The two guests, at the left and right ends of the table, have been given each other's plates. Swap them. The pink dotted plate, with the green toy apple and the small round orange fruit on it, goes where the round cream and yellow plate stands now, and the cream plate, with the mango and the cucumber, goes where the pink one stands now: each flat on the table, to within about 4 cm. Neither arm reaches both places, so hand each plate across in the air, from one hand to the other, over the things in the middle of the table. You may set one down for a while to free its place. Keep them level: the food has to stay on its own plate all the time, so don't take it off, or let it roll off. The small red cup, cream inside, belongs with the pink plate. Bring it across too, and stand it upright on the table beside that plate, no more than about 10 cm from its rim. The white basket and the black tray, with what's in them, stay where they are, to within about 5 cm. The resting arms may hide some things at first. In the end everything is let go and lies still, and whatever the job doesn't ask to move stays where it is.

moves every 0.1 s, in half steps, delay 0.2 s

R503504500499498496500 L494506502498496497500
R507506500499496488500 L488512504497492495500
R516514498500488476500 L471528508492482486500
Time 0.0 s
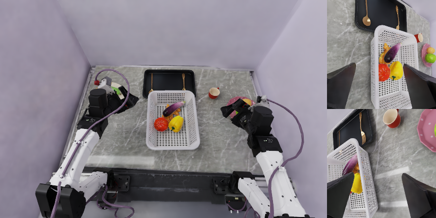C560 R579678350493546588581554478087 L460672362535545582581441498087

R523522498498482462500 L454540515490472480500
R529528499498478452500 L442546522490464473487
R534530500497476448500 L441540527495462469487
R536532499496472444491 L442536532498460467479
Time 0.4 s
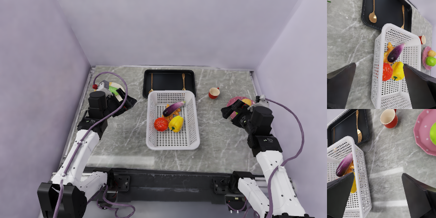C560 R580680349493547588587546482087 L456679362531549581578437508085

R537528500498472442490 L441532535500460466488
R536528502498470442487 L442530536501460467481
R534526500498468442493 L441528537503458466488
R537524503499468444490 L440528536504458468481
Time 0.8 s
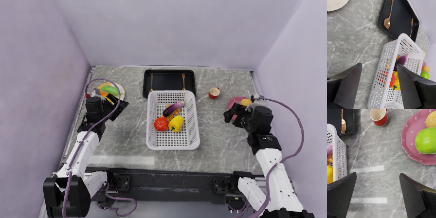C560 R585685349495552585597524491077 L447689364521552583564429529062

R538520505501468443494 L438530537506458467488
R536522506501468443490 L437528535506456467482
R536520506501466443494 L435528537507456468489
R537518508501466443490 L434526538510456469487
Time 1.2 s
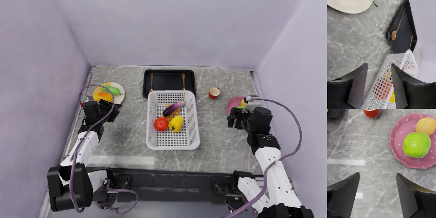C560 R590690348497556583600500504066 L439698366513554583545422544041

R539516509502466444494 L431526537510454469494
R537516510500466446490 L431526537511454470495
R537516510500464446494 L430524536512454469500
R537516510500464446490 L430524536514458475500
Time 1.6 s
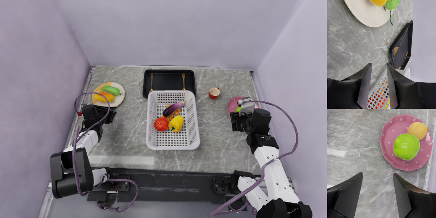C560 R594695347499559581595476519055 L430707369504556583522419554028

R537516510500462446493 L427526535514462478500
R534516510500462446489 L437516533515474487500
R535514512500462446493 L448504530517482493500
R533514511499462447491 L466486524516490498500
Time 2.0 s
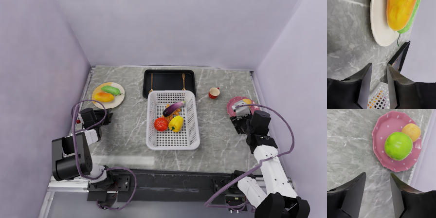C560 R599700347501562578583456534044 L422717372496558581500418558027

R535514512499460447495 L480476520516494501500
R535514512500460448494 L486474515514496502500
R535514512498460450500 L488478514511498502500
R533514511498458450500 L490482510508498501500
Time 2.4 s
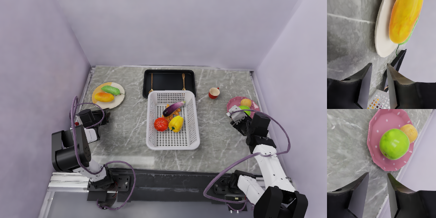C560 R604704347503565576565441548034 L417719374492556583494417556027

R531512512498458450500 L490484510507498503500
R531514512498458450500 L491486509507498503500
R531516512498456450500 L493488507
R529514513499462457500 L495492506
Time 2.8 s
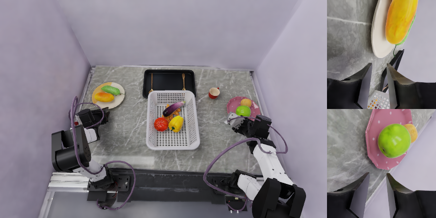C560 R610709346504567574541432560032 L417717374492554584494416554027

R527510513500468466500 L497496502
R519504513503474473500
R517500513504478478500
R510500510504482485500
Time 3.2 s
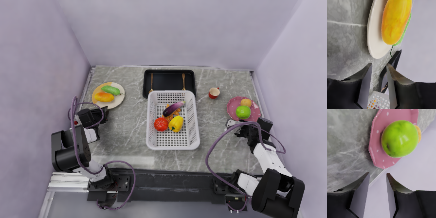C560 R614713346506570572519429568032 L416716375491552585495415552027

R510500510503486488500
R509504509504490492500
R510508507503492493500
R509506506504492495500
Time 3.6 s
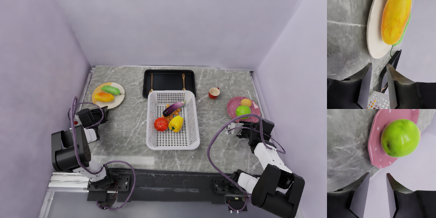C560 R617714347506569572510428569032 L416716375491552585495414552027

R507500507505494497500
R503496508505494497500
R500496507504494499500
R499498506
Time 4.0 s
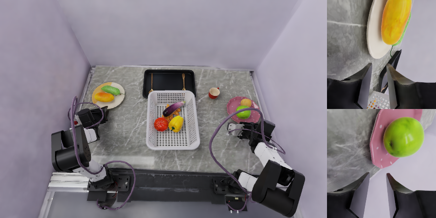C560 R618716347506569572507428569032 L416716375491552585495414552027

R498498504
R498496504
R498498504
hold
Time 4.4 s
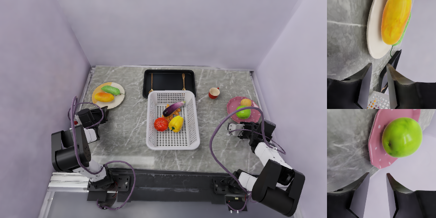C560 R618715347505568573506427568032 L416716375491552585495414552027

hold
hold
hold
R503510500 L498510501
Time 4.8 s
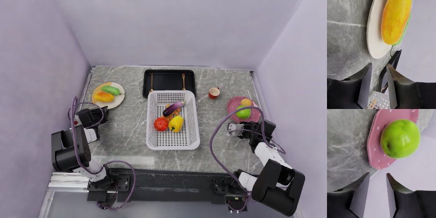C560 R618715348504568573505427568032 L416716375491552585495414552027

R504520502499504498500 L497522502
R505536507 L492538506
R504544509499506498500 L489546508
R510528510502506496500 L489528508
R509514516505506497500 L492512513507502503500
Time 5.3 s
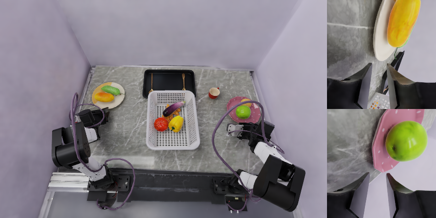C560 R618720347504569572506428569032 L416721375491554584494416554027

R507504524507506495500 L495500521510502503500
R507506530505504497500 L495498531508504501500
R503508532 L496498535507504503500
R505498528503504498500 L496494532504502502500
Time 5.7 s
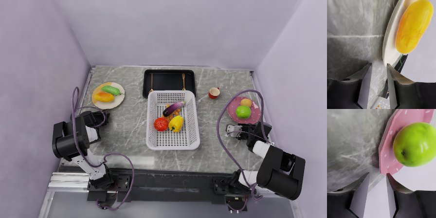C560 R619725349505569572506428569032 L414726376491554583493416554027

R508488531508504497500 L499496526
R507492530504504499500 L502496523
R505494531 L500498527
R503494528 L500498524
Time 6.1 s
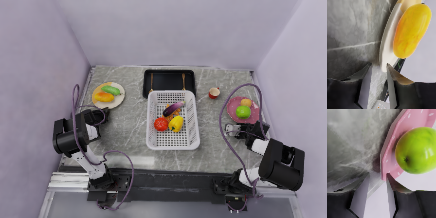C560 R619727351506569572506428569032 L413726379491553584493415553027

R502496523 L502498523
R501498522 L505500521
R501498519 L506500518
R500498514 L508500514
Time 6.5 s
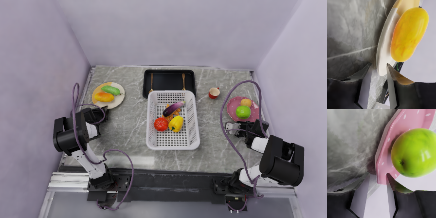C560 R620727354506568573506427568031 L412726382490552585494415552027

R500498510 L507500510
R499498508 L507500510
R499498508 L507500510
R499498506 L507500510
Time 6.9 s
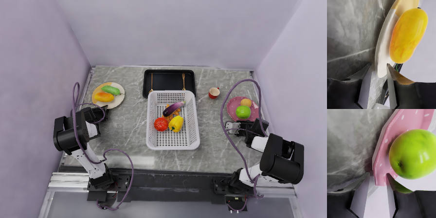C560 R620727355506568573506426567031 L412726383491552585494415552027

L506500508
hold
hold
hold
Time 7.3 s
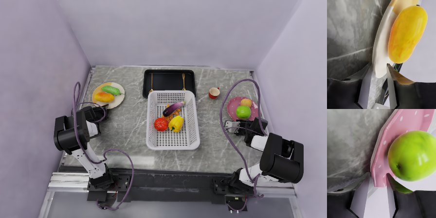C560 R620727356507568573507427568031 L413726384491552585494415552027

hold
hold
hold
R500500500502500499486 L498500501500502500491
R499502498502500499486 L500500503500502500491
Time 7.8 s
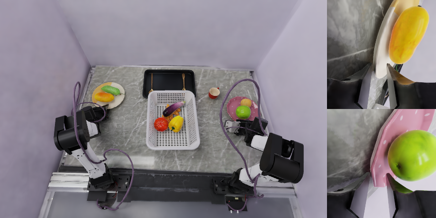C560 R620727356507569572507427568031 L413726384491553585494415552027

R498506494502500499482 L500506500500502500485
R499510488502500499491 L500508497503500500491
R499508491502500499485 L500506497504500502485
R501504494503500498491 L499498498506500501491
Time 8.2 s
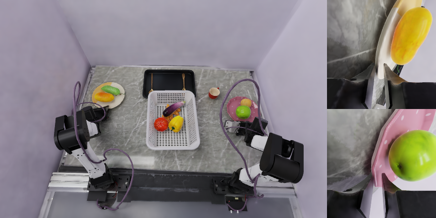C560 R620727355507569572508428569013 L413727384491554584493416554013

L499496498506502501495
L498496497504500502495
L499496496504500502495
R500494497 L500490497
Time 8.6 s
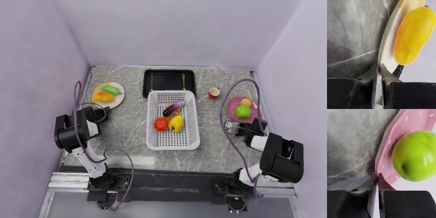C560 R620728355507570572508428569005 L413728384491554584494416553007

R500486497 L499482496
R502476499 L499474496
R500468497 L499464496
R500468500 L499464496
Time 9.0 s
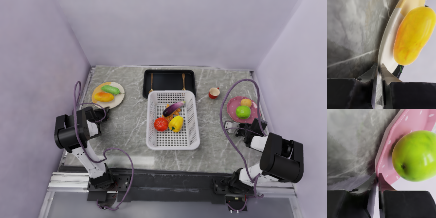C560 R620728354507569572508428569005 L413728384491554584494416553007

R502470506506498498496 L500466497
R507470513508498497496 L498468501507500503495
R506470515509498496496 L498468501508500501495
R507470517509498496497 L500468503508502501495
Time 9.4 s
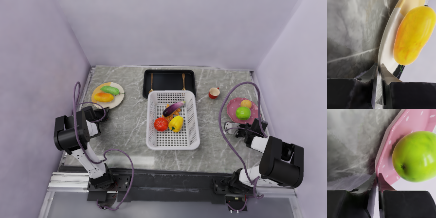C560 R619728352507572570509430571005 L413728383491556583493417555006

R507470517510498497497 L500468503508502501495
R507470517510498497497 L498470504508502501495
R508470519512498496497 L500472507508502501495
R505472521512498496497 L500474510511502502495
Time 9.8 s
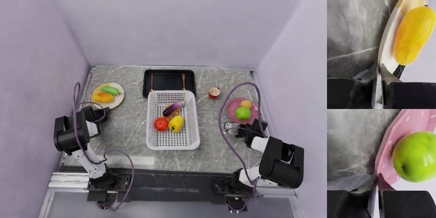C560 R619728352506572569509431572005 L413727382491556582493417556006

R506472523512498496497 L499474513511502502495
R506472523512498496497 L498476514511502502495
R508474521512498496497 L498476514511502502495
R507476520511500495497 L498476514511502502495
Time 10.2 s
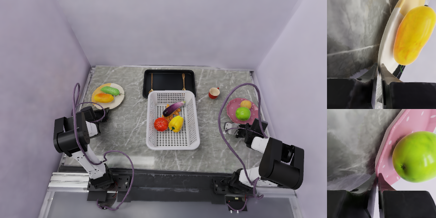C560 R618727351506572569509431572005 L414727381491557582493418557006

R508482514509500496497 L498476514511502502495
R507486510507500495497 L498478514510502503495
R506490508 L497478512510500503495
R503494505 L495482511508500501495
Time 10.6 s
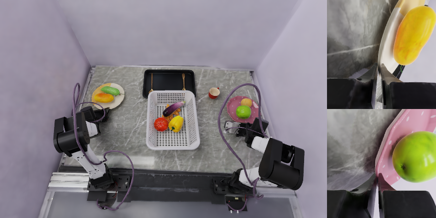C560 R619725353506570571508428569005 L414727382492557582493418556006

R502496503 L496486508507500503495
L497490507
L498496504
hold
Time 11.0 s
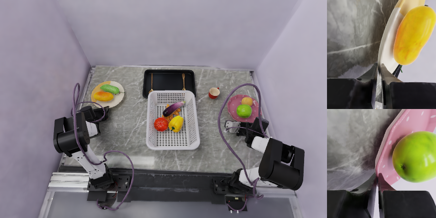C560 R619724354506568573507427568005 L414725383492553584494415553006

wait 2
R502494499 L498494501
R499488498496500501497 L499488498496500501495
R492470496496496501497 L503474488496506501495
R483458493492492503497 L508464477493512500495
R468454486491488504497 L518468450493522500495
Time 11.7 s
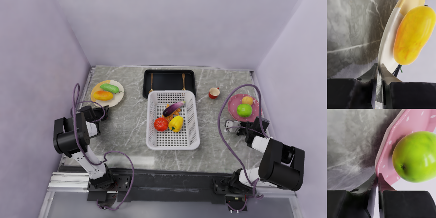C560 R619722355507568573506426567005 L414723383491552585495415552006

R454460481489484505497 L529480427490530500495
R452484478486484508497 L534502424486528498495
R438494475484480509497 L545530409482532496495
R434498476483478510497 L553546398478536493495
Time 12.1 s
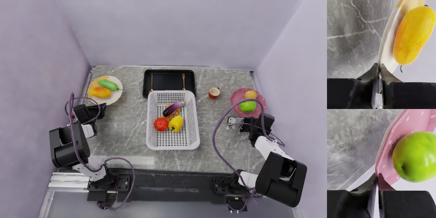C560 R619710356507564576502424564005 L413711379495547588501412547006

R431492476484478509497 L557550390477538492495
R424480480487476507497 L557548388480540492495
R421472483489474505497 L561542390484542492495
R420474481487474507497 L564544390483542490495
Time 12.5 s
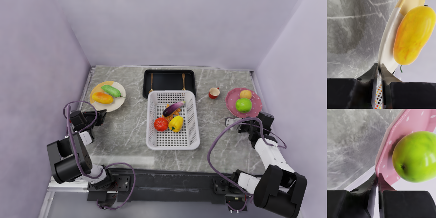C560 R612705354500567575497425567005 L417711368505549587509413548006

R415478477486474508497 L569552387482544488495
R410482474486474508497 L572556384480544485495
R406486471485474506497 L577560384480546482495
R405488470485476506497 L577566388479544481495
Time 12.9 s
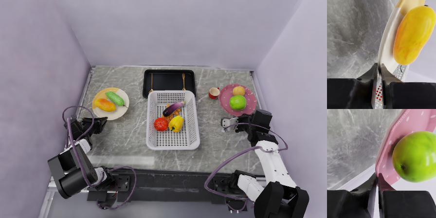C560 R601697353491566575489425565005 L420711356515549586519413546006

R409490469485478506497 L578566393479542478495
R415492470483480504497 L580566396480540475495
R415496470483482504497 L577562408480532472495
R415498470484484502497 L575560422482528468495
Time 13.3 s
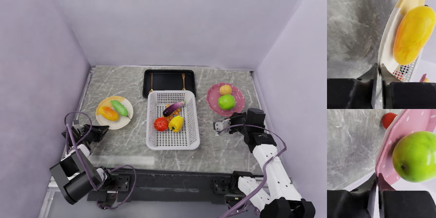C560 R586691351479566572478425562005 L422716346523551583530415544006

R416500472486484500497 L574556432483522466495
R416502472486484500497 L569552441483520463495
R420504474488486501497 L564544449486516466495
R422504477488488501497 L560536460488514467495
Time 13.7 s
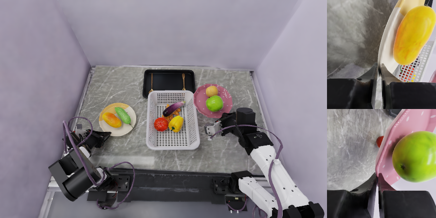C560 R571687348468567567470426559005 L425722340527554579535417544006

R420508478489488498497 L559528463488514467495
R420510481489488498497 L561526461487512465495
R420514484489488495497 L560528460484512464495
R419518487489488495497 L560526457484512464495
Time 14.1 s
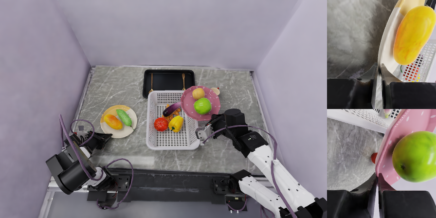C560 R556685345459567562463425555005 L425725339528554579536417543006

R419516489492488496497 L561526454482510464495
R422512494493490497497 L561526454480510465495
R446508500 L560526453480510465495
R454502504500500500497 L560526453480510465495
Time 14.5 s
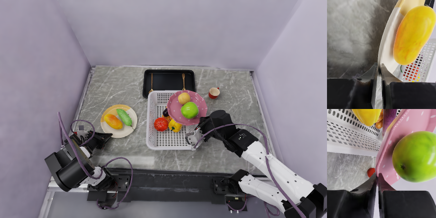C560 R542686341452570554455428553005 L425726340529552580536416541006

R462500505 L556524455481510467495
R461500503500504497497 L548518461483508473495
R461502503 L535512470485504479495
R469502505 L524508478487502485495
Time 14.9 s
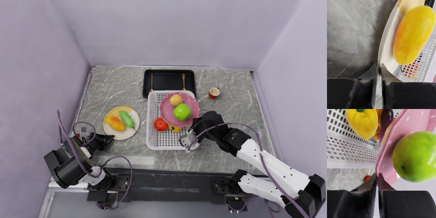C560 R534686340450569551452428551005 L429727337535552578531415542006

R477504506499508498497 L517506483488500487495
R487506507499508498497 L513506488490500490495
R487506507499508498497 L512506489491500491495
R486506508500508497497 L509504491493500493495
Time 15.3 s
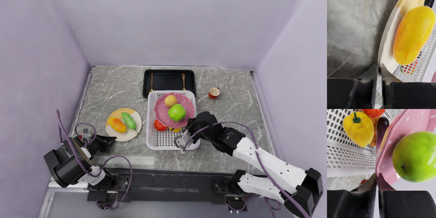C560 R529685339448569550452428550005 L431728335539552576528415544006

R482504506499508496497 L505504494494500495495
R482504506500508497497 L502504496
R487504507500508497497
R496506508500508497497 L497504500
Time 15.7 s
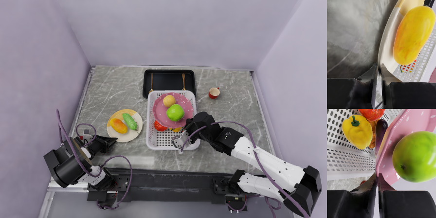C560 R526685339448569550452428550005 L432728334541552575525415546006

R501508509499508496497 L497504500
R501508509499508496497 L496504501
R501508509499508496497 L496504501
R501510509499508496497 L496504501
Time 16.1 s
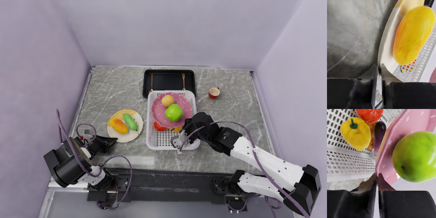C560 R525684339448569550452428550005 L433728334542552575525415546006

R502510506499508496497 L496504501
R502506503 L496504501
R501500502 L496504501
L496504501
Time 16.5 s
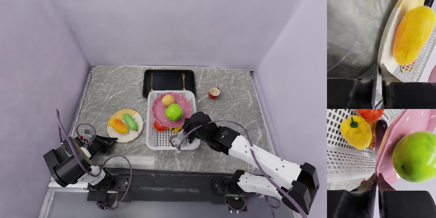C560 R525685340451570551452429551005 L433728334542552574525415546006

L496502501
L496502501
L496502501
L496504501
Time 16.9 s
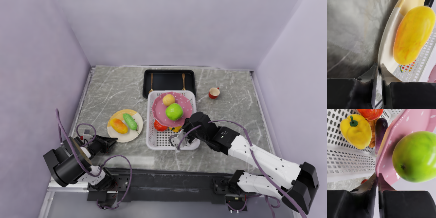C560 R526685340451570552453429552005 L433728334542552574525415546006

L496502501
L497502500
L497502500
L497502500
L497502500
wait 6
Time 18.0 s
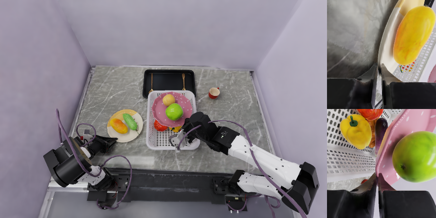C560 R526685340451570552453429552005 L433728334542552574525415546006

L498502501500498503514
L500500503
L500498503500498503512
L501500502
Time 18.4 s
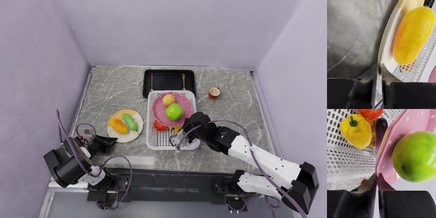C560 R526685340451570552453429552005 L433728334542552575524414546012

L504500502498500501508
L506498501498500501508
L502500496498502501507
L499502488
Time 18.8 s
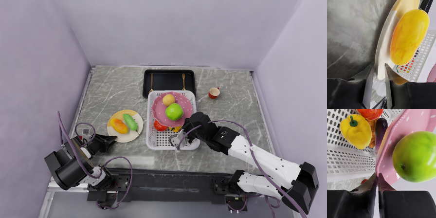C560 R526685340451570552453429552005 L432726335540552575524414546022

L491502474
L485500462
L483494456
L490488455500508503500
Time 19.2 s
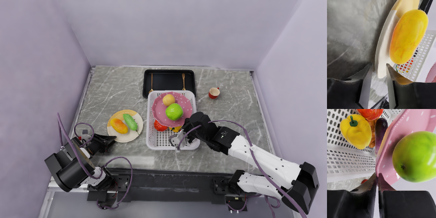C560 R526685340451570552453429552005 L430726333539552576523415547025

L502476464501512502500
L509462474504514499500
L518442484506520501500
L527428490504524499500
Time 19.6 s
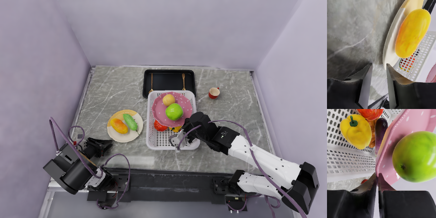C560 R526685340451570552453429552005 L427725328537555574523417550026

L556410502502536499500
L581400511496546498500
L608398521492554496509
L616400528487550495509
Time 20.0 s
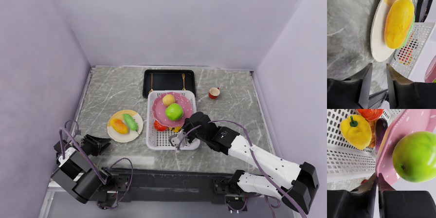C560 R525685340451570552453429552005 L429715328543556571533418546026

L618406534484546494511
L615410541482544498505
L610414547484542502508
L609418553484542502505
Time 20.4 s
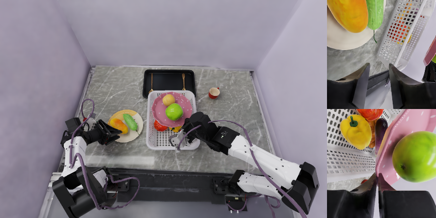C560 R525685340451570552453429552005 L446700332560560553549420535037

L610422551483542504505
L611422549486542505500
L607424544489538505500
L602428540489534505500
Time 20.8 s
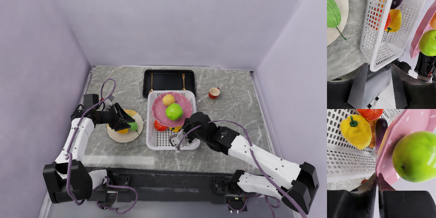C560 R525685340451570552453429552005 L463686341569565533560424524043

L579446525490522503500
L559462514491512501500
L533484498490504500500
L519490496492502499500
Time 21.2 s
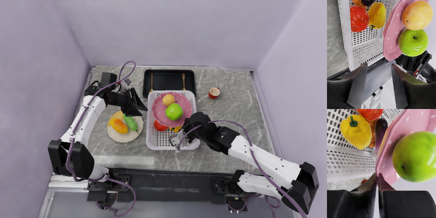C560 R525685340451570552453429552005 L478675349571568520566427514043

L516496498495502496500
L516496501497504495500
L517496503499504496500
L517496503499504496500
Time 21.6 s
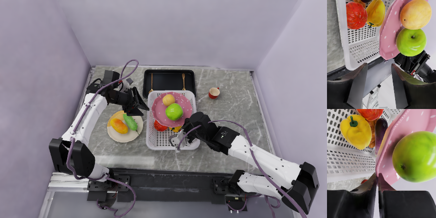C560 R525685340451570552453429552005 L479674349570569518567428517043

L516494501499504496500
L511492502
L507492503
L506494501
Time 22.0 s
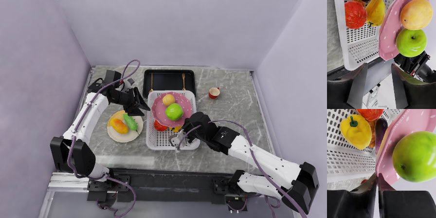C560 R525685340451570552453429552005 L480675349570570516567428518043

L504496499
L504496499
L503496500
hold
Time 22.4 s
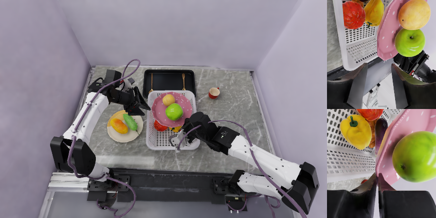C560 R525685340451570552453429552005 L480674349570569516567428518043

hold
hold
L504508502
L508516501
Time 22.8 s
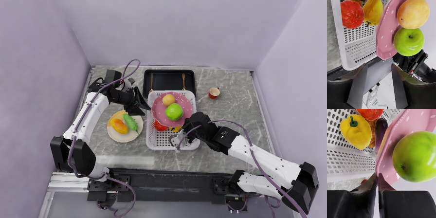C560 R525685340451570552453429552005 L481674349571568516566427517043

L516532498503502500500
L521548495
L514548492
L513540498
L512532503
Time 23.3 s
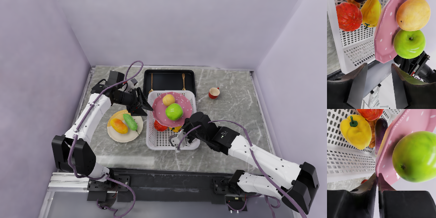C560 R525685340451570552453429552005 L484677349572568515566426515043

L517534503
L516538501
L510534503498496504500
L505534507497496507500
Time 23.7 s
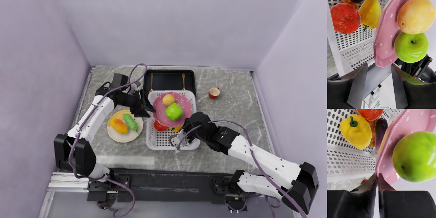C560 R525685340451570552453429552005 L487679349573566515565425514043

L503536505497496507500
L505538504497496507500
L501536502497496507500
L500534503496494508500
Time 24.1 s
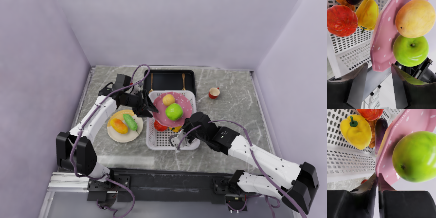C560 R525685340451570552453429552005 L490680349574565515564424513043

L500534503497494510500
L498534501497494510500
L494532499497494510500
L490530500497494510500
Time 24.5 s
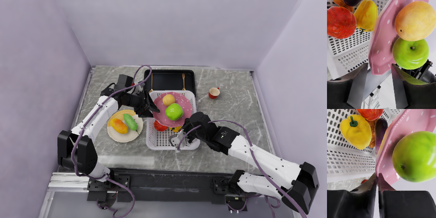C560 R525685340451570552453429552005 L491681350574565515564424513043

L488530501497494510500
L489530498497496510500
L489530498499496508500
L490526500497496507500
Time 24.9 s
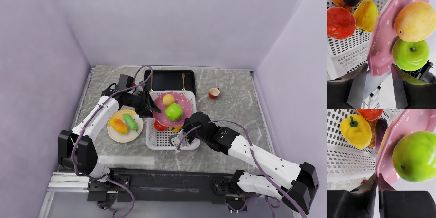C560 R525685340451570552453429552005 L492682350574565515564424513043

L493516500
L495504503
hold
hold
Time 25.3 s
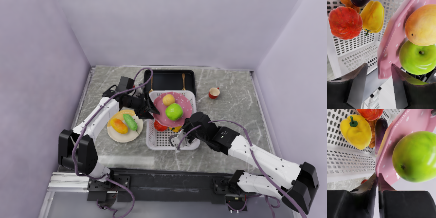C560 R525685340451570552453429552005 L491685349572568515566427515043

hold
hold
L499498498500500500481
L498496497500500500481
L498496497500500500462
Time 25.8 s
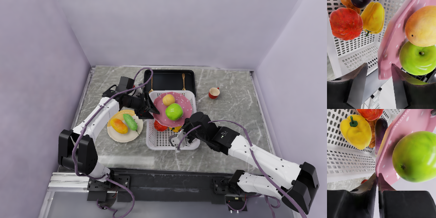C560 R525685340451570552453429552005 L491685350571568516567427515041

L498496497500500500475
L498496497500500500485
L500492497
L500492497
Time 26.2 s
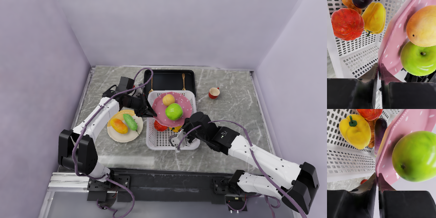C560 R525685340451570552452428551005 L490686349571569516567427515005

L500492497
L500492497
L500492497
L500492497
L500492497
L500492497
L500492497
L500492497
L500492497
L502492499
L502494499
L502494499
L502494499
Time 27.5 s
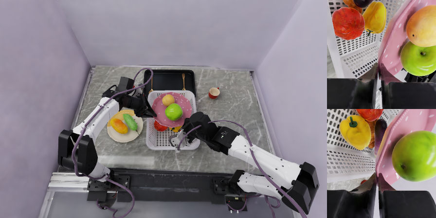C560 R525685340451570552452428551005 L490686349570569516568428515005

L503494500
L503494500
L503494500
L503494500
L503494500
L503496500
L503496500
L503496500
L503496500
L503496500
L503496500
L503496500
L503496500
R502502499500500500530 L503496500
R502502499500500500530 L503496500
R507500493496498498526 L501496502
R517520478490496490500 L502496503506504498497
R526512467487496489500 L501498504507506500497
R536502454487494489500 L499498506507504500497
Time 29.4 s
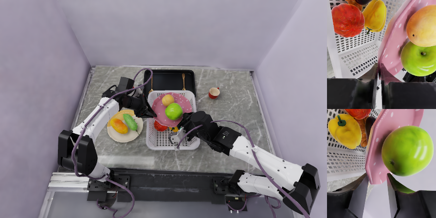C560 R524681342449565556457424549034 L490685348571569514567428519005

R542500448488494487500 L499498506507504500497
R542510448487494485500 L499498506507504500497
R538530450483494483500 L499498506507504500497
R535552453479494478500 L500498507
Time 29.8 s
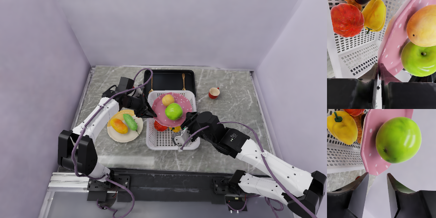C560 R527673339446561559461421546035 L490685348571569514567428518005

R529560457478494476500 L502498506
R527560459478494476500 L502498506
R525560460479494478500 L502496506
R527556459479494478500 L502496506
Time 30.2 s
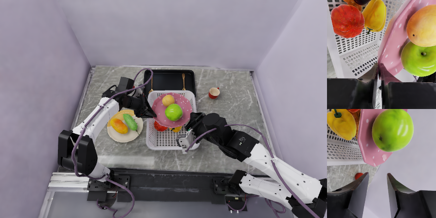C560 R531670336446560559462420546035 L490685348571569514567428516005

R527554459480494480500 L502498506
R524556461480494480500 L502498506
R520560466480494480500 L501498504
R515562470479494478500
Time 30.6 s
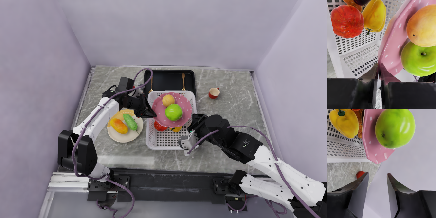C560 R532669334446560559462420546035 L490685349571569515567428515005

R515566472479494478500
R513566473481492477500
R511564475481492477500
R513560476482494478500
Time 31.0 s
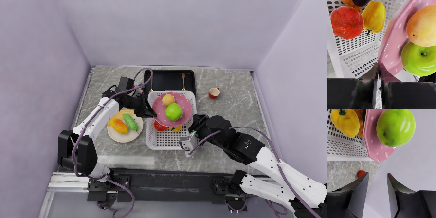C560 R533669333446560559462420547035 L490685349571569515567427515005

R509554479484494482500
R510542483488494487500
R507528490493496490500
R504514495497496495500
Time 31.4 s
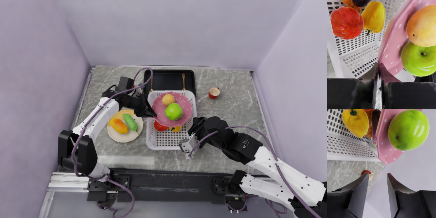C560 R534674331450567555456426550035 L490685349571569515567427515005

R500504500
hold
hold
R500498503
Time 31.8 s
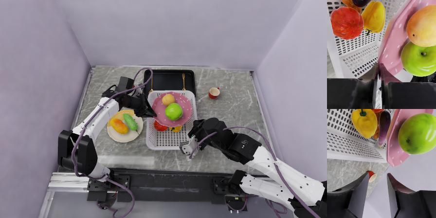C560 R535677330451570552452429551035 L490685349571569515567427515005

R501496504
R500496503
R500496503
R498496501
R500496503
R500496503
R500496503
R498496501
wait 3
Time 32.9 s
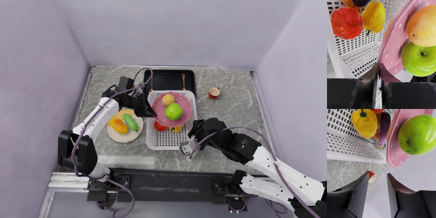C560 R535677330451570552452428551035 L490685349571569515567427515005

L498496501497498500497
L497492502
L480494510497488500497
L460500513494480499497
L436508521493470500497
L420512525496464501497
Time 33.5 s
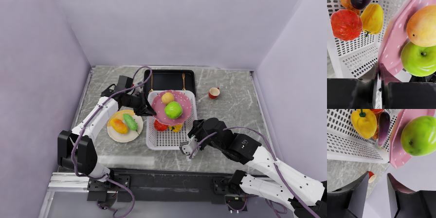C560 R534677330450570552452428551035 L489684351571568518566427515005

L428512517496468501497
L429512514498468501497
L428510517500466503497
L427512518500466503497
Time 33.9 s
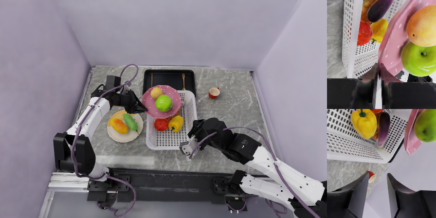C560 R534677330450570552452428551035 L478685357568568528562427528005

L420516523500464503497
L415520526501462504497
L421524524499464506497
L419528524499462506497
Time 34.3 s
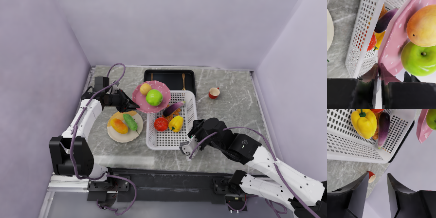C560 R535677330450570552453428551035 L466685361564567538555426538005

L418530527500460507497
L423534526501462509497
L417540528500460510497
L416544530500458510497
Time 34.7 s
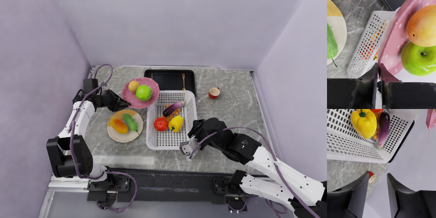C560 R535677330450570552453428551035 L454687366557566548546425548005

L419546531500460510497
L416556533498458511497
L415564536497456510497
L418570534497458510497
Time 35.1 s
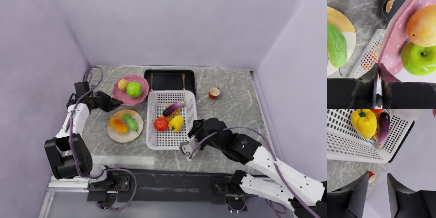C560 R535677330450570552453428551035 L443690370548566558538425554005

L417580532494454509497
L416580533495454511497
L421574534498456511497
L420576535501454512497
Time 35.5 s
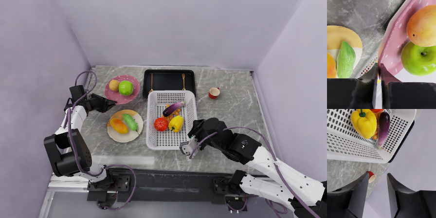C560 R535677330450570552453428551035 L433697374538567564528426561005

L417580535501452512497
L422576531501454512497
L422580531502454513497
L426576531502458513497
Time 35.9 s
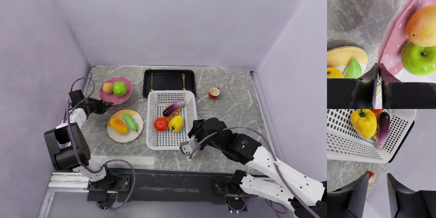C560 R535677330450570552453428551035 L425707378528568568516427567005

L431568527503464515497
L440560523503470515497
L448552517504478517497
L456544514506482515497
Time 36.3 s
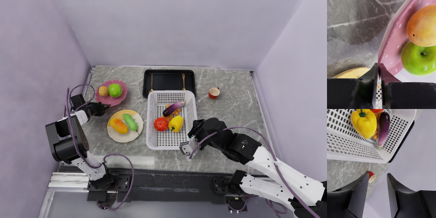C560 R535677330450570552453428551035 L418717381519570569506429570005

L463538510506484515497
L466536504503486515497
L471532501503486515497
L472532503503488515497
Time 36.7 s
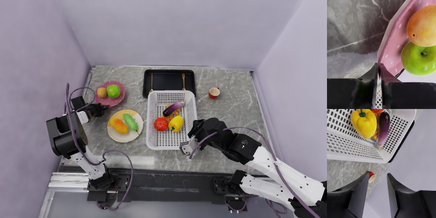C560 R535677330450570552453428551035 L415723383516569570504428570005

L473530500503488515497
L474530499500488514497
L476530497500488514497
L478524496500488514497
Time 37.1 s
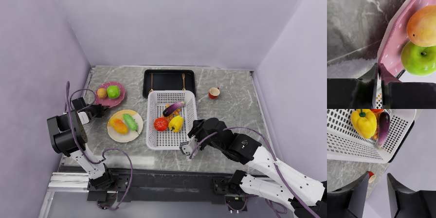C560 R535677330450570552453428551035 L414725384516569571504428569005

L478522496500488514497
L478518496500488514497
L478518496500488514497
L478518496500488514497
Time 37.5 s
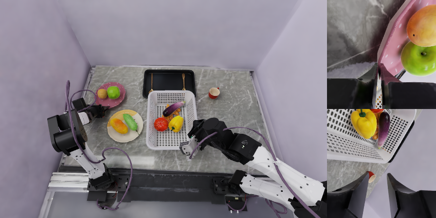C560 R535677330450570552453428551035 L414726384515569571504428569005

L479518495500488514497
L479516495499488513497
L480510500501490512497
L484506502499492508497
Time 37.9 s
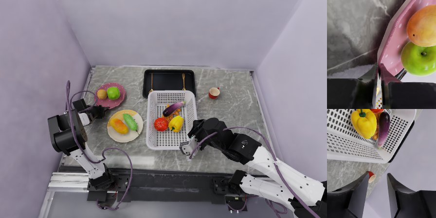C560 R535677330450570552453428551035 L414728383513568572505427569005

L490506500499494506497
L494504499
hold
L502502496
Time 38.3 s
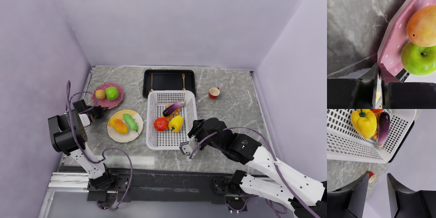C560 R535677330450570552453428551035 L411728384508568573506427568005

L503502498
L504504495
L502502496
L503502498
L502502496
L503502498
L503502498
L503502498
L503502498
L502502496
L502502496
L502502496
L503502498497500500514
L504500499497500500505
L503498500497500500516
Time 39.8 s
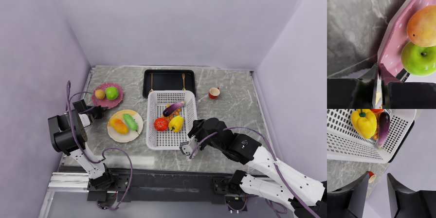C560 R535677330450570552453428551035 L411728384507568573506427568005

L502500499494500499508
L500498500494500499517
L502500499493500500509
L501500492492500499507
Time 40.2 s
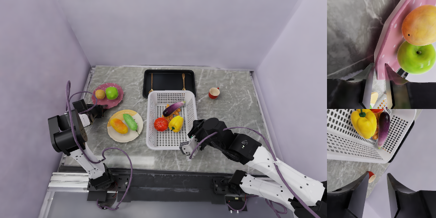C560 R535677330450570552453428551035 L411727385507566574505425566021

L503504483490500500500
L503502466490500500500
L502500452490500500500
L504494440490502500500
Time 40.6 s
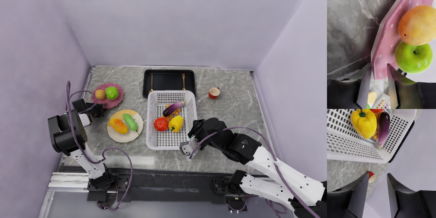C560 R535677330450570552453428551035 L411726385507566575505425565029

L503486439489502498500
L503474436489506498500
L507462434489512498500
L519452413490522497500
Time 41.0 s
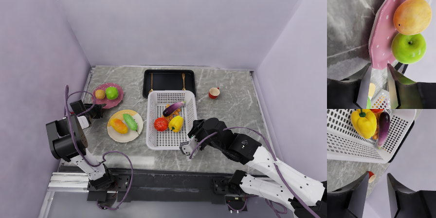C560 R535677330450570552453428551035 L411720382506564577505423564029

L530448395492528496500
L540464380491532494500
L549482379490534493500
L553498381489534491500
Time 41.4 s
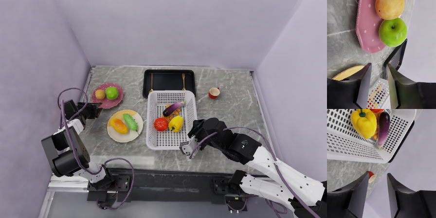C560 R535677330450570552453428551035 L410706374509559580510419558029

L547518407485528489500
L550528405485528489500
L552534401487528489500
L555538384490530490500
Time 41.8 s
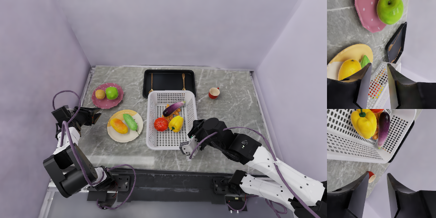C560 R535677330450570552453428551035 L414699362518556581517417553029

L547532407492524489500
L549540413495526489500
L552554414495528486500
L554566400495530486500
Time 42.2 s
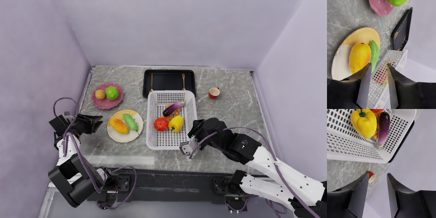C560 R535677330450570552453428551035 L417700351525555580522417551029

L548552416495526486500
L548546429497524490500
L547544439499522488500
L545548439496520488500
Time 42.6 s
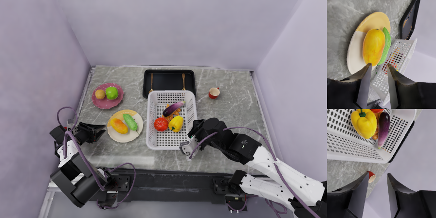C560 R535677330450570552453428551035 L421707341533554577525416548029

L543544443495518486500
L540538449494516485500
L541532454496514483500
L538524460494510482500
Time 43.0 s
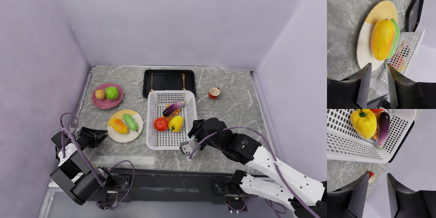C560 R535677330450570552453428551035 L423712336537553576530415544029

L538522463493508483500
L536520464493508483500
L536522464492508481500
L535524463492506481500
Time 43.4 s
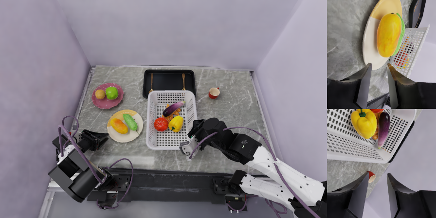C560 R535677330450570552453428551035 L424714333539552576532415542029

L536520464490506480500
L537514469492506481500
L533508474493504480500
L534506476492504479500
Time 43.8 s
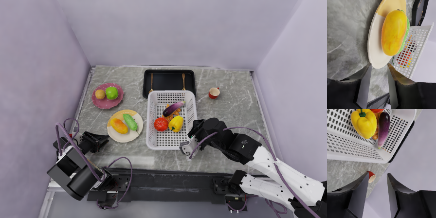C560 R535677330450570552453428551035 L424717331539553575533415542029

L534506476492504479500
L533506477492504479500
L531506478492502481500
L524502483492502486500
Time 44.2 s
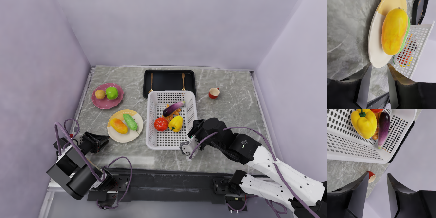C560 R535677330450570552453428551035 L425717331541552575532415542029

L516500488495502489500
L508498494497500495500
L503498498
hold
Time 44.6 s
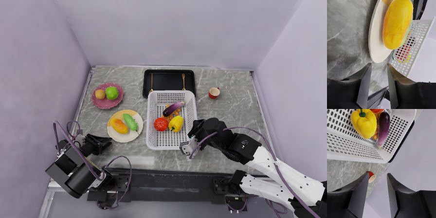C560 R535677330450570552453428551035 L428718328545551573527414544029

hold
hold
hold
hold
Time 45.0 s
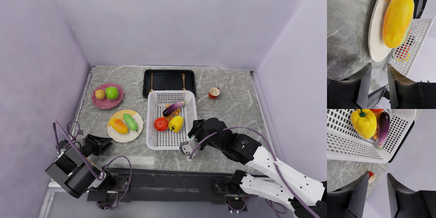C560 R535677330450570552453428551035 L429718328546551573526414544029

hold
hold
hold
L498512501
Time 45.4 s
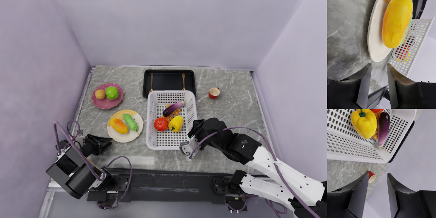C560 R535677330450570552453428551035 L429718328545551573526414544029

L500520500
L501536502
L501546502
L503542510
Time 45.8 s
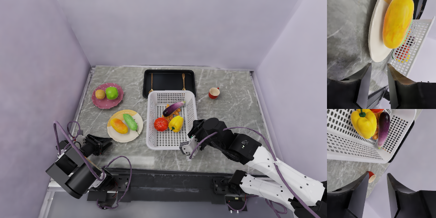C560 R535677330450570552453428551035 L429719328545551573526414545029

L501532519
L501520529505502507500
L503514532505502507500
L501512526
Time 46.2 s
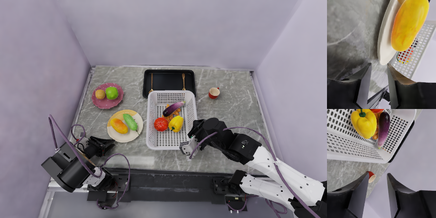C560 R535677330450570552453428551035 L431724328546551573524414545029

L500510524
L499510523
L502512520
L500512517496498505500
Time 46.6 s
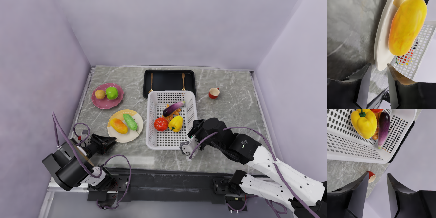C560 R535677330450570552453428551035 L432724332547549573524413543029

L499512516496496505500
L497512517496496505500
L498514514497498507500
L495512511497498507500
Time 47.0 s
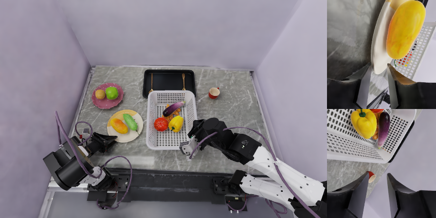C560 R535677330450570552453428551035 L433724333547549573524413544029

L494510509500500507500
L495508506500500507500
L495508506500500507500
L495508506500500507500
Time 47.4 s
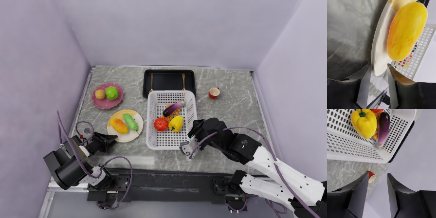C560 R535677330450570552453428551035 L433725334546550573523414545029

L496508505
L497508502
L497506500
hold
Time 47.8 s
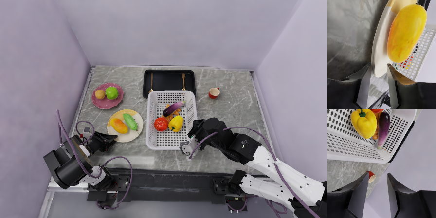C560 R535677330450570552453428551035 L433725335545551573525414544029

hold
hold
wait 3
L500502497498500501489
L502502499498500501489
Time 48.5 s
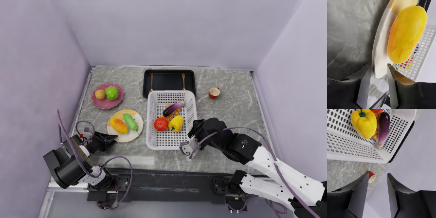C560 R535677330450570552453428551035 L433726335545551573526414544029

L502502499500500500491
L503496500
L503496500
L501494502
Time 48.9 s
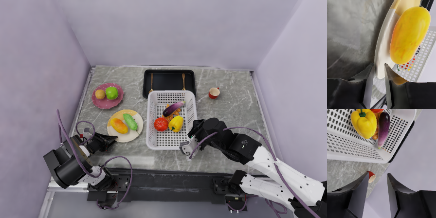C560 R535677330450570552453428551035 L432727335544553573526415546019

L499500498502502499491
L499508496502502499491
L499508496502502499485
L499502498503500498491
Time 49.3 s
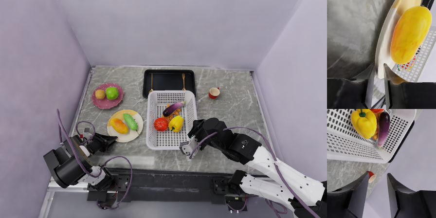C560 R535677330450570552453428551035 L433727335544553573526415546013

L496498501504500499495
L496498501503500498495
L496496501503500498495
L497490502
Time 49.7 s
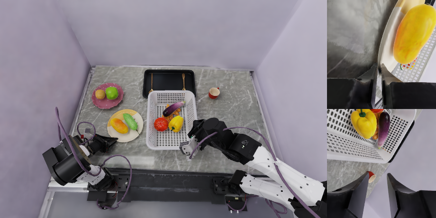C560 R535677330450570552453428551035 L433728334545553572527415545007

L497482502
L497474502
L497464502
L498464504
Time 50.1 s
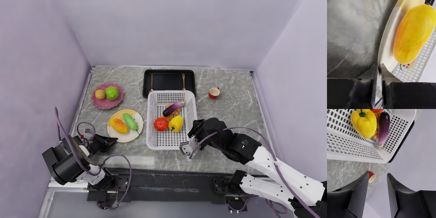C560 R535677330450570552453428551035 L433728334545553572526415546007

L499466508505500497495
L498470514508502497495
L494470516510502497495
L494470516510502497495
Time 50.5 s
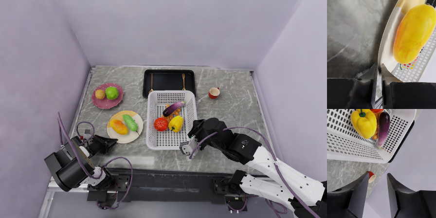C560 R535677330450570552453428551035 L433727332544556571527417549007

L494470516510502497495
L494472516510502497495
L496474518510502497495
L496478515510502497495
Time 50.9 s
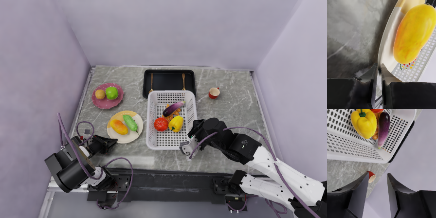C560 R535677330450570552453428551035 L433727332544556570527417549007

L501484509509502496495
L505488507507502495495
L505488504507502495495
L505490504507502495495
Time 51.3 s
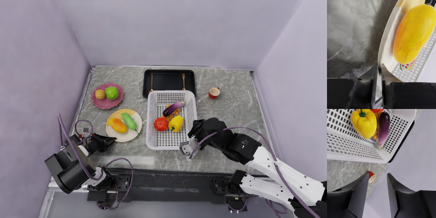C560 R535677330450570552453428551035 L432725334543555571528417548007

L505490504505502497495
L502494503
hold
hold
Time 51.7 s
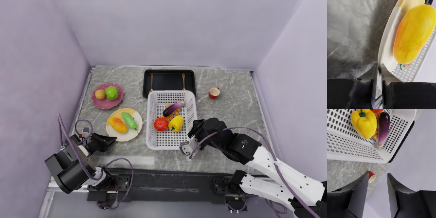C560 R535677330450570552453428551035 L432724334545553572526415546007

hold
hold
hold
R501500504502498503500 L500496500
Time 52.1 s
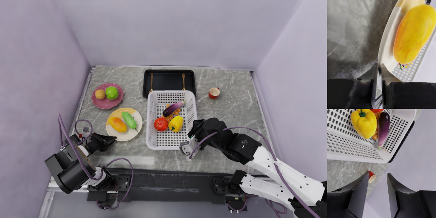C560 R535677330450570552453428551035 L432724334545552573526415545007

R499498508506496505500 L500488500
R496496515514490512506 L501470504497498500495
R493496522520484518506 L500452507
R490498527524478520508 L501436519493498497495
R482492530526474523500 L503430528492500496495
R476488525524476520500 L508432536488500494495
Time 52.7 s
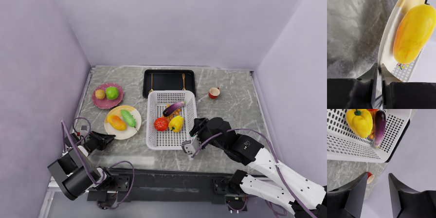C560 R536676332446565554456424548040 L431718336543551575528414542007

R476488517519478516500 L507436541485496493495
R475488510515482511500 L505448538484494494495
R482492506510486507500 L500448544484492499495
R488500501508490504500 L494450553485490503495
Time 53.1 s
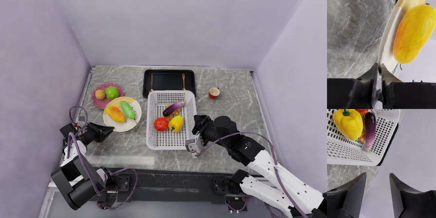C560 R535675335437555555460417538044 L433705342547548574527412540007

R493504500506494501500 L493448562486488505495
R494506499504494499500 L488468548487488507495
R496508501504496499500 L487474551486492508495
R497506500 L491476556484496509495
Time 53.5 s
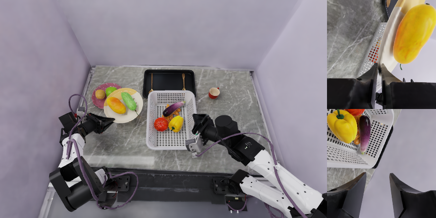C560 R534674336434552554461415535044 L435694349551547573525412539007

R497504500 L496464570487502509495
L494472556492500513495
L501472553494506512495
L510474552492514513495
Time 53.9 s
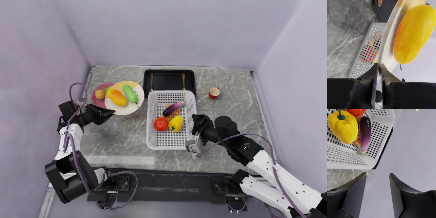C560 R533675336434552554460415533044 L437686357555548569526412541007

L519470560492522513495
L538470556495528513495
L553474543498532514495
L560482529498532511495
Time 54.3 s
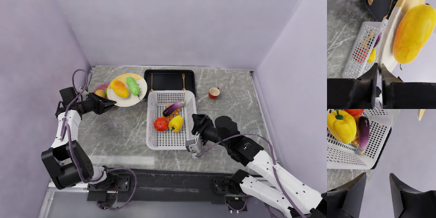C560 R533675336433551554460414532044 L440679366561549563530413539007

L571496510497534510495
L578508496499536508495
L578512486499534508495
L580518475500536507495
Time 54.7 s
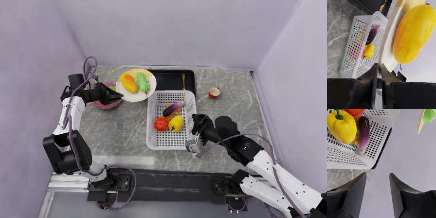C560 R533675336433551554460414532044 L450675371569551551538414534007

L578522469503536505495
L573524465503536505495
L573530460505538504495
L574538452502540503495
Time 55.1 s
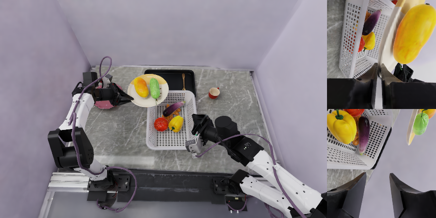C560 R533675336433551554460414532044 L463677367577552538544415528007

L570542450501538504495
L548538461498528504495
L542538463497524502495
L536536467495522503495
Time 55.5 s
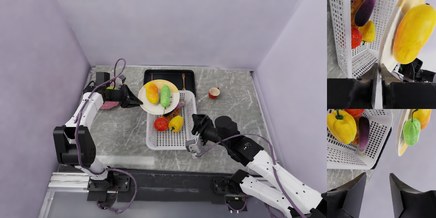C560 R533675336433551554460414532044 L474679362582551525549414516007

L537536466495520503495
L536534467495520503495
L531530468495518503495
L523528474495516503495
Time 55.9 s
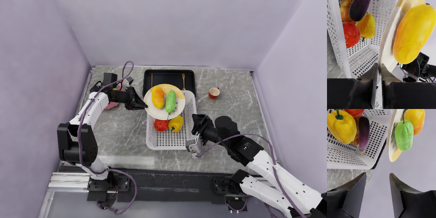C560 R533675336433551554460414532044 L480681359584551517550414511007

L514528478495512503495
L515524480493510505495
L516518481495510503495
L520518480495512503495
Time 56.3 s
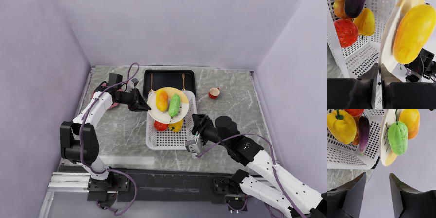C560 R533675336433551554460414532044 L484683357585552512551414508007

L520518480495512503495
L516516484495510503495
L509510489497508502495
L504506492497506502495
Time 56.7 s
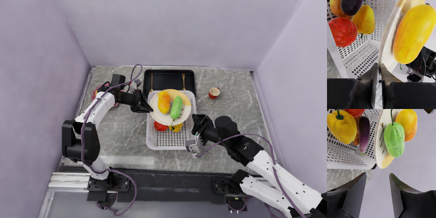C560 R533675336434552554460414533044 L486684355585552509552415507007

L503506493
L503506493
L503504493
L502502496
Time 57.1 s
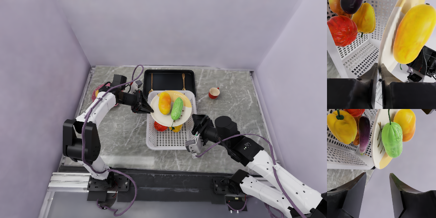C560 R533675336434552554460414533044 L487685354585552507552415507007

L502500496
hold
hold
hold
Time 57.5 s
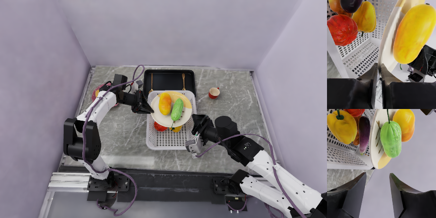C560 R533675336434552554460414533044 L487685354585553505553415506007

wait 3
R500508503
R498518504
R496532508
R489536513
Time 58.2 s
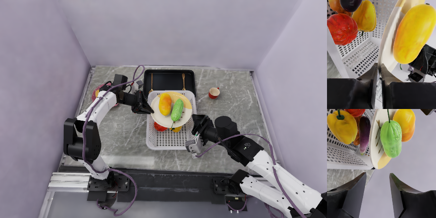C560 R533676336434552554460415533044 L487685354585553505553415506007

R489520515
R482508520506498505500
R477496523507498507500
R474496526507498507500
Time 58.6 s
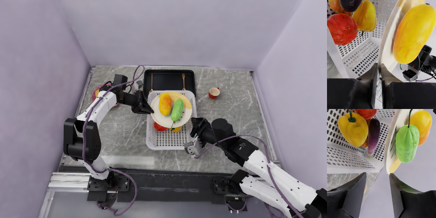C560 R533683336435555552458417536044 L487685354585553505553415506007

R473500524506498505500
R477496519506498505500
R480492517506500505500
R479492515505500504500
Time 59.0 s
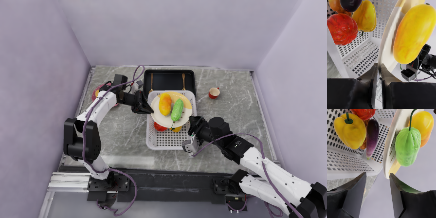C560 R531685339435554553459416535044 L487685354585553505553415506007

R479496515
R479494512
R479490512506498505500
R478486511506498505500
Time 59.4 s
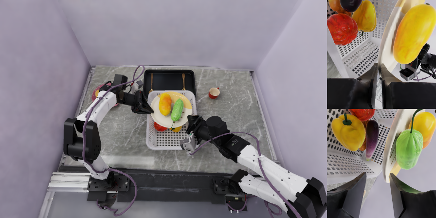C560 R530686340435554553459416535044 L487685354585553505553415506007

R480486510506498505500
R483486507505498504500
R485484506505498504500
R486484505505498504500
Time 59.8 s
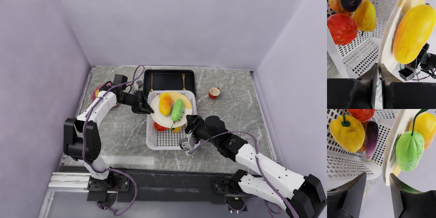C560 R529687341435554553459416535044 L487685354585553505553415506007

R486484505505498504500
R486484505505498504500
R486484505505498504500
R491484504505498504500
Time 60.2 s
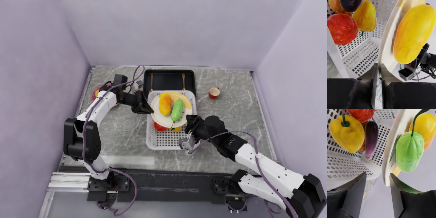C560 R528687342435554553459416535044 L487685354585553505553415506007

R493484505
R498486504
R497490502
R498492501
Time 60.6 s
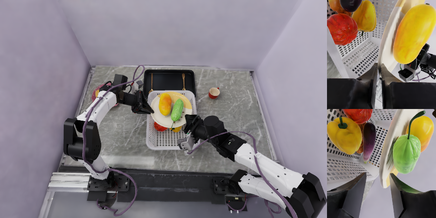C560 R527686342434552553460415533044 L487685354585553505553415506007

R500494500
hold
hold
hold
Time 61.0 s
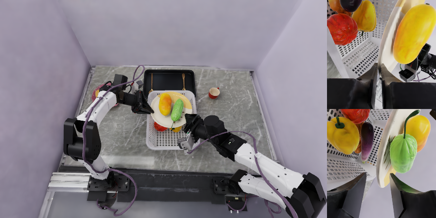C560 R527685342433551554460414533044 L487685354585553505553415506007

hold
R500498500500500500481
R500498500500500500481
R500498500500500500462
R500498500500500500475
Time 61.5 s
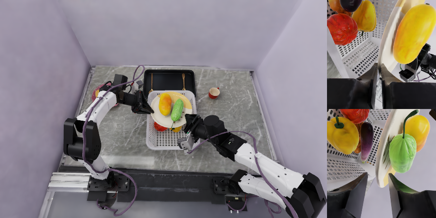C560 R527685342433551554460414532032 L487685354585553505553415506007

R500500500499500498485
R498496501500500500495
R498496501501500502495
R498496501501500502495
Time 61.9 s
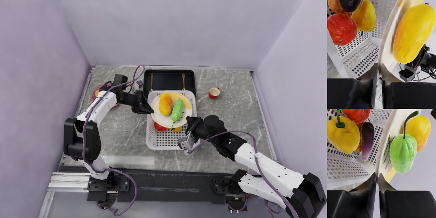C560 R527685342434552554460415533006 L487685354585553505552415506007

R498496501
R498496501
R498496501
R498496501
R498496501
R498496501
R498496501
R498496501
R498496501
R498496501
R498496501
R498496501
R498496501
R498496501
R498496501
R498496501
R498496501
R498496501
R498496501
R498496501
R498496501
R498496501
R498496501
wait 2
L500502500500500500529
L500502500500500500529
R498496501 L492500499500500500525
R496490505 L481506501499496508500
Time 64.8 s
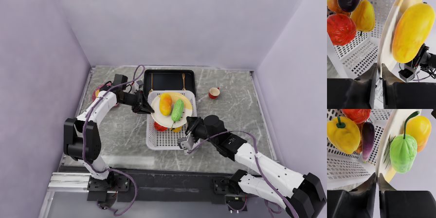C560 R527686342434553553460415534006 L488684353586551504550414505021

R495484506507498503495 L463500500500496510500
R495486506507498503495 L446492497500496510500
R495486506507498503495 L449496494498496511500
R496486505507498503495 L447500488497498512500
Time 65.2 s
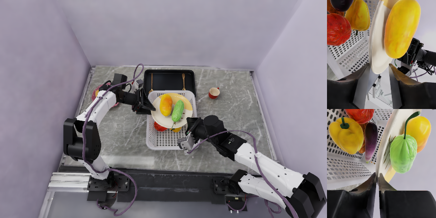C560 R527687342435554553460416536006 L487682354588548504548412505034

R496486505507498503495 L453506482494500512500
R496488505507498503495 L453506482495502511500
R496490505 L454510484495500511500
R497492502 L463514482494502512500
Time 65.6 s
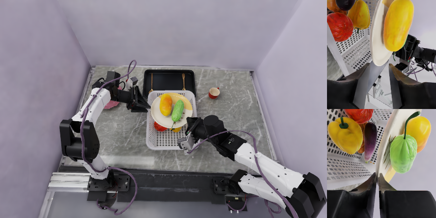C560 R527686342434553553460416535006 L481678355588548506548412504034

R498496501 L468518483492502513500
L470518485492502513500
L468522486491500511500
L465526486491500511500
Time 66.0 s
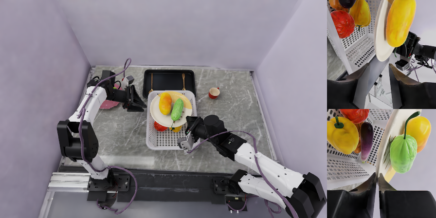C560 R527685342433552554460414533006 L477676354588548507548412502034

L468528486488500511500
L475528489488500511500
L482528488488500511500
L485530489488500511500
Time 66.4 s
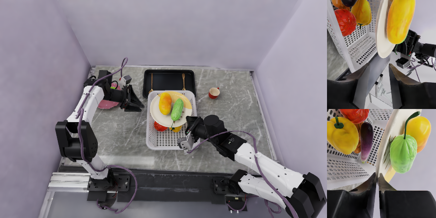C560 R527685342433551554460414533006 L474675354588548507548412502034

L486532490488500511500
L486532490488500511500
L487530492490500510500
L488524494493500510500
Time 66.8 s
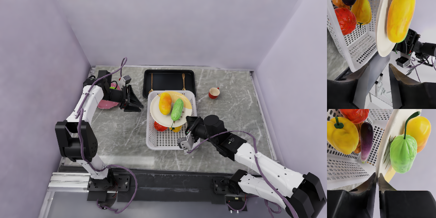C560 R527685342433551554460414533006 L474675353588548506548412502034

L489518495497500510500
L493512497499498508500
L497508500
L498504501
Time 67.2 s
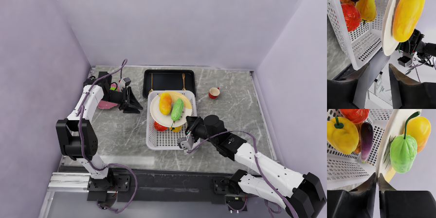C560 R527685342433551554460414533006 L473678352586551504550414505034

hold
hold
hold
hold
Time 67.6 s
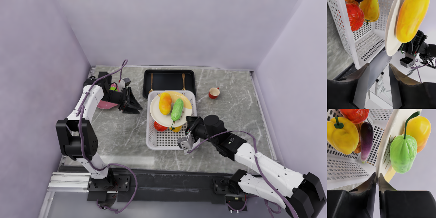C560 R527685342433551554460414533006 L472679353585553504552415505034

R504498499 L492496496499492498500
R504494499 L481494494500486497500
R524494503499506498495 L460488489502472499500
R544496503500512497495 L443476489504462499500
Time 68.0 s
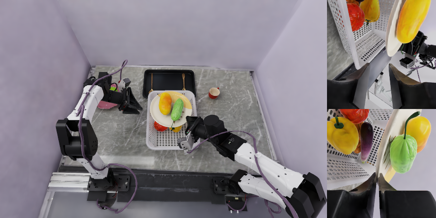C560 R527685342433551554460414533006 L472680352585553505552415508034

R571498506502520499495 L437470488507458500500
R593502510502526499495 L440472491507458500500
R592514508500526497495 L453482497506466501500
R594526504495526493495 L458488496503468500509
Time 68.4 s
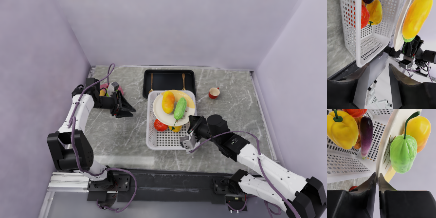C560 R531683343435550558463413534006 L463678349583552521550415517034

R593534503493524493495 L457488499501470502509
R596534500493524493495 L453488497501468502507
R603534503494526495495 L452484495503468500510
R597532502494526495495 L453486492503466500510
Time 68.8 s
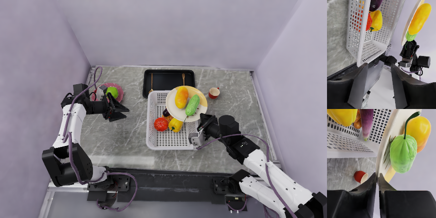C560 R545683346444549567469413537006 L455676348578552535546415526043

R590534499494522495495 L453488492501468502507
R588538499492522496495 L451488493501468502511
R586542497493520497495 L451488493501468502510
R585544498493520497495 L450490492501468502507
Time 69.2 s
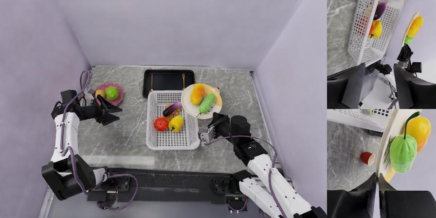C560 R561684348456549575475413542006 L448674346570552549541415533053

R582546498493520497495 L451490490501466502510
R580546499496520498495 L450488492501466502510
R576542503497518500495 L451490490501468502508
R575544505500518500495 L447488491501468502511
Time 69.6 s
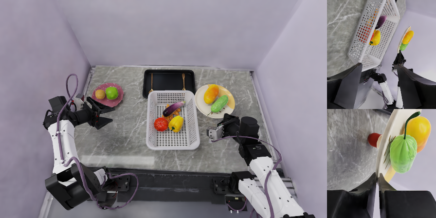C560 R576689349468551580481414548006 L440672344560553560534415540067

R573544509500518500495 L444490491501470502511
R566544510502516499495 L449492490500472500508
R564548511502516499495 L455494488498480501507
R567548511503516500495 L462494488497488500506
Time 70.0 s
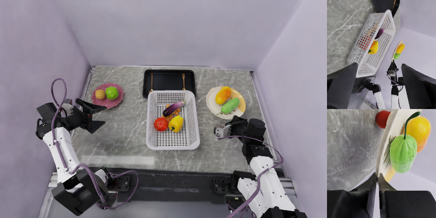C560 R590695349480553583488415551006 L431670342548552571528415544081

R550536511504512499495 L475496489497494500500
R549536510504512499495 L485494493
R547536511506512498495 L496488498
R551544510506516498495 L498486501505504504500
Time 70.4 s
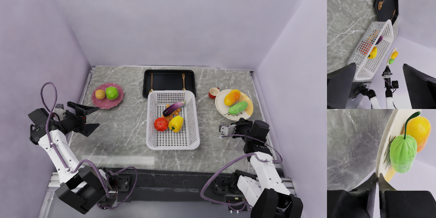C560 R601703350490554583494416554006 L425671340542553574522416549086

R558550505504520499495 L498486504505504504500
R552548504504520499495 L496484505505504504500
R551542506506520498495 L498486504505504504500
R549538507508518497495 L498486504505504504500
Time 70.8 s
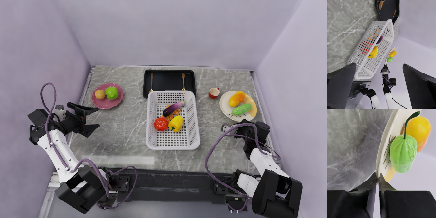C560 R608710351496554584498416554006 L425671340542554573522416549086

R548536505508518497495 L498492501
R544538503508514497495 L500496500
R537536500508510497495
R526524499508506497495 L503498500
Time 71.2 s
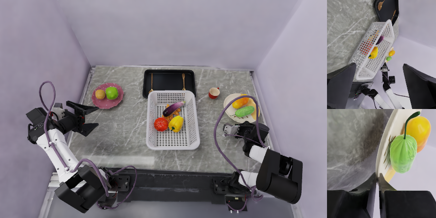C560 R615718353503555584502416555006 L424669340541554574524416548086

R518520497506504498495 L503496500
R512516499506500498495 L503496500
R509520499506500498495
R504520495
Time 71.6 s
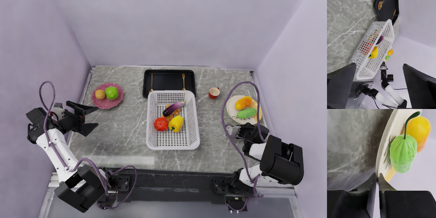C560 R619723353507554584504416553006 L424669340542553574524415547086

R498518494
R495514493
R495516493
R495520489
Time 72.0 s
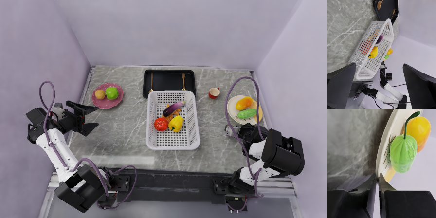C560 R621726354508552585504415552006 L424669340542553574524415547086

R493522487
R493522487
R493516487
R493512487
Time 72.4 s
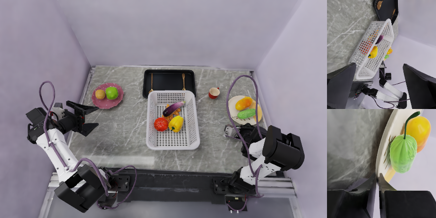C560 R621728354508552585504414552006 L424669340542553574524415547086

R493506487
R492506489
R493508487
R492510486
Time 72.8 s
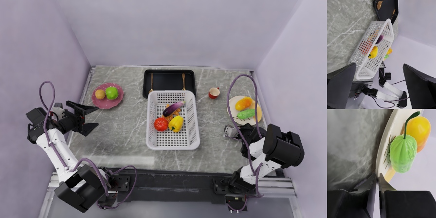C560 R621728354508551586503414551006 L424669340542553574524415547086

R493510487
R494508492
R496504498
R496504498
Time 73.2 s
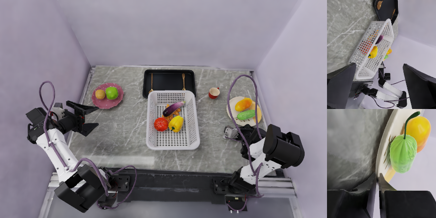C560 R620729353507551586503414551006 L424669340542553574524415547086

R498504497
R499504498
R499504498
R499504498
R499504498
R499504498
R499504498
R499504498
R499504498
R499504498
R499504498
R499504498
hold
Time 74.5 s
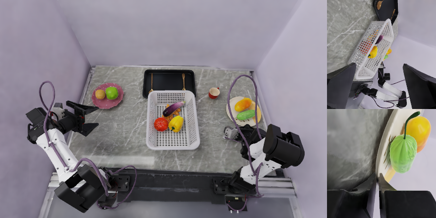C560 R620729353507551586503414551006 L424669340542553574524415547086

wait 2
R500502500498500501514
R500500500
R500498500498500501512
R499506498493500505500
R499504498492500503507
R499504498492500503507
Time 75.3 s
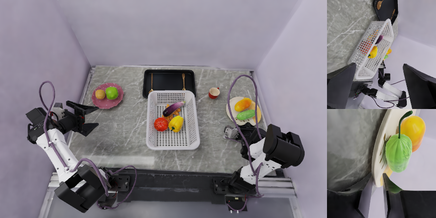C560 R620727354507549587502413549019 L424669340542553574524415547086

R499504491492502503506
R500510483491502504500
R498510467491502504500
R495512452491502504500
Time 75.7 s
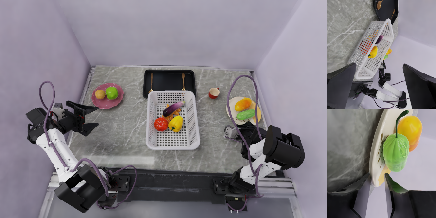C560 R620726354507548587501412548026 L424669340542553574524415547086

R492514437489502505500
R490516434487500507500
R489510447487500507500
R485522452481500511500
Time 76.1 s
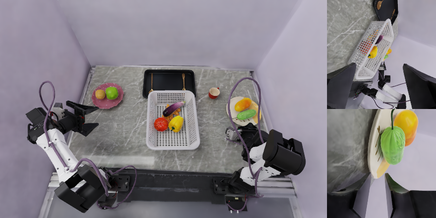C560 R621722350508545589500411545027 L424669340542553574524415547086

R479530456476500517500
R477538455470502524500
R471536459470508537500
R464532467470514548500
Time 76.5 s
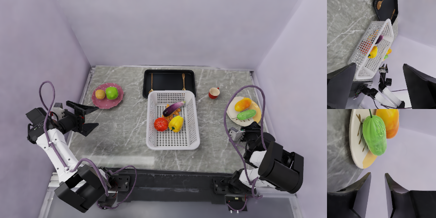C560 R622713348509538592496408539027 L424669340542553574524415547086

R457530484473520561507
R450532496471524570507
R447546506467528575513
R451552508466532576509
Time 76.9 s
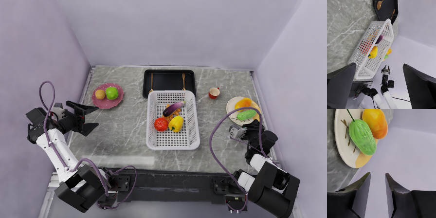C560 R618705349506537593507407536031 L424669340542553574524415547086

R454554511467536575515
R459552515471538573510
R461556518470540571515
R462552520472540567509
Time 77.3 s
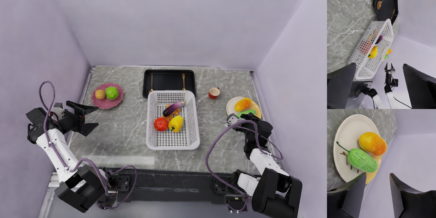C560 R609702356500539592535414537047 L424669340542553574524415547086

R463550524473538566515
R463548524475538565510
R464550526474538563515
R463548527475538562509
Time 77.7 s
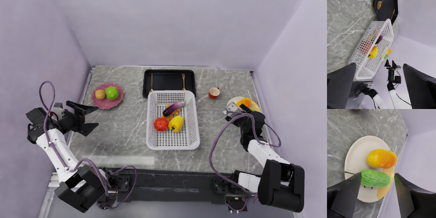C560 R602703364498541591562429534064 L424669340542553574524415547086

R462546530477538561514
R462548530477536561508
R463548531479536560509
R463546534480536558500
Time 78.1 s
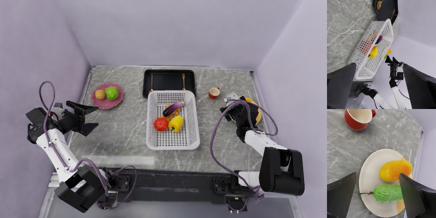C560 R596704373496543590582450528080 L424669340542553574524415547086

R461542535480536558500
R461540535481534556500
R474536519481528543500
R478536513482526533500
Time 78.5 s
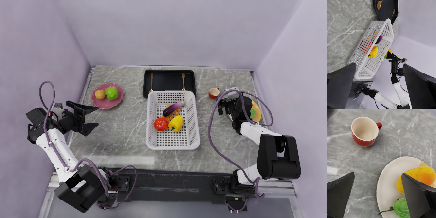C560 R589707381494544590595475519086 L424669340542553574524415547086

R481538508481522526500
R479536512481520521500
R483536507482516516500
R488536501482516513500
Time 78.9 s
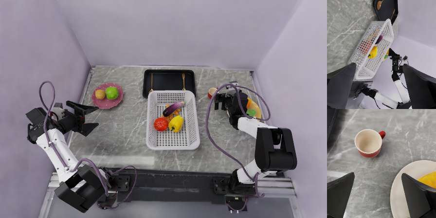C560 R585707387493544590599492511086 L424669340542553574524415547086

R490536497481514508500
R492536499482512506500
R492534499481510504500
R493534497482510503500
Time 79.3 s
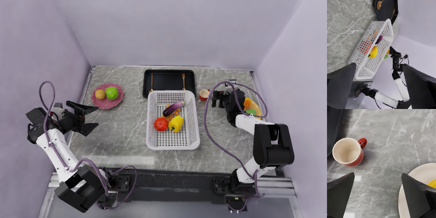C560 R582708390493543590600499508086 L424669340542553574524415547086

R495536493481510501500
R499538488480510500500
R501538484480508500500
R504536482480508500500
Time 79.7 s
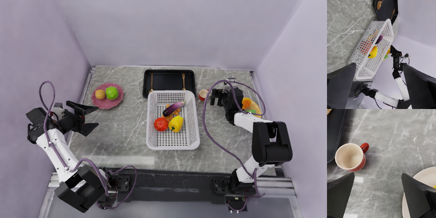C560 R581707392493543590600501508086 L424669340542553574524415547086

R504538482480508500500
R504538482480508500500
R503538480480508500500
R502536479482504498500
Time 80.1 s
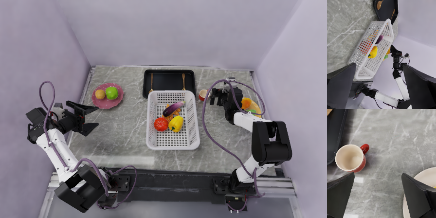C560 R581707393494543590600501507086 L424669340542553574524415547086

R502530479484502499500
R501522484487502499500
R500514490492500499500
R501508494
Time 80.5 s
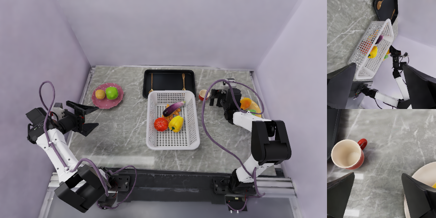C560 R581711391496548588600501504086 L424669340542553574524415547086

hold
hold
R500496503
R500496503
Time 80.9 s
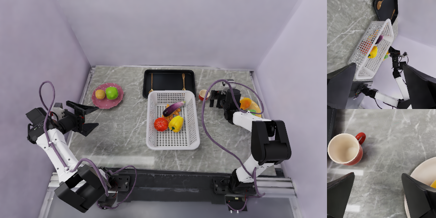C560 R581712390497551586600501503086 L424669340542553574524415547086

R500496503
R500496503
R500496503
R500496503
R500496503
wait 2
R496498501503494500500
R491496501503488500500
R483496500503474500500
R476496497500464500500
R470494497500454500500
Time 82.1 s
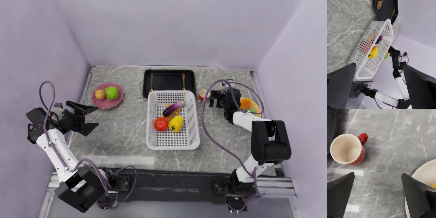C560 R580712390494551586600501507086 L424669340542553574524415547086

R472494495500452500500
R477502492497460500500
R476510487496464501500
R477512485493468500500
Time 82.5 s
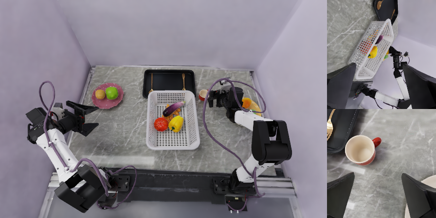C560 R576709391477548584596500526086 L424669340542553574524415547086

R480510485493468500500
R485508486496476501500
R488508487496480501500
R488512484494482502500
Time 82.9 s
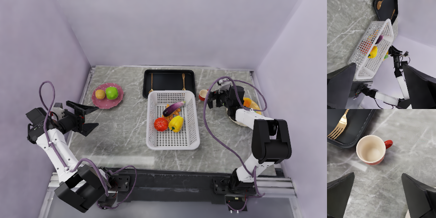C560 R572709391464548580591500541086 L424669340542553574524415547086

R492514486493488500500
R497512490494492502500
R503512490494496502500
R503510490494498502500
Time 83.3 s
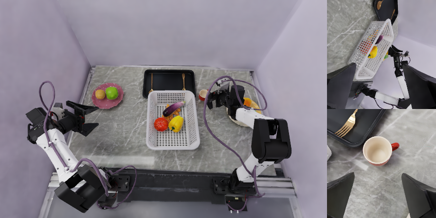C560 R570709390458548577588499548086 L424669340542553574524415547086

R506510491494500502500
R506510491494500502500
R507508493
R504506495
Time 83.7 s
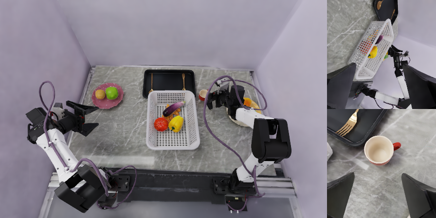C560 R569709390457549576587500549086 L424669340542553574524415547086

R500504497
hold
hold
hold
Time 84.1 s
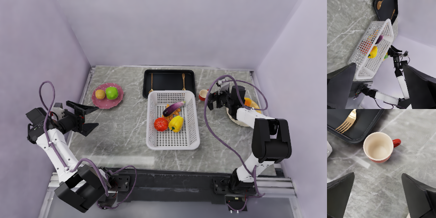C560 R570710389457550575587502549086 L424669340542553574524415547086

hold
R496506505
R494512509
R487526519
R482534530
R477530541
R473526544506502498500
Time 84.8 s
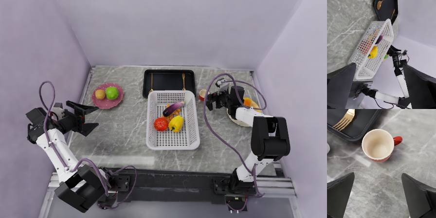C560 R570714390457552574587503549086 L424669340542553574524415547086

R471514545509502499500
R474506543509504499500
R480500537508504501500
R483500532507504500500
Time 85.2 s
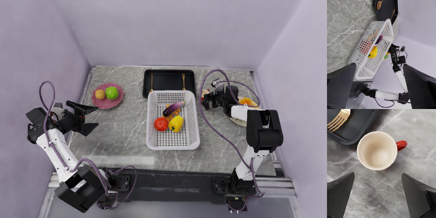C560 R567721395456553573586502550086 L424669340542553574524415547086

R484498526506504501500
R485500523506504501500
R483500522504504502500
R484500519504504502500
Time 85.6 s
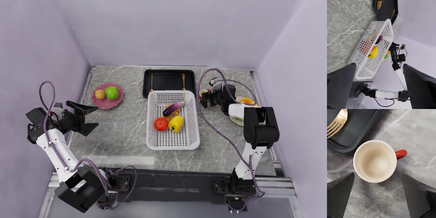C560 R566722398456552573586501550086 L424669340542553574524415547086

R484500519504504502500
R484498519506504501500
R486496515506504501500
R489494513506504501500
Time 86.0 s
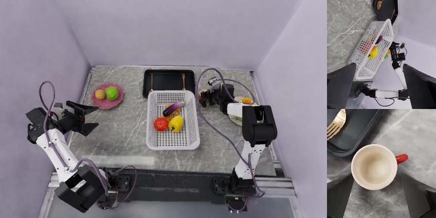C560 R565724400456552573586502550086 L424669340542553574524415547086

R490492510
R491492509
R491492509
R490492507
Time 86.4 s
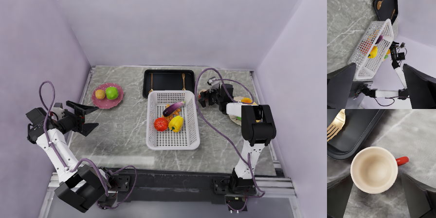C560 R564724401456551574586501550086 L424669340542553574524415547086

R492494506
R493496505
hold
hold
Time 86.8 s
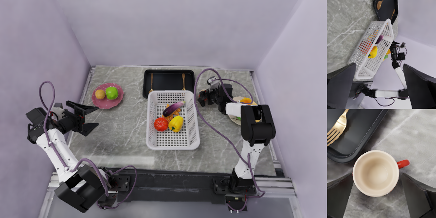C560 R563723402457550575587501549086 L424669340542553574524415547086

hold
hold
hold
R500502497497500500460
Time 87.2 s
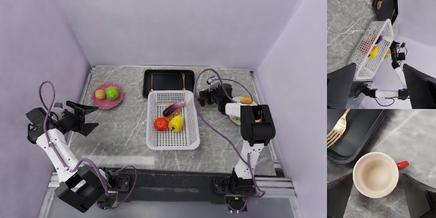C560 R563723402458550576587501549086 L424669340542553574524415547086

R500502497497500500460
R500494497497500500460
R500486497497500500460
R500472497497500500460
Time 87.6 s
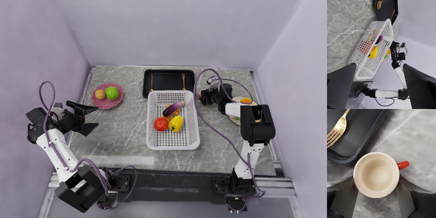C560 R563723402457550576587501549062 L424669340542553574524415547086

R500458497500500500460
R500458497
R500460497
R500460500
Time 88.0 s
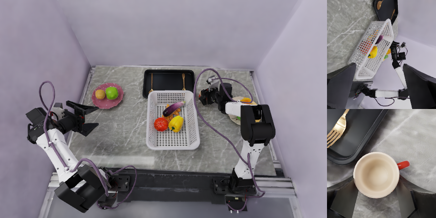C560 R563723402458551575587502549062 L424669340542553574524415547086

R500460503
R500460503
R500460503
R500462503
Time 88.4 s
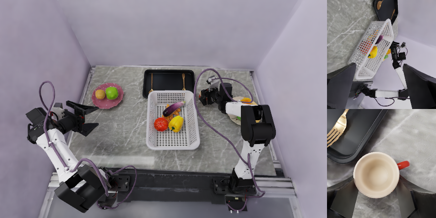C560 R563723401458552574587502548062 L424669340542553574524415547086

R500466507507498500490
R500478507
R499494506
hold
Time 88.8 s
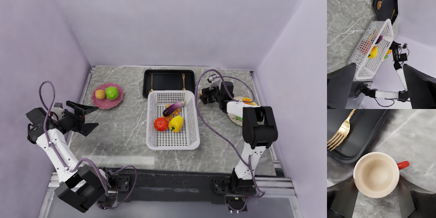C560 R563718401458551575587501548062 L424669340542553574524415547086

R500504500
R500504500
hold
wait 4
R500504500
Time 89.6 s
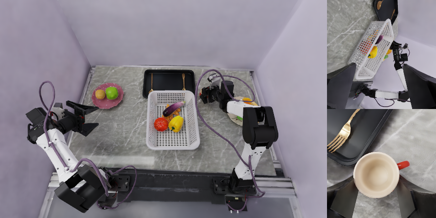C560 R563717402457550575587501549062 L424669340542553574524415547086

R500504500
R502504499
R502506499
R502506499
R502506499
R502506499
R499490498
R497474500
R488434497498496501490
R478394496500494500490
R457356491503490500490
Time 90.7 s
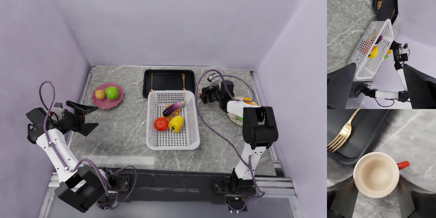C560 R563717402457551574587502549062 L424669340542553574524415547086

R438336485506488501490
R414346473503486500490
R404372463497488500490
R397404456492490499490
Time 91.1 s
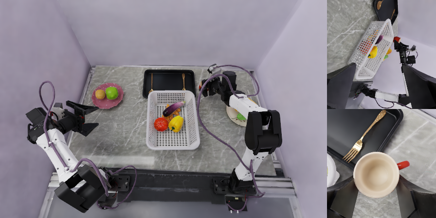C560 R558698403454549574585500553062 L424669340542553574524415547086

R395420452489494498490
R403436457490498500490
R413444461493502500490
R425450467494504502490
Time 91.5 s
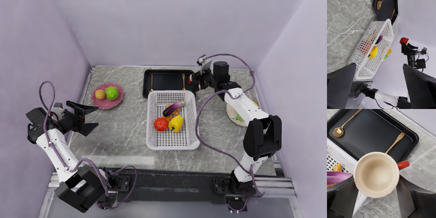C560 R540682399447549569579499561062 L424669340542553574524415547086

R455464478496506501490
R452468480497506500490
R443476482497506500490
R425480477497504500490
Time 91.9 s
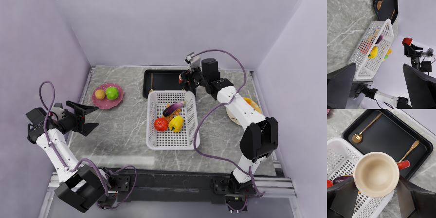C560 R527675395444549566577500564062 L424669340542553574524415547086

R436488482
R435504485496504501490
R439516490492506499490
R426516489493506497490
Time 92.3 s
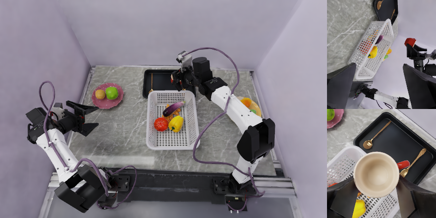C560 R516670391442548565575500567062 L424669340542553574524415547086

R437512488494504499490
R435514485
R436518487497504500490
R424520490
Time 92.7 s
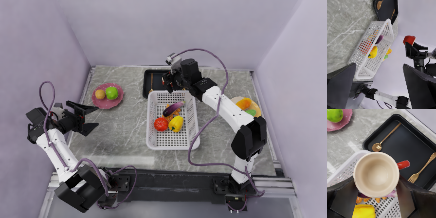C560 R505671389441550563573500568062 L424669340542553574524415547086

R437518491
R436522489498504501490
R435522492500504503490
R427522494
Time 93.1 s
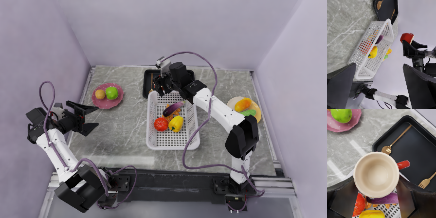C560 R494674386439551561571500570062 L424669340542553574524415547086

R437518494501504502490
R433520492
R432522494503504505490
R424526497503504505490
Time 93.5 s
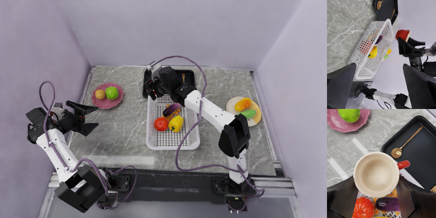C560 R484679383439553559569501572062 L424669340542553574524415547086

R437522498503504505490
R435526495503504505490
R435528495503504505490
R424528497506504505490
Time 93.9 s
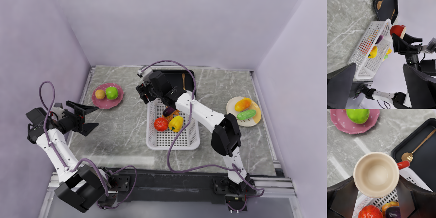C560 R474684381437553557567501574062 L424669340542553574524415547086

R438522500505504507490
R438530495503504505490
R439534494503504505490
R429538497505504507490
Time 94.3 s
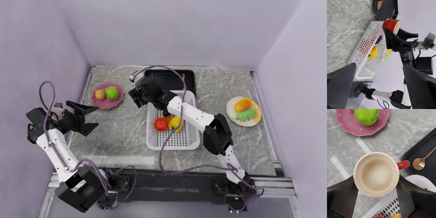C560 R465690379436553555565501576062 L424669340542553574524415547086

R440530496505504507490
R441538493503504505490
R441540493503504505490
R433542499505504507490
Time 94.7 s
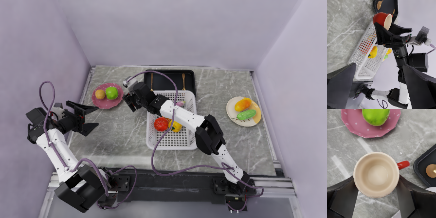C560 R456698377434553553563501577062 L424669340542553574524415547086

R447534498505504507490
R449544494503506505490
R451546493503506505490
R447544498505508507490
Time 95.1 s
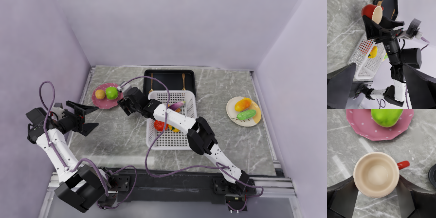C560 R448706375433553552562501579062 L424669340542553574524415547086

R457532499505508507490
R468532496503508505490
R474526499503508505490
R473516504506508508490
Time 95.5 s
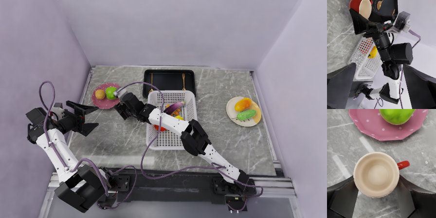C560 R442714374433554551561501579062 L424669340542553574524415547086

R475516506505508507490
R480516502505508507490
R484514502503508505490
R490514500503508505490
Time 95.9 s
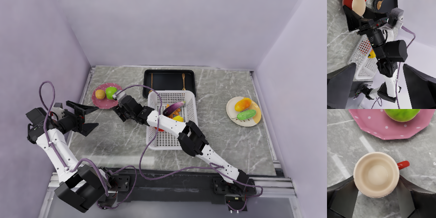C560 R439719374433553551561500579062 L424669340542553574524415547086

R491516501503508505490
R491520501503508505490
R494530499501508502490
R498534497500508500490
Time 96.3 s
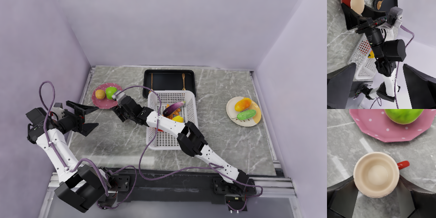C560 R438719374432551552561500579062 L424669340542553574524415547086

R499534496499508498490
R499528496500508500490
R499522496500508500490
R499522496498508501490
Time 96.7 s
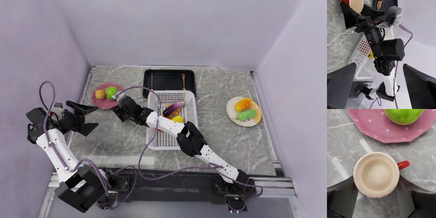C560 R438720375432551553561500579062 L424669340542553574524415547086

R498520494498508501490
R498518494500506500490
R499514496
R500508500
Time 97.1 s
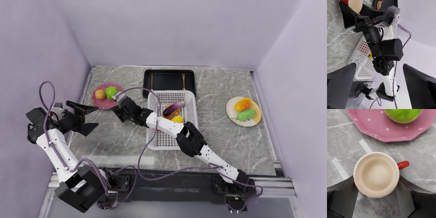C560 R437721374432550554563501578062 L424669340542553574524415547086

R502504503
R503502505
R502502503
R504500502
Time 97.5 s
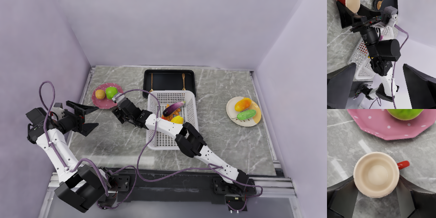C560 R437723373433550555564500577062 L424669340542553574524415547086

R504500502
R504502502
R504502502
R504502502
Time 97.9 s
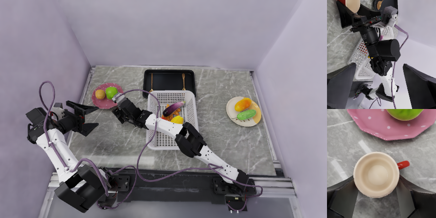C560 R437723374433550555564500577062 L424669340542553574524415547086

R504500502
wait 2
R502500499499498498526
R500500497499498498526
R510492490496498498524
R517482483
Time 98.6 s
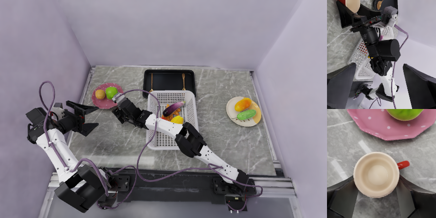C560 R437723374433550555564500577073 L424669340542553574524415547086

R531456471
R536406467
R539370462503498505500
R536340467507500510500
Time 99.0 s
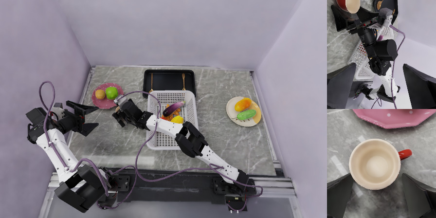C560 R441726371435554553564500577086 L424669340542553574524415547086

R534330468508500511500
R534338466506500508500
R536370464
R534400466
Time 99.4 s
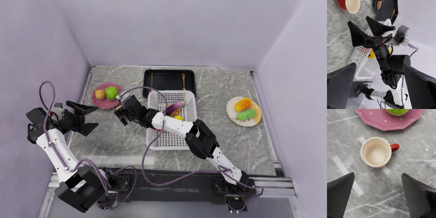C560 R447707367434551554564501577086 L424669340542553574524415547086

R527446469
R519476474497500495500
R512494479497500495500
R509494481
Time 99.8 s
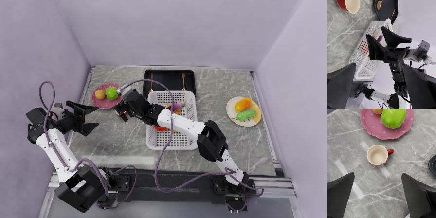C560 R450692364432549555564501577086 L424669340542553574524415547086

R506484484
R504480485
R503480488
R503478490
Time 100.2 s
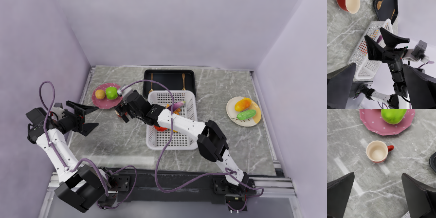C560 R452694363433551554564501577086 L424669340542553574524415547086

R502484496
R502494499
R501506502
R501510502
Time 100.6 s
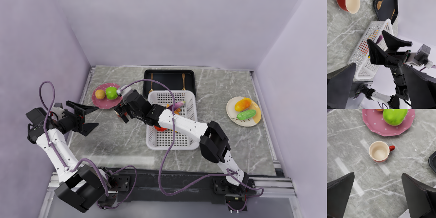C560 R452690362433550555564501577086 L424669340542553574524415547086

R498510501
R498510501
R498508501
R498508501
R498508501
R500508503
R498508501
R498508501
R498508501
R498508501
R498508501
R498508501
R498506501
R498506501
R498504501
hold
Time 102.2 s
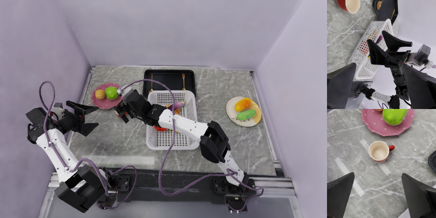C560 R452690362433550555564501577086 L424669340542553574524415547086

hold
R500496500
R500496500
R500496500
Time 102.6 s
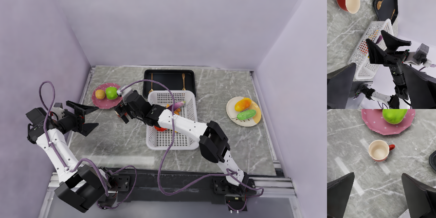C560 R452691362433551555564501577086 L424669340542553574524415547086

R500494500
R500496500
R500496500
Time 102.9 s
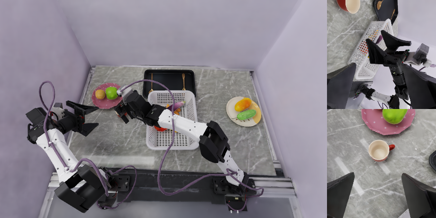C560 R452691362433551555564501577086 L424669340542553574524415547086

done
